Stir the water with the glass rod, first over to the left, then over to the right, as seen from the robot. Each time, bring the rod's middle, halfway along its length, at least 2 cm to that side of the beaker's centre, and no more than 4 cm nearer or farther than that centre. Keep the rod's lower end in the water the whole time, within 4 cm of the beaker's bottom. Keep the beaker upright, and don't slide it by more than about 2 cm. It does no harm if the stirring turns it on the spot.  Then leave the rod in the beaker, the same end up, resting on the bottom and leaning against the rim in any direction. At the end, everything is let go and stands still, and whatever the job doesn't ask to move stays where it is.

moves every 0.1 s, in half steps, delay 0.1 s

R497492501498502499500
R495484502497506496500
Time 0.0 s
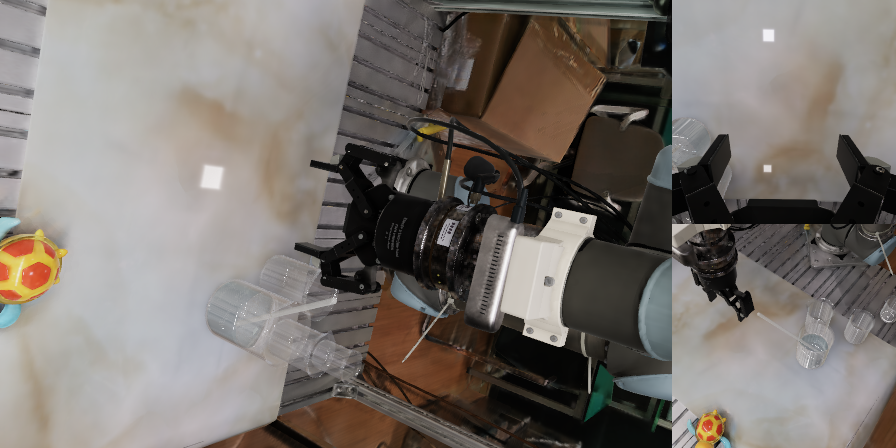C646 R624606188502600498469499405087

R489468503493512492500
R484454505490518488500
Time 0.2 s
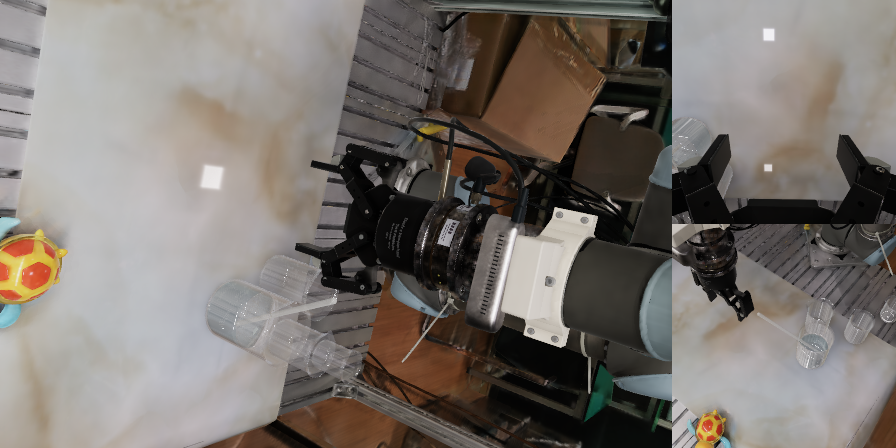C646 R623605188503600497467498405087

R479434505484528483500
R474420502482536477500
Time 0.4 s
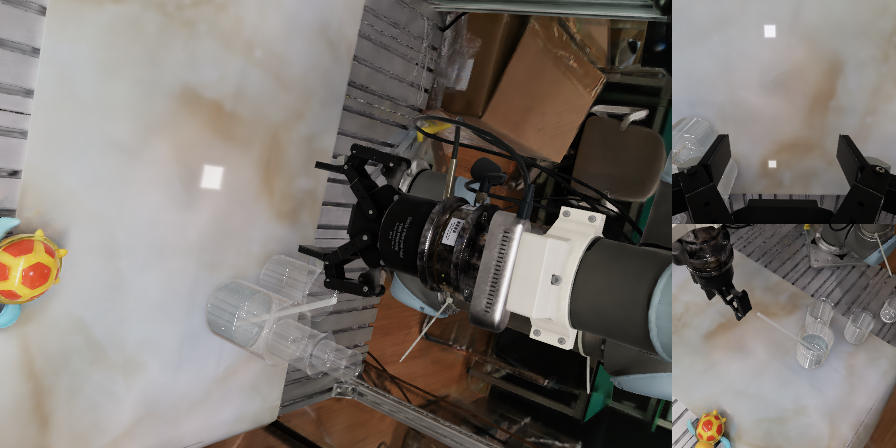C646 R622602188505600495464497407087

R471408492475550469500
R468400479470560462500
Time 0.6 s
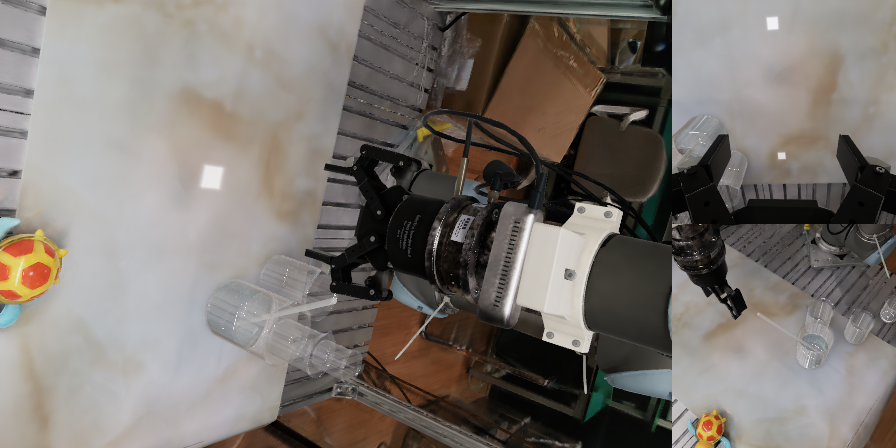C646 R620596188511599488453495412087

R471412451462572456500
R474424428459580449500
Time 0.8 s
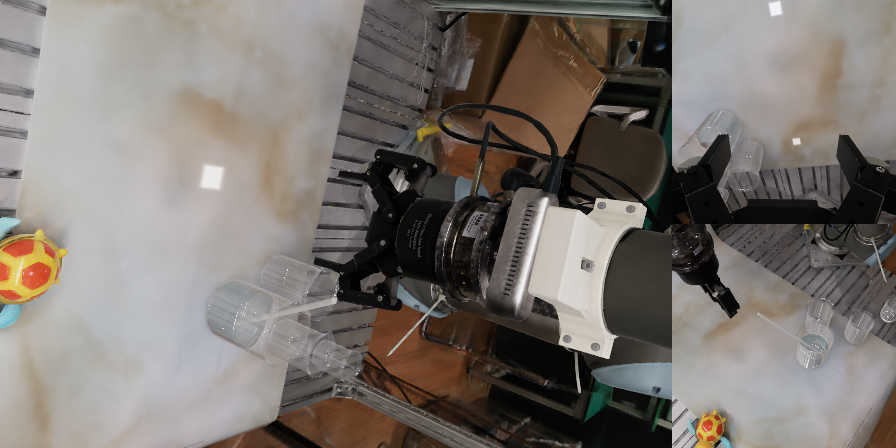C646 R618590186517596479441493420087

R483454410459578452500
R491476399461574453500
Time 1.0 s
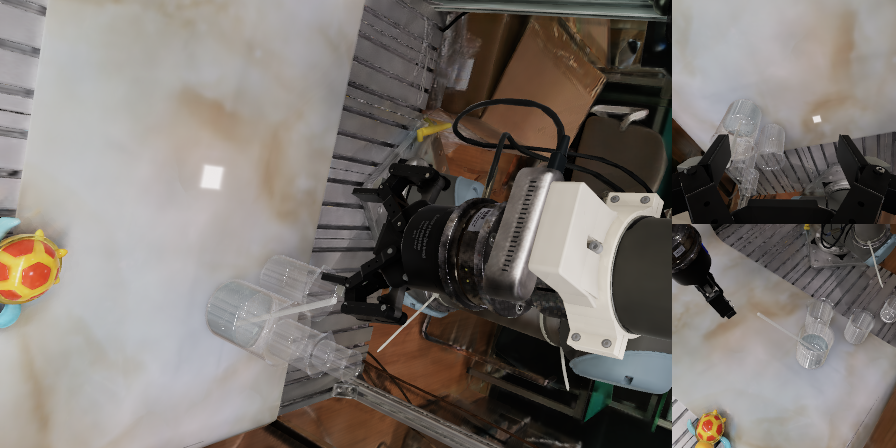C646 R617586180523592467427493432087

R498496404468562461500
R501510411474552467500
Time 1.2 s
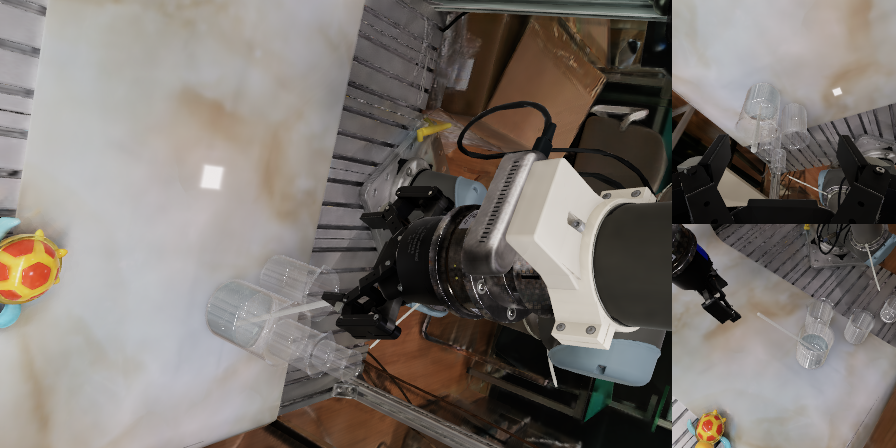C646 R617586174525587457418496443087

R503514429481538477500
R504516444485528481500
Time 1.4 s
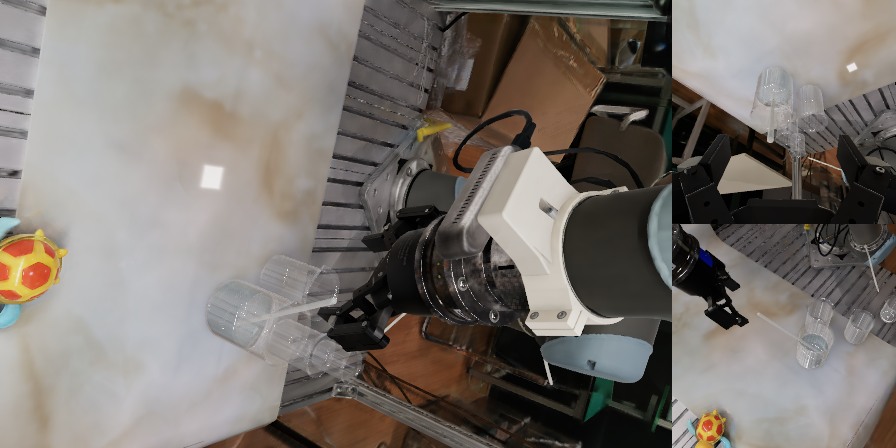C646 R617586171526584452414498449087

R504512462490518488500
R503506477495512493500
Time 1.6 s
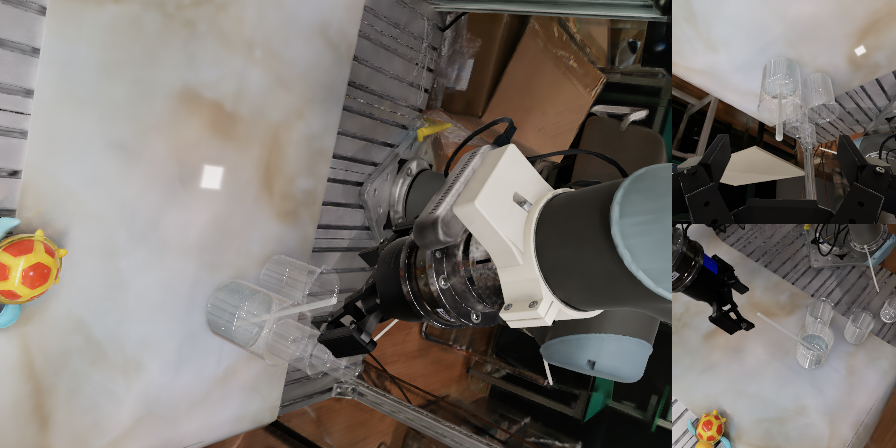C646 R617588167526581448411500454087

R502502487497506496500
R501500494
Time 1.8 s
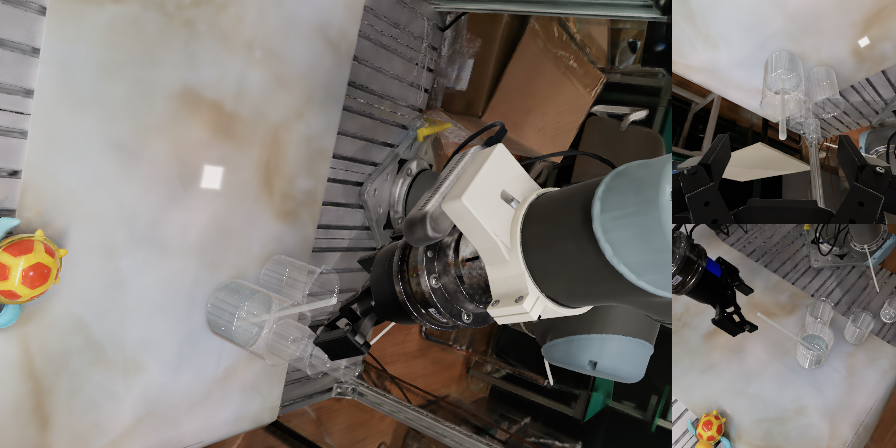C646 R617588166526581447410500456087

hold
hold
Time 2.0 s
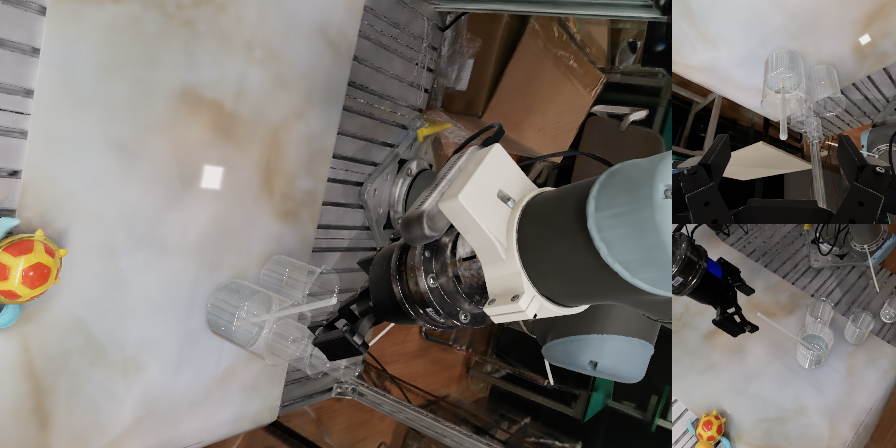C646 R617588166526580447410500456087

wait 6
R504510493
R506522485
R511538474
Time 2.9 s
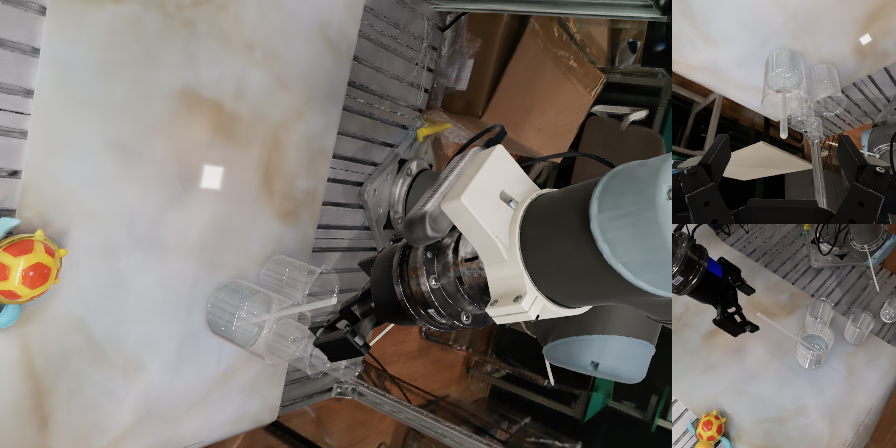C646 R617589166526581447410500456087

R515552463
R516556461500498500460
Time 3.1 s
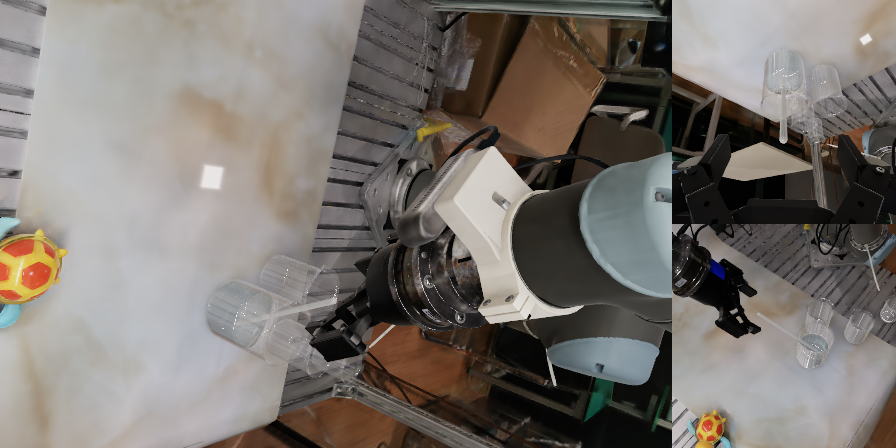C646 R618591164526581447410500456087

R517554462500500500460
R513540471500500500460
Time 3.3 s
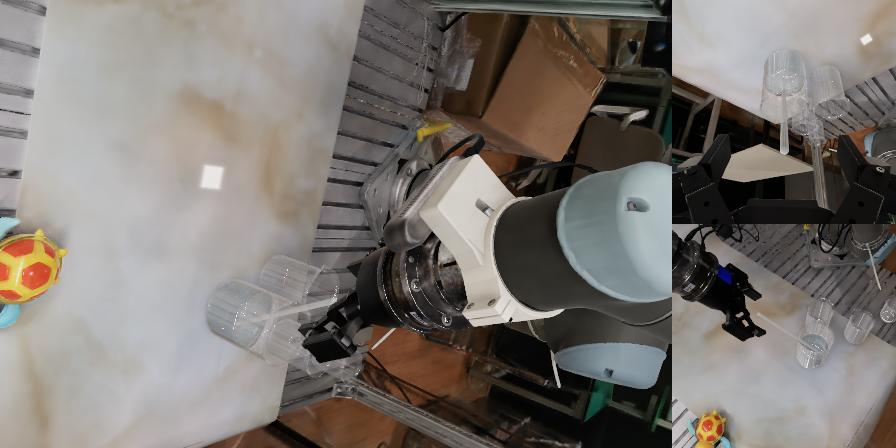C646 R619595161526581447410500456083

R508528480
R506516488500500500460
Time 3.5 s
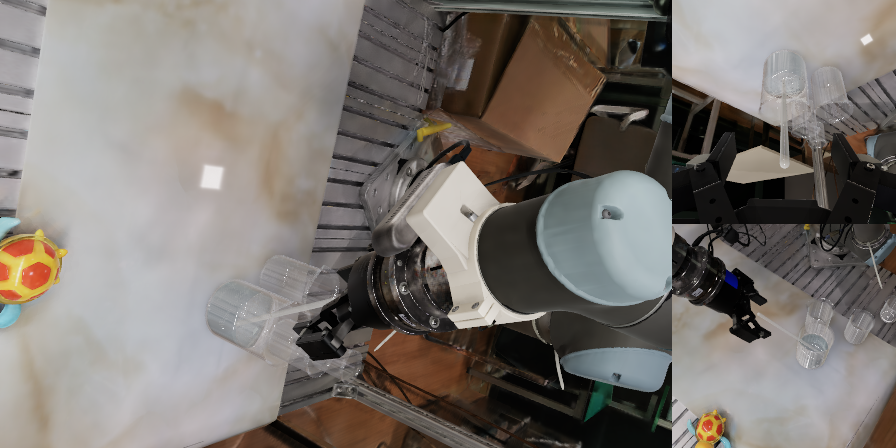C646 R620597160526581447410500456055

R504508493500500500460
R502504496500500500460
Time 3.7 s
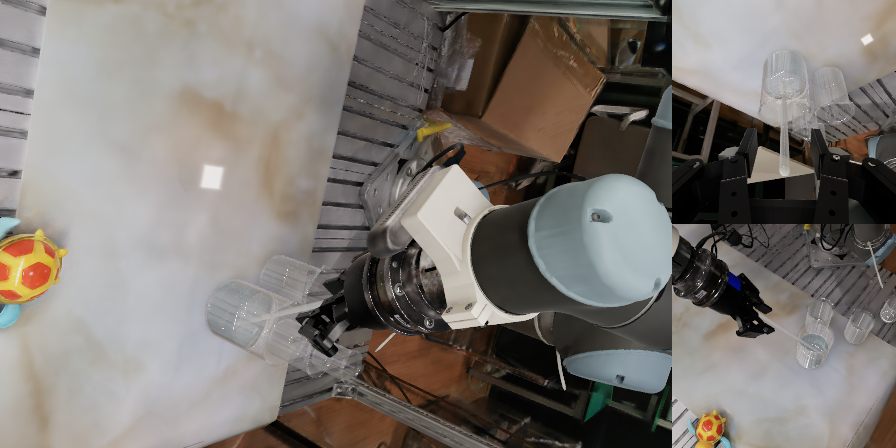C646 R620598160526581447410500456046

R499502497500500500460
R499500497500500500460
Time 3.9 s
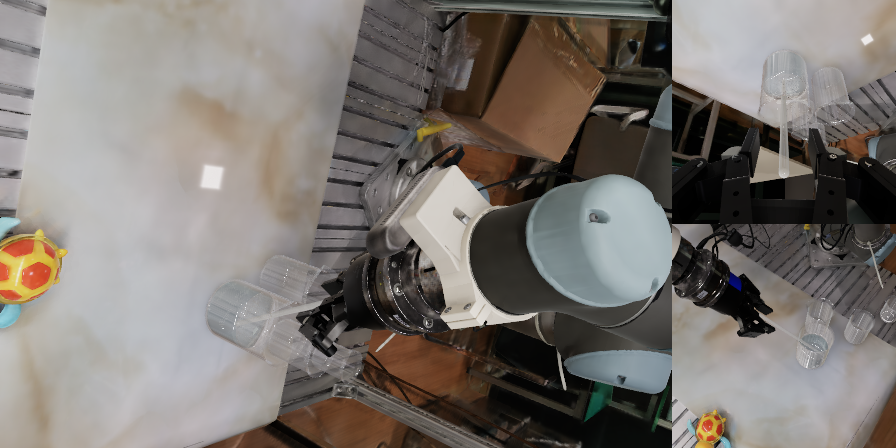C646 R620598160526581447410500456033

R499500497500498500467
R500500500500498500483
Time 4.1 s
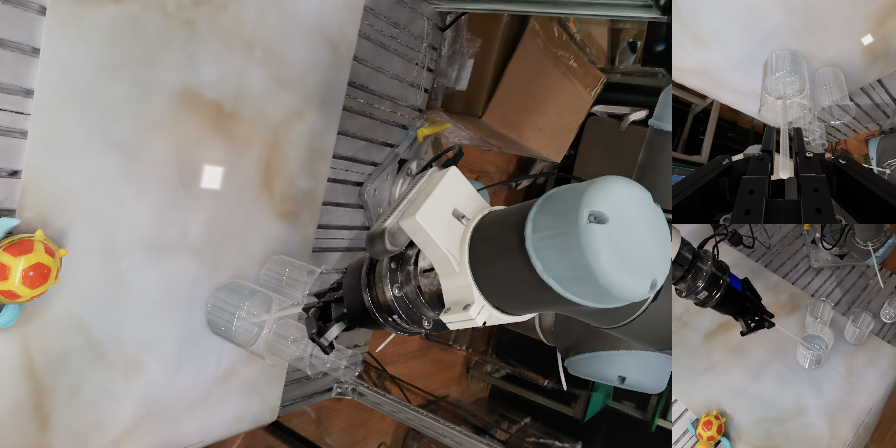C646 R620598159526581447410500456008

R500500500500500500492
R500500500500500500493
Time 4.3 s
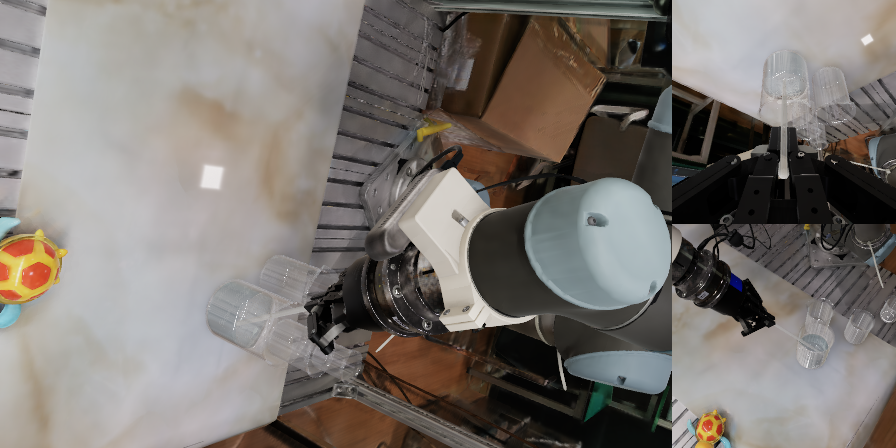C646 R620598159526581447410500456007

R501500503500500500493
hold
R500476491509498500493
R499450479518494500493
R491450473520492497493
R484456469521490495493
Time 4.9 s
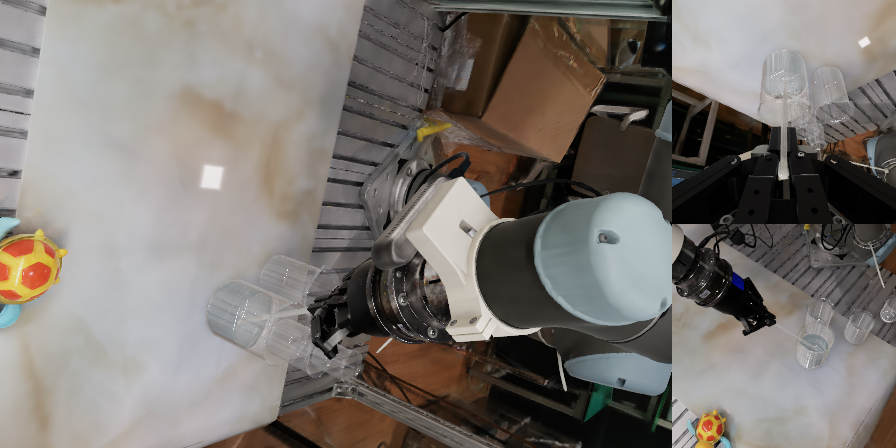C646 R620595158527583451411502455007

R472468463522486491493
R462480456525484486493
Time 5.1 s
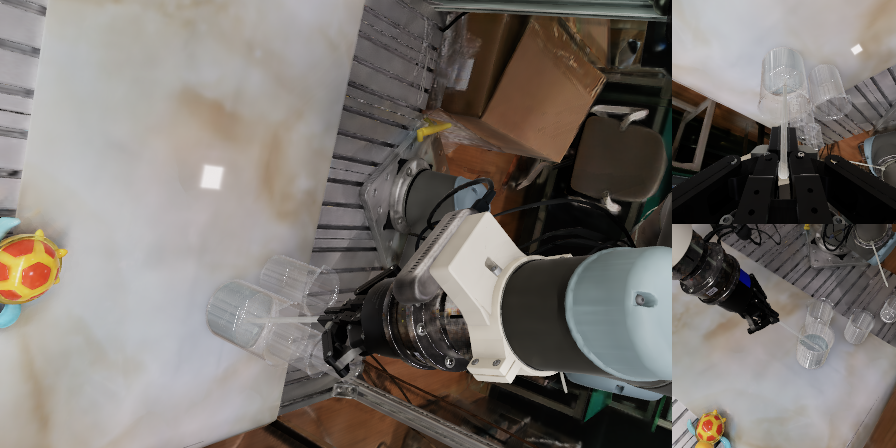C646 R618592156530585456412506452007

R458482438532482485493
R459480423540480487493
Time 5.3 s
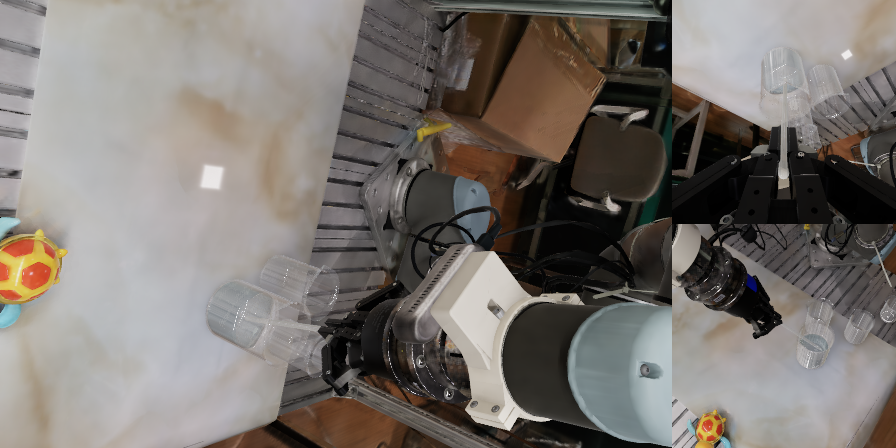C646 R617591153533586461414510450007

R472474402549480496493
R484468386556482504493
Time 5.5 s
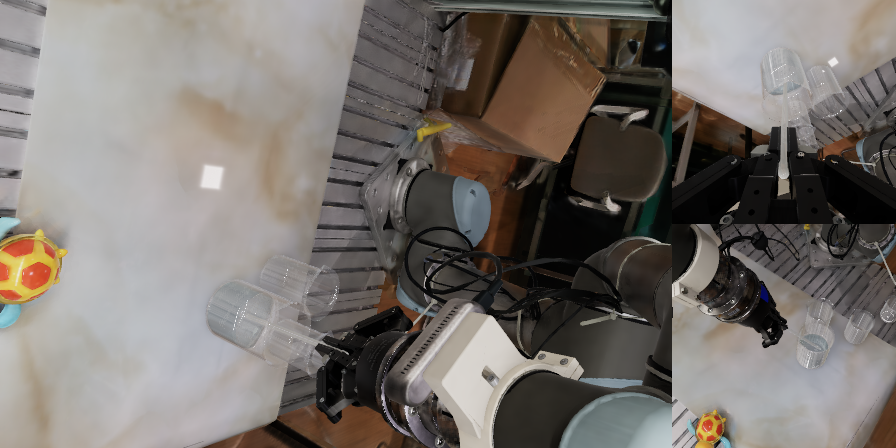C646 R614589149537588470417517448007

R509466377561486518493
R529464373564488528493
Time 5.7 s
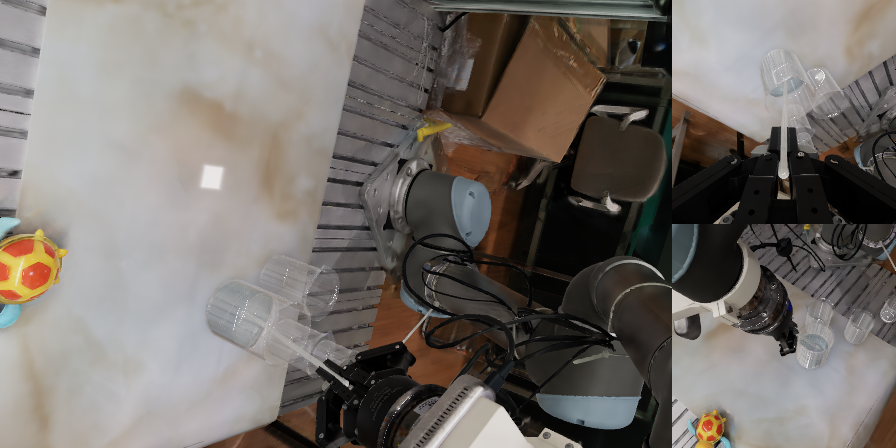C646 R614587140536592486419524447007

R552466381559494539493
R567470391553498545493
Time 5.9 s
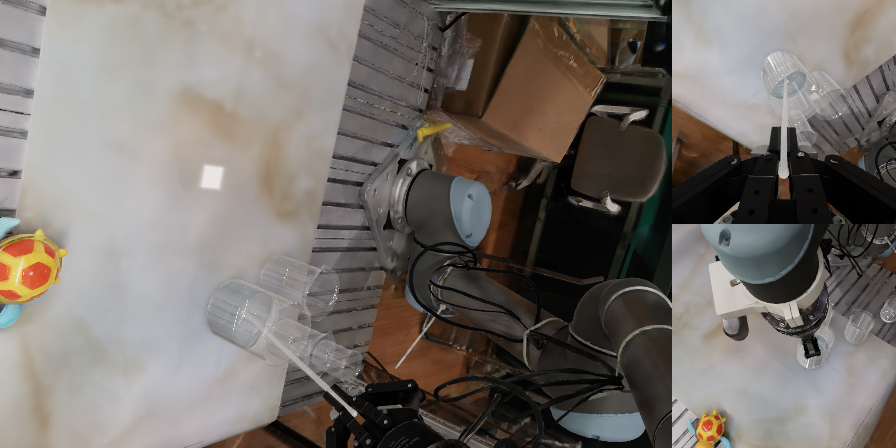C646 R615586134532595496419525448007

R574478412540502545493
R576484431529504544493
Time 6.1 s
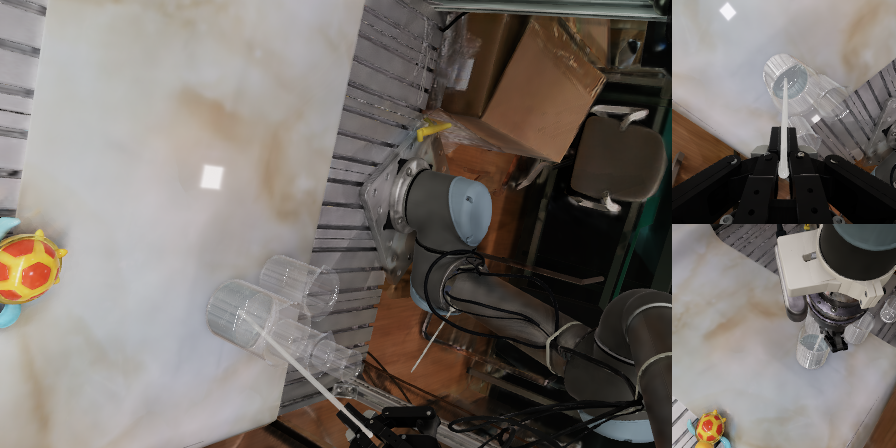C646 R620584127523597507416523450007

R567490453519504537493
R557494468511504531493
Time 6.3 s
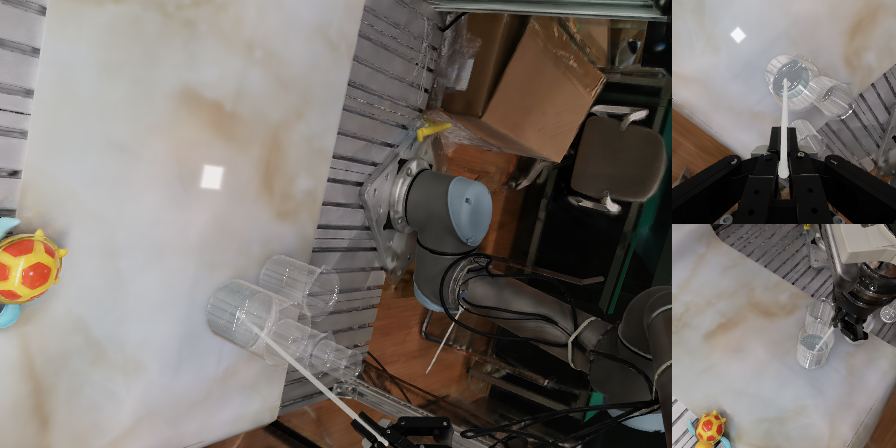C646 R625583123512598513414517452007

R539498482506504519493
R525498490503502513493
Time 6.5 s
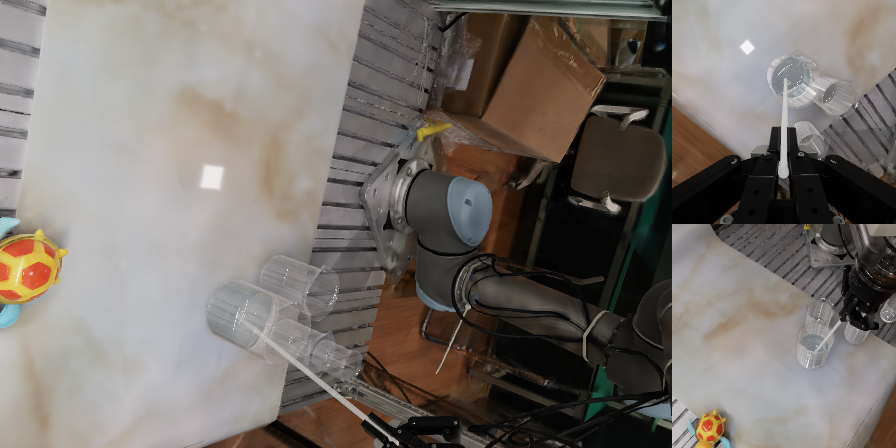C646 R627582122508599514413514453007

R513500496501502507493
R506500496
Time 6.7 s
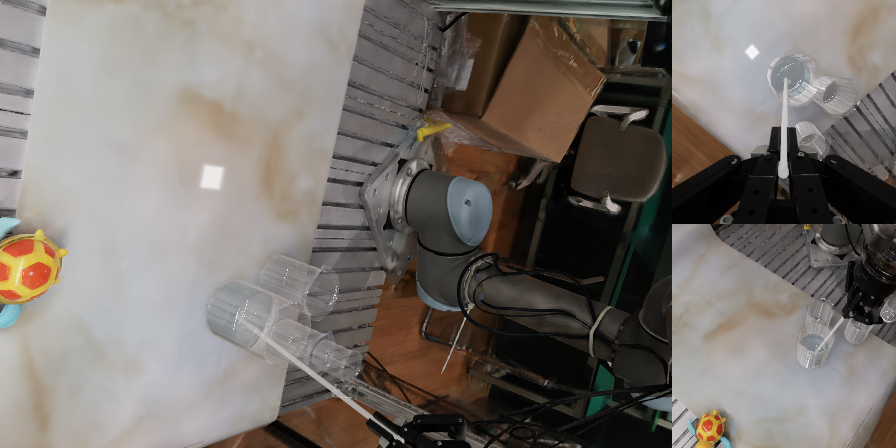C646 R629582121506599514412512453007

hold
hold
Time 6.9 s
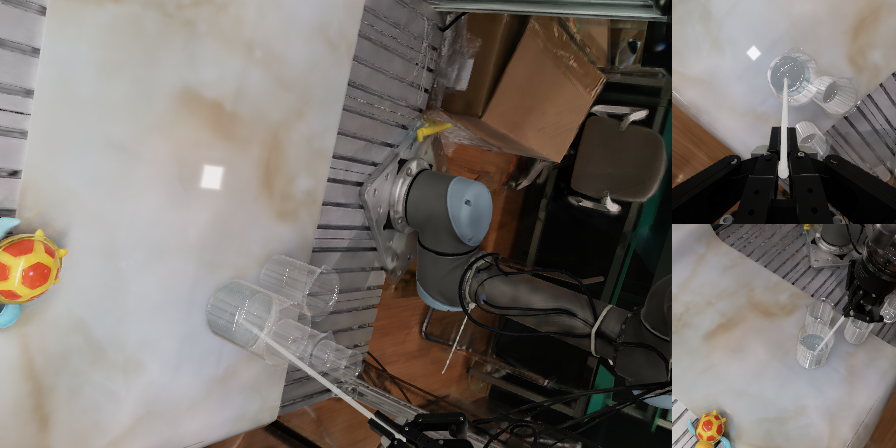C646 R629582121505599514412512453007

hold
hold
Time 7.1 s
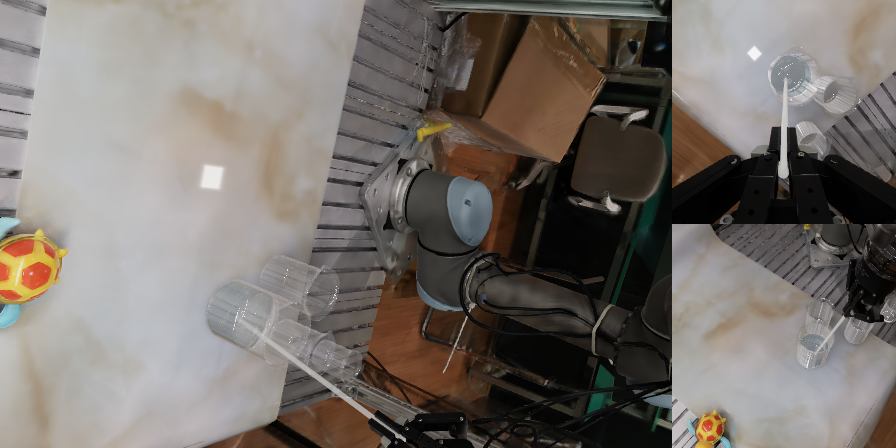C646 R629582121505599514412511454007

hold
hold
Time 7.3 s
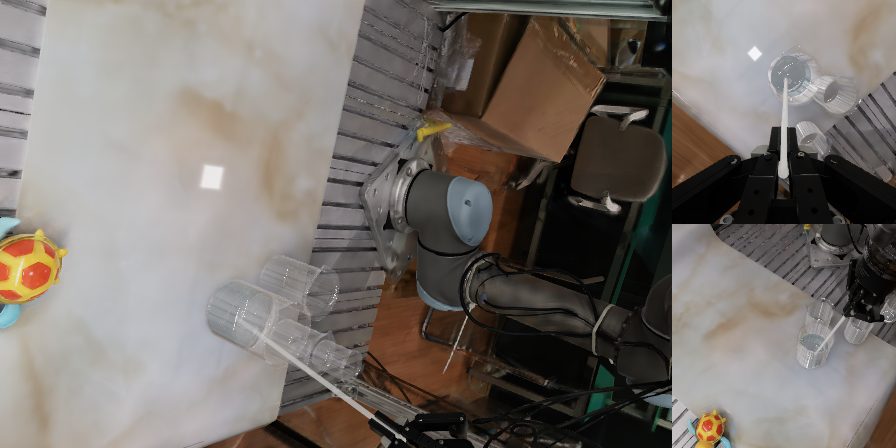C646 R629582121505599514412511454007

hold
R506500505
R512498511496500503493
R524498524492498507493
R536496534487498511493
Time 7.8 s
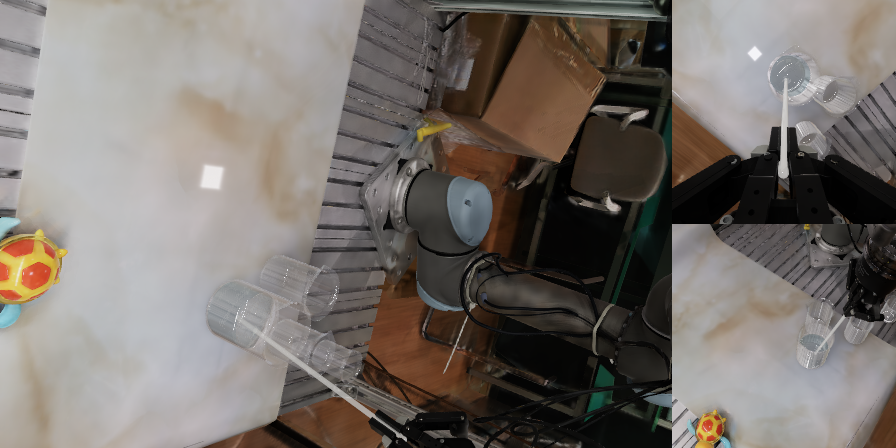C646 R630582122504599513412510453007

R544496550484498514493
R549496561480498517493
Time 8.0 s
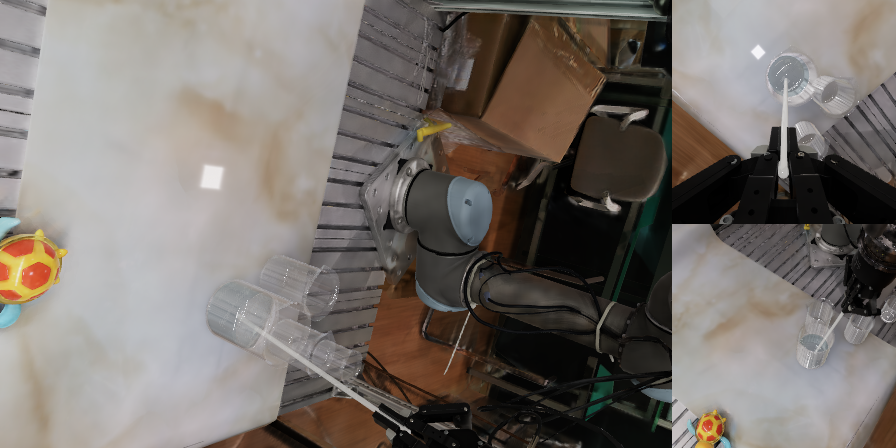C646 R633582125501600510412506453007

R546498573477500515493
R542498580474500516493
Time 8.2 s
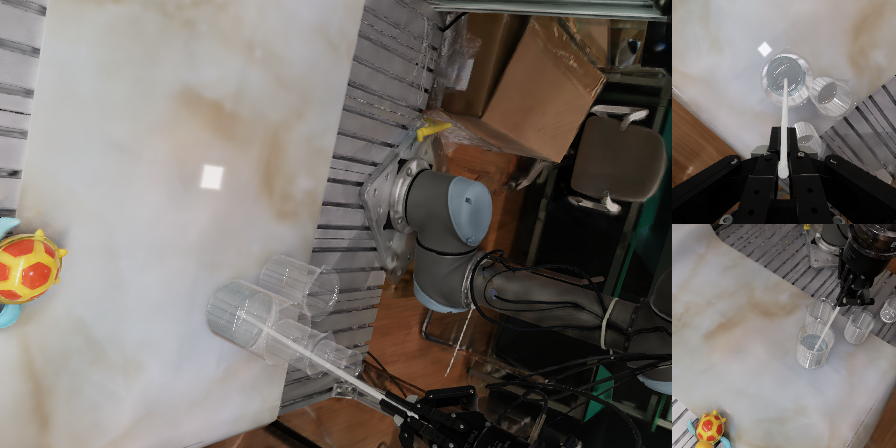C646 R635582128499600506412502452007

R529500587472500510493
R519502591471500508493
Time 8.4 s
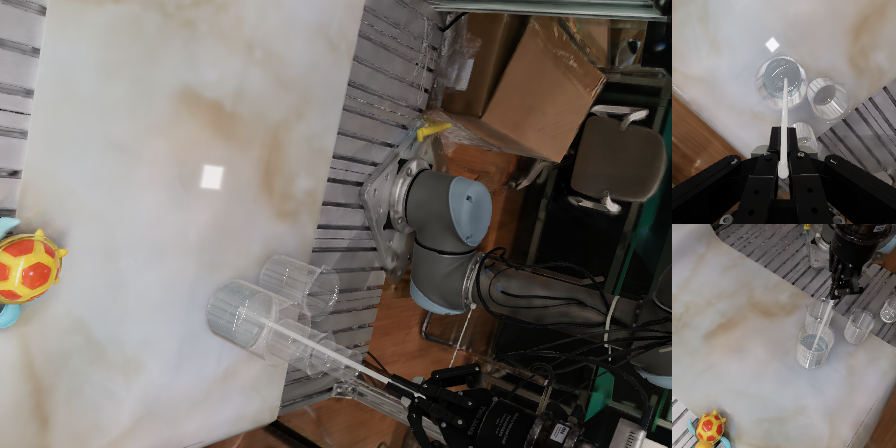C646 R638582134495600499412495452007

R505504590469500504493
R494506589469500500493
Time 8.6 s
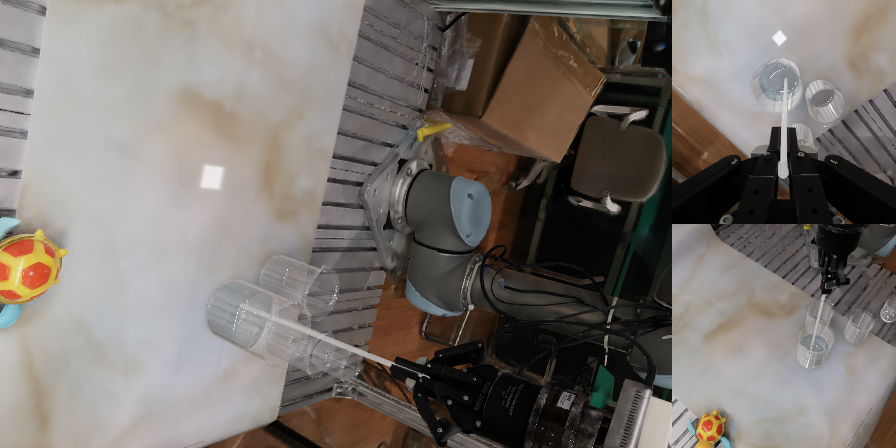C646 R638582138494600495412492453007

R487510583466500496493
R478512578463500492493
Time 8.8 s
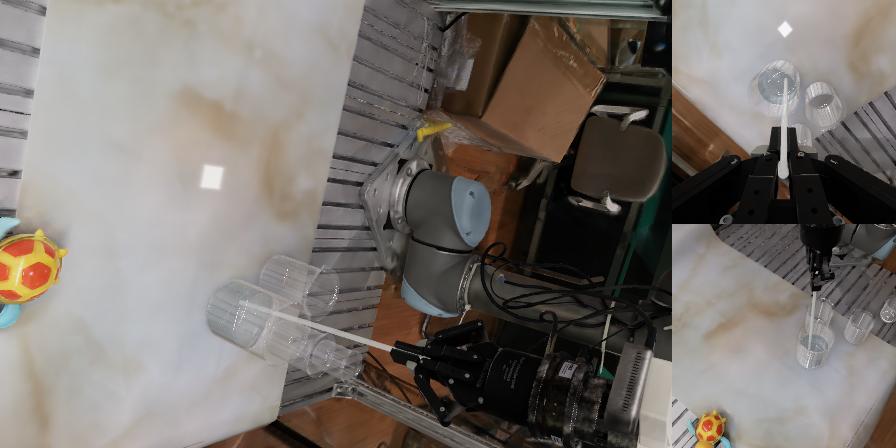C646 R638582144495599488412490453007

R473518569462500492493
R470522563461500489493
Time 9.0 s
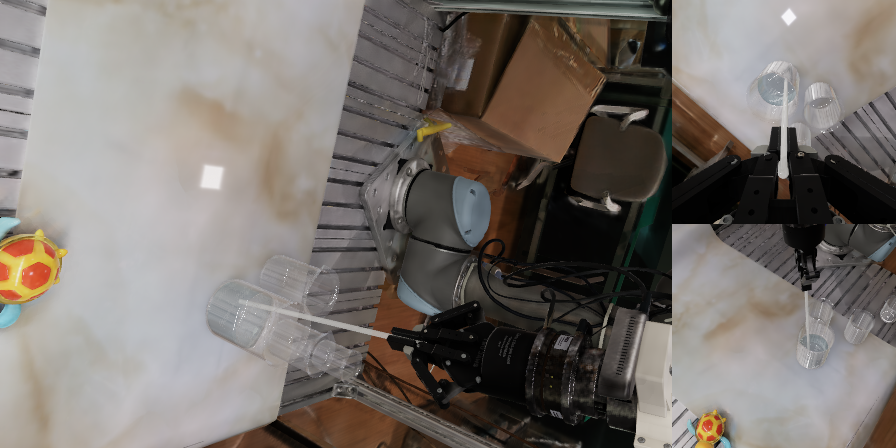C646 R636583149497598479412487454007

R472530555459502488493
R471534548459502488493
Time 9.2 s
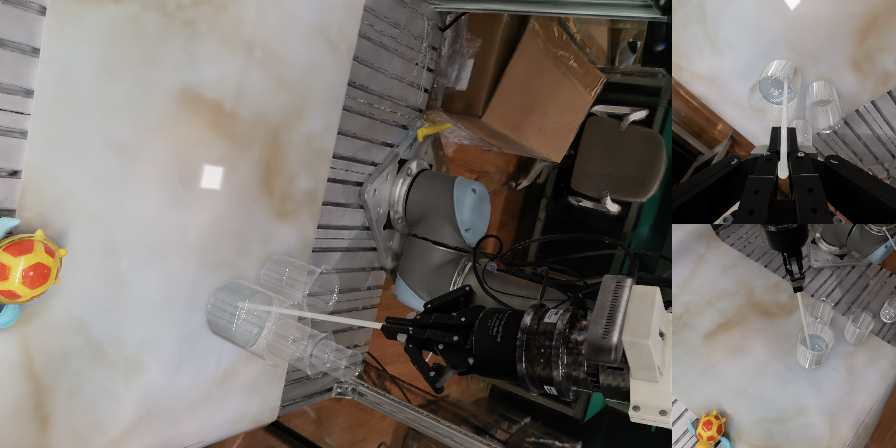C646 R635585152499596471412486455007

R474540541461502489493
R477542536463500490493
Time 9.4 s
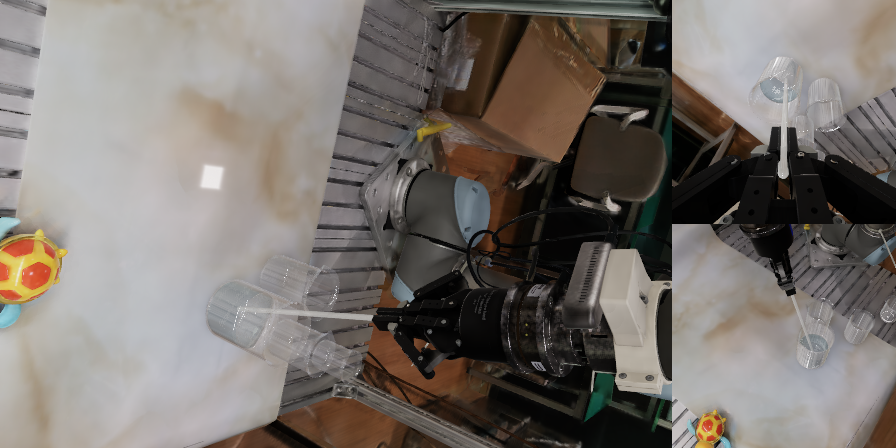C646 R633587155502593463411484457007

R481542528468500492493
R485540521472500493493
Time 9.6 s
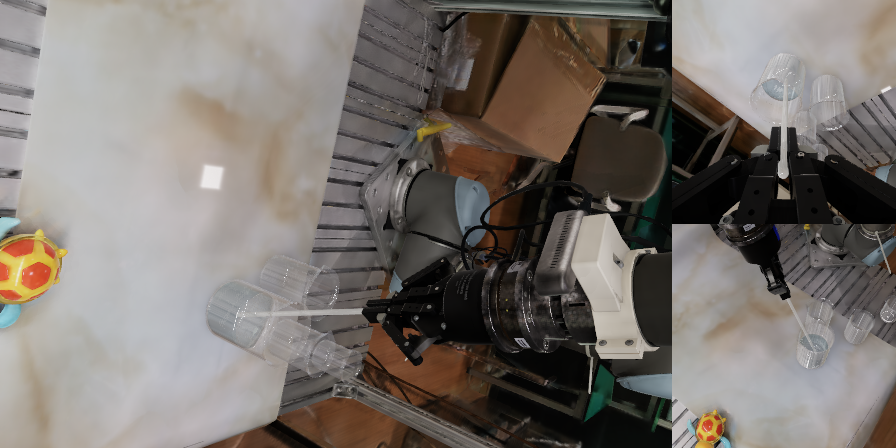C646 R632590156503590456411483458007

R488532514478500495493
R490526511484500496493
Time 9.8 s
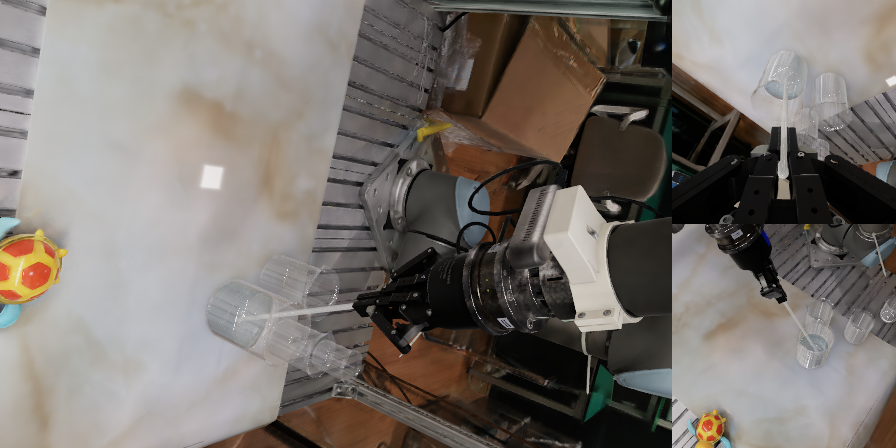C646 R631592157504588452411482459007

R495518506490500497493
R495512504494502499493
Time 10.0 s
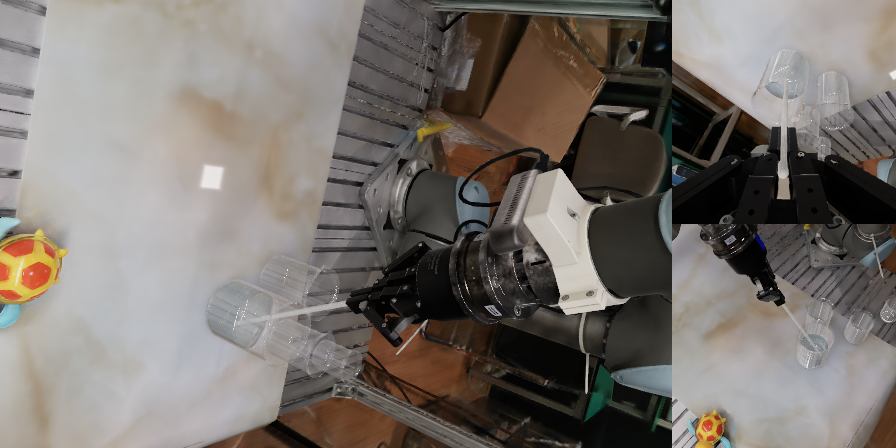C646 R631593158505586450411481459007

R498506504
R498504504
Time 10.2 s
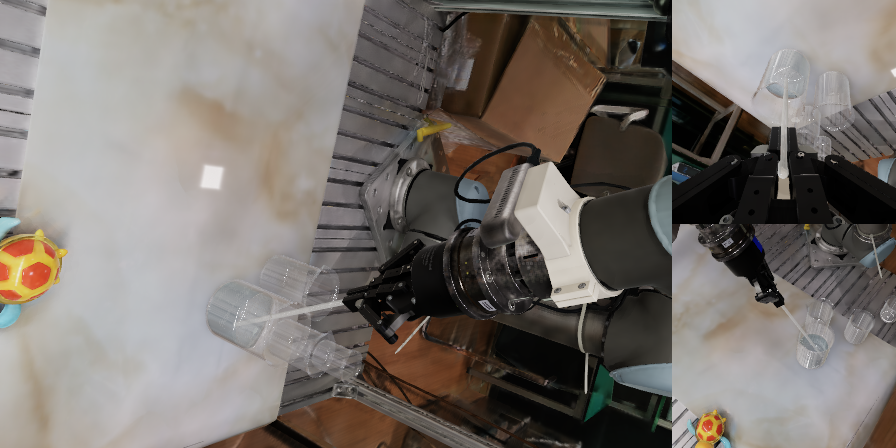C646 R631593158505586449411481460007

hold
hold
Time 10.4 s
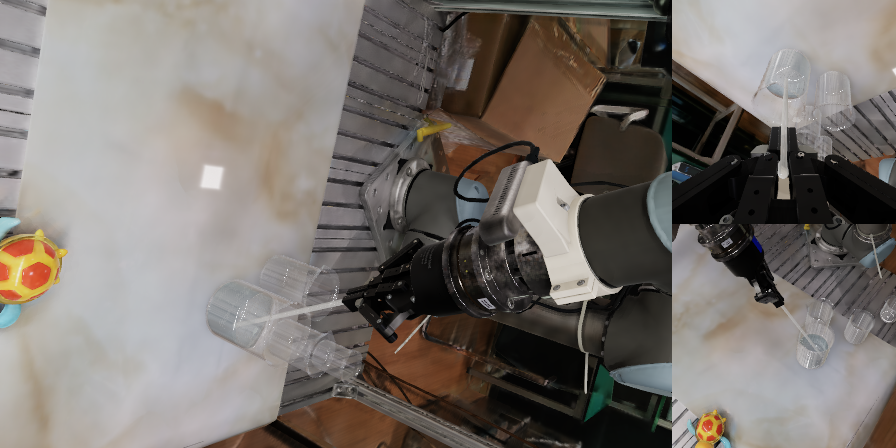C646 R631594158504586449410481460007

hold
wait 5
R500498500500498500540
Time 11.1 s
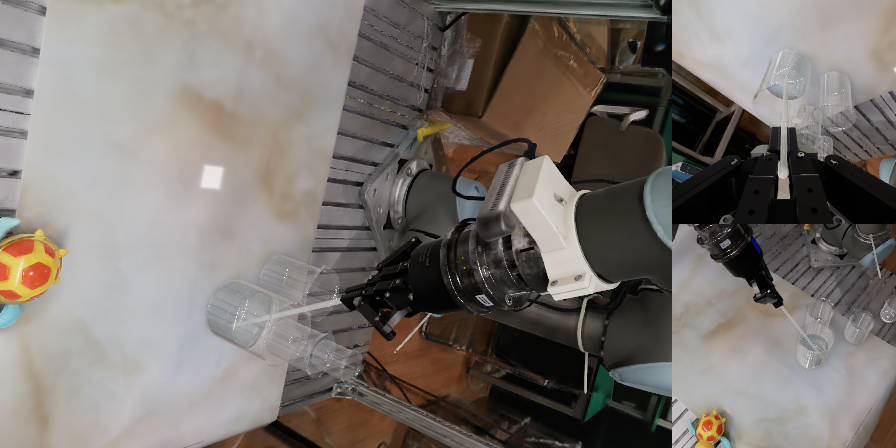C646 R631594158504586449410481460007

R500498500500498500540
R500496500500498500540
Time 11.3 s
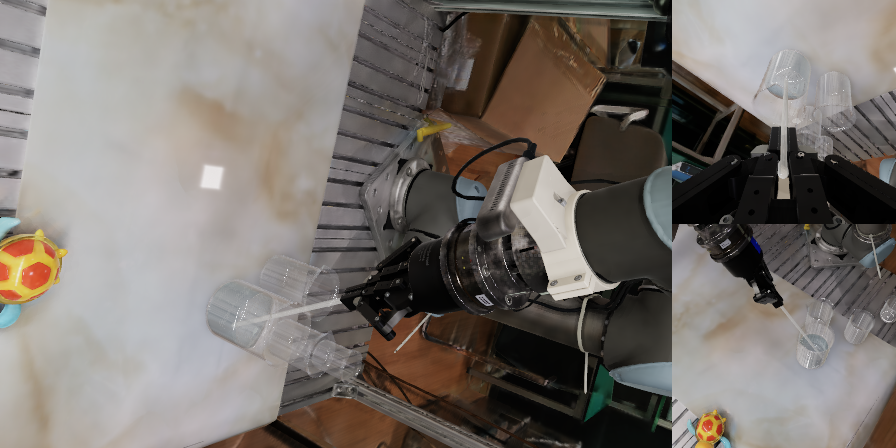C646 R631594158505586449410481460009

R502494501500500500540
R500484509500500500540
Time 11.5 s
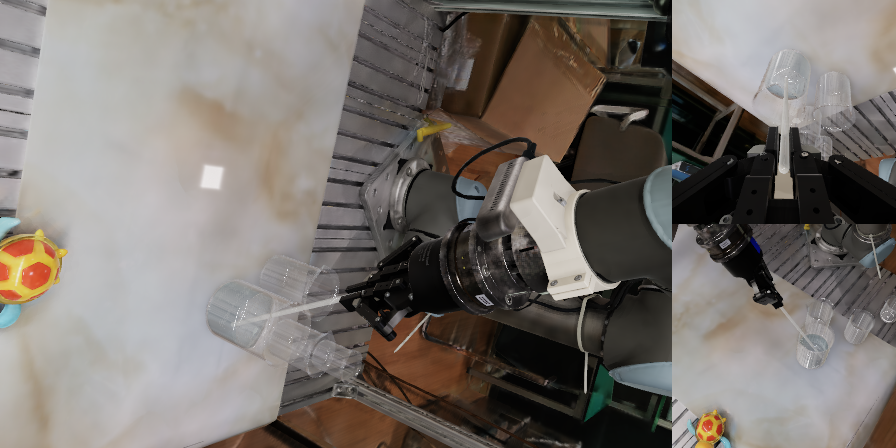C646 R631593158505586449410481460037

R499472515500500500540
R497452528500500500540
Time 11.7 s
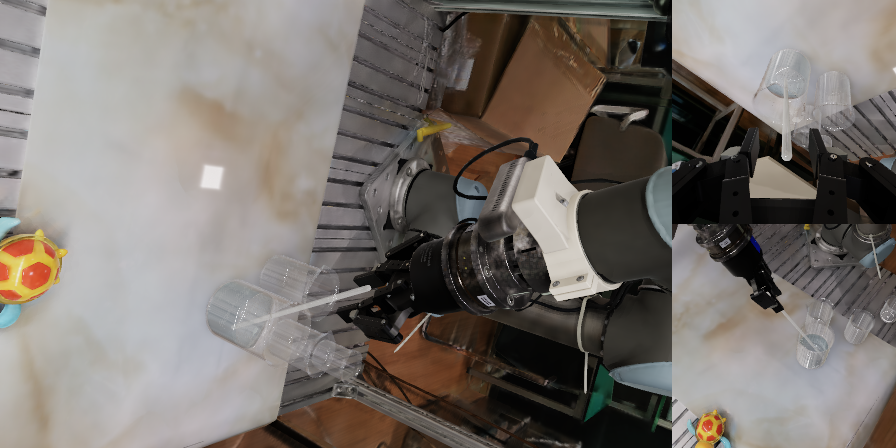C646 R630592159505586449410481460048

R496436538500500500539
R496422547500500500538
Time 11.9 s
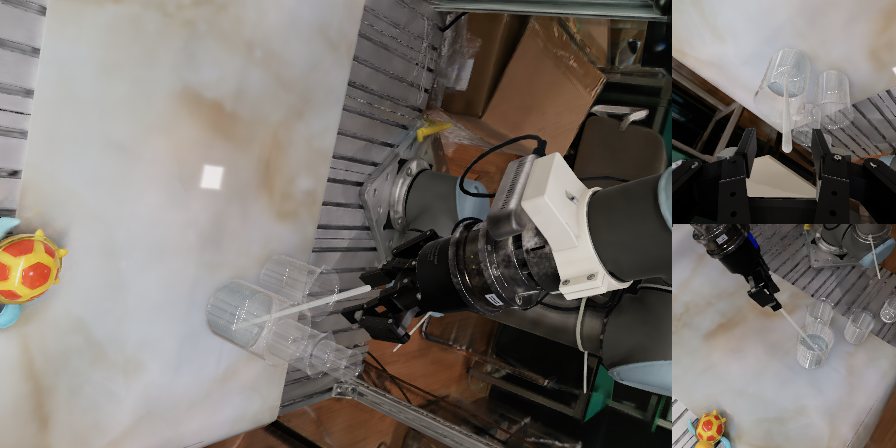C646 R630590160505586448411481460058

R496414552500500500528
R496420547500500500512
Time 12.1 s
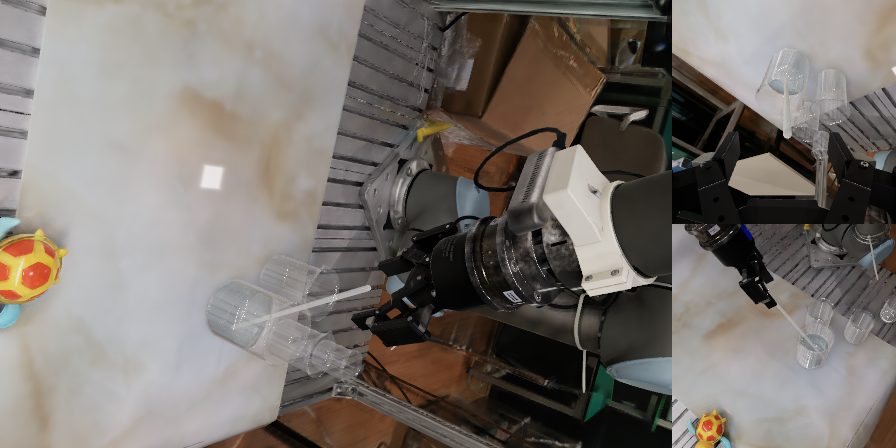C646 R630583164505586448411481460086

R496430543
R498450530
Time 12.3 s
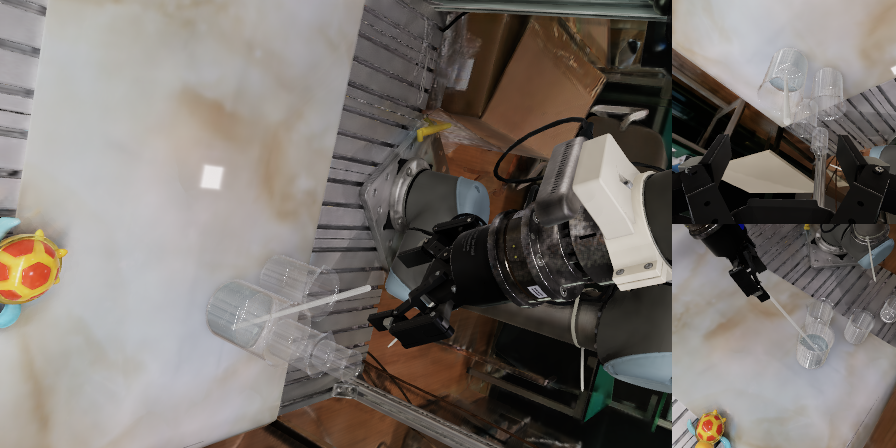C646 R630580166505586448411481460086

R499470520
R499484511
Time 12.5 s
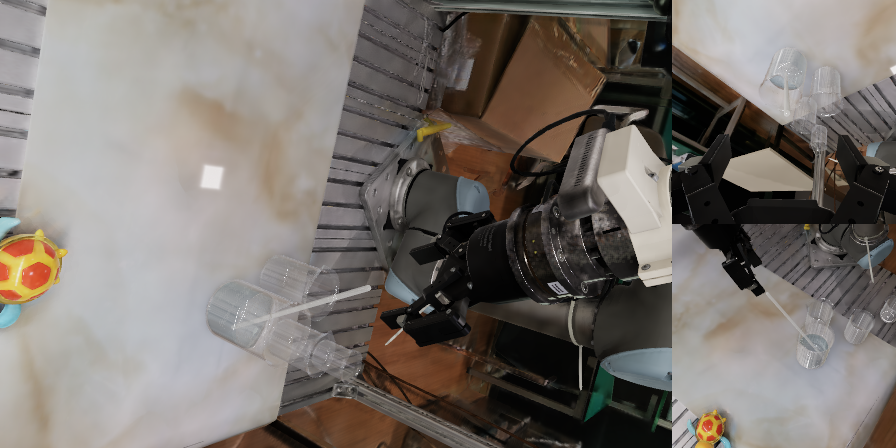C646 R629577168505586448411481460086

R500492504
R501496503
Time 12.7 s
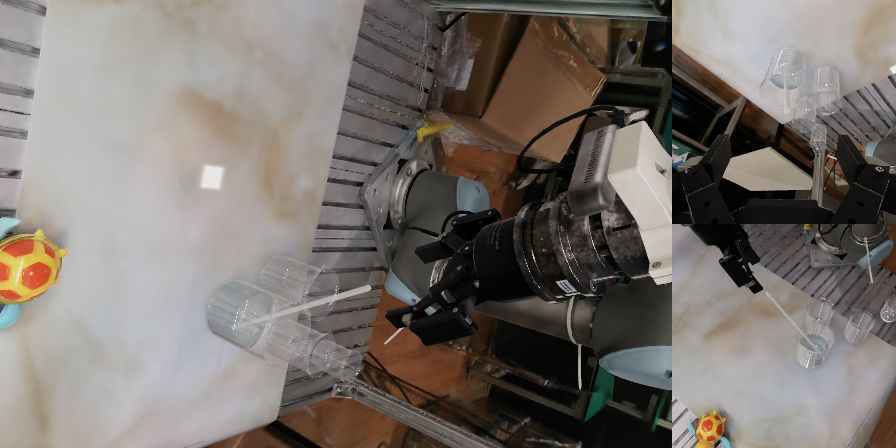C646 R629576168505586448411481460086

hold
hold
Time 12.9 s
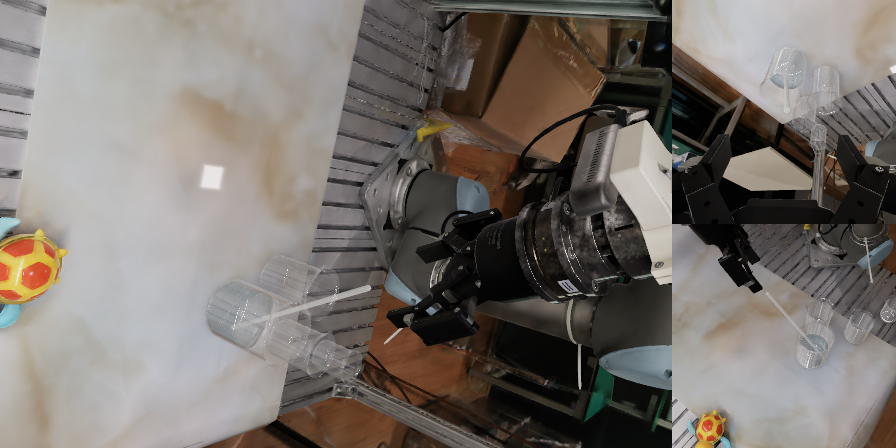C646 R629576169505586448411481460086

hold
hold
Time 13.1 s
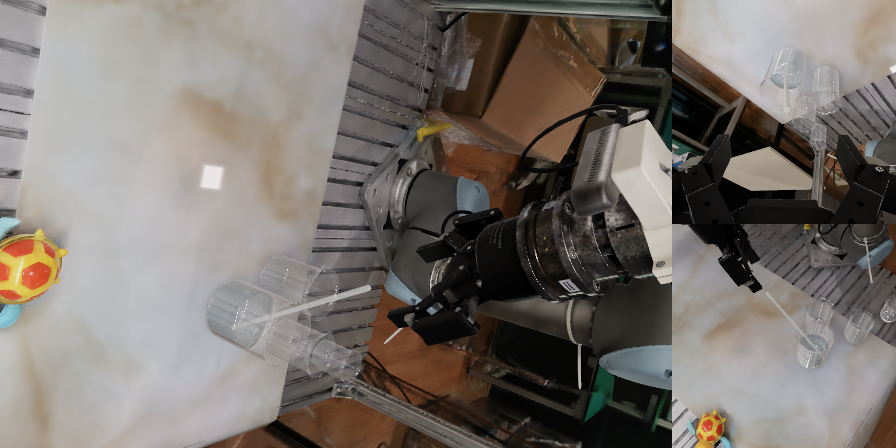C646 R629576169505586448411481460086

hold
hold
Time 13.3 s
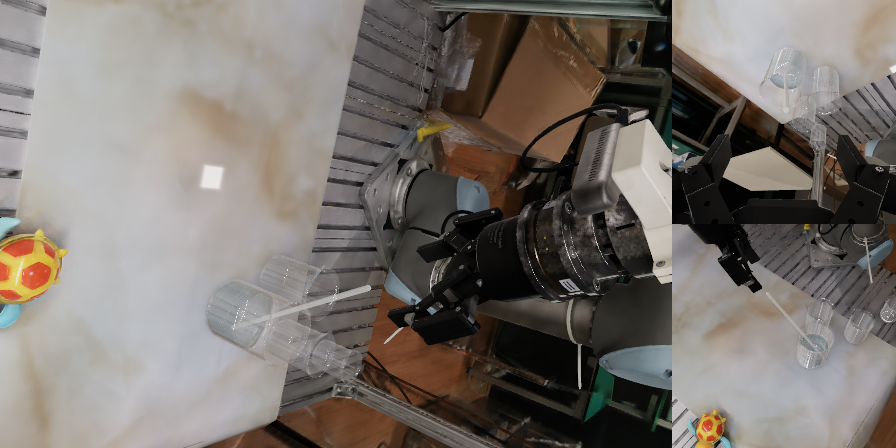C646 R630576169505586448411481460086

hold
hold
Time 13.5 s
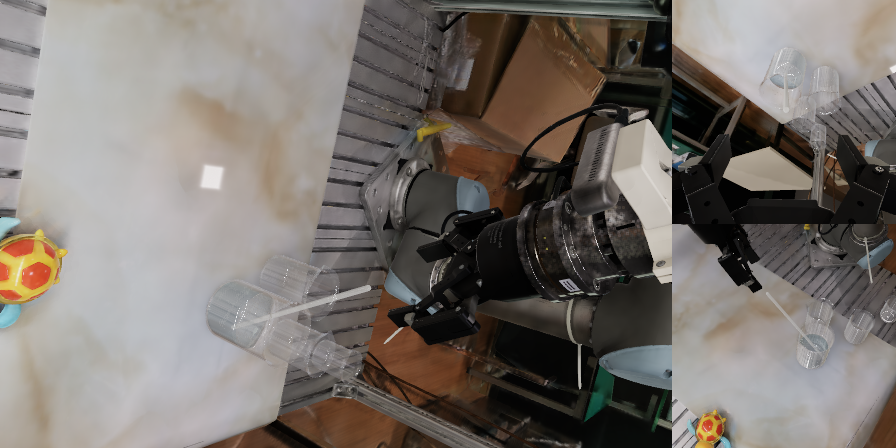C646 R630576169505586448411481460086

hold
hold
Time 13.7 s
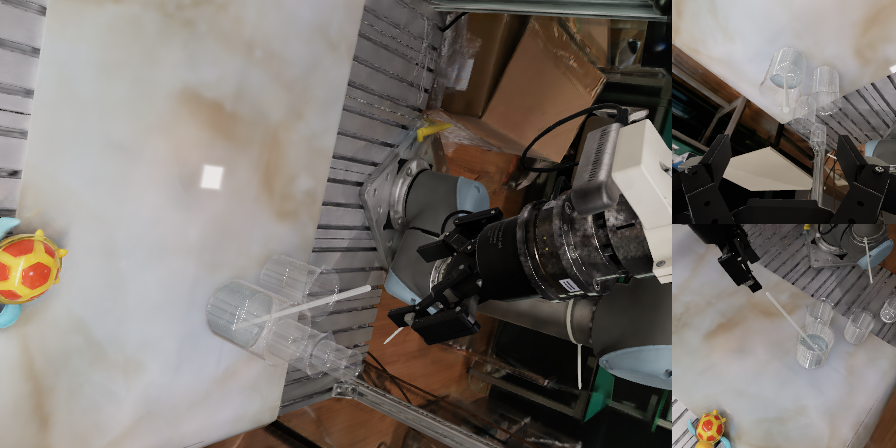C646 R630576169505586448411481460086

hold
hold
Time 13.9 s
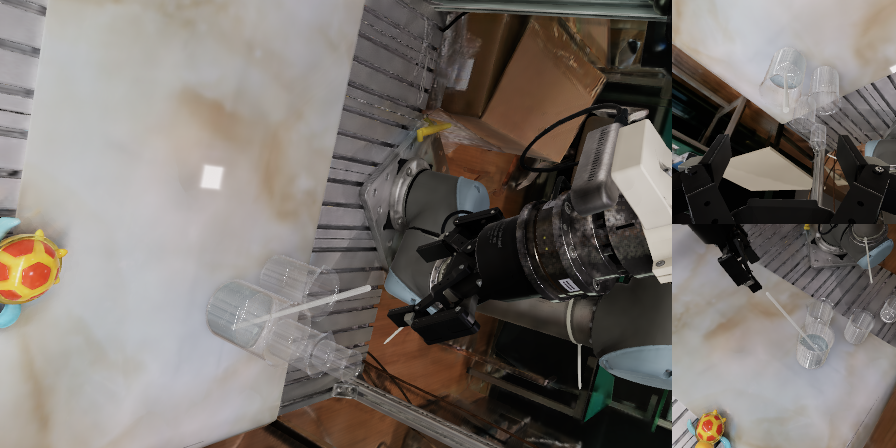C646 R630576169505586448411481460086

hold
hold
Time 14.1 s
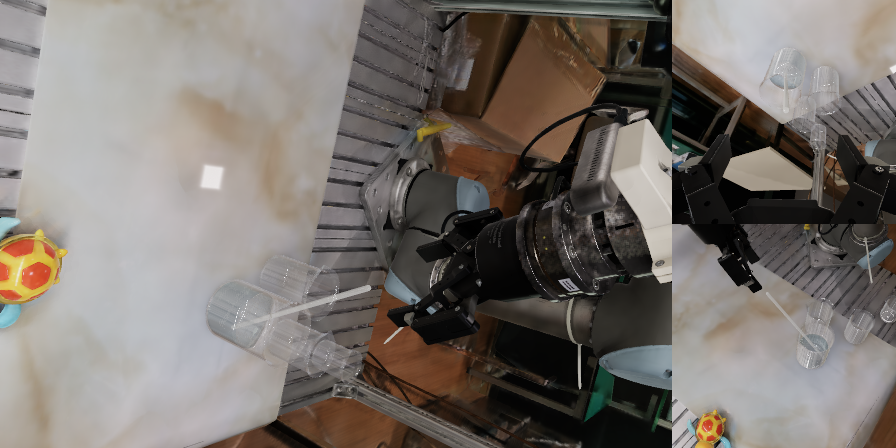C646 R630576169505586448411481460086

done
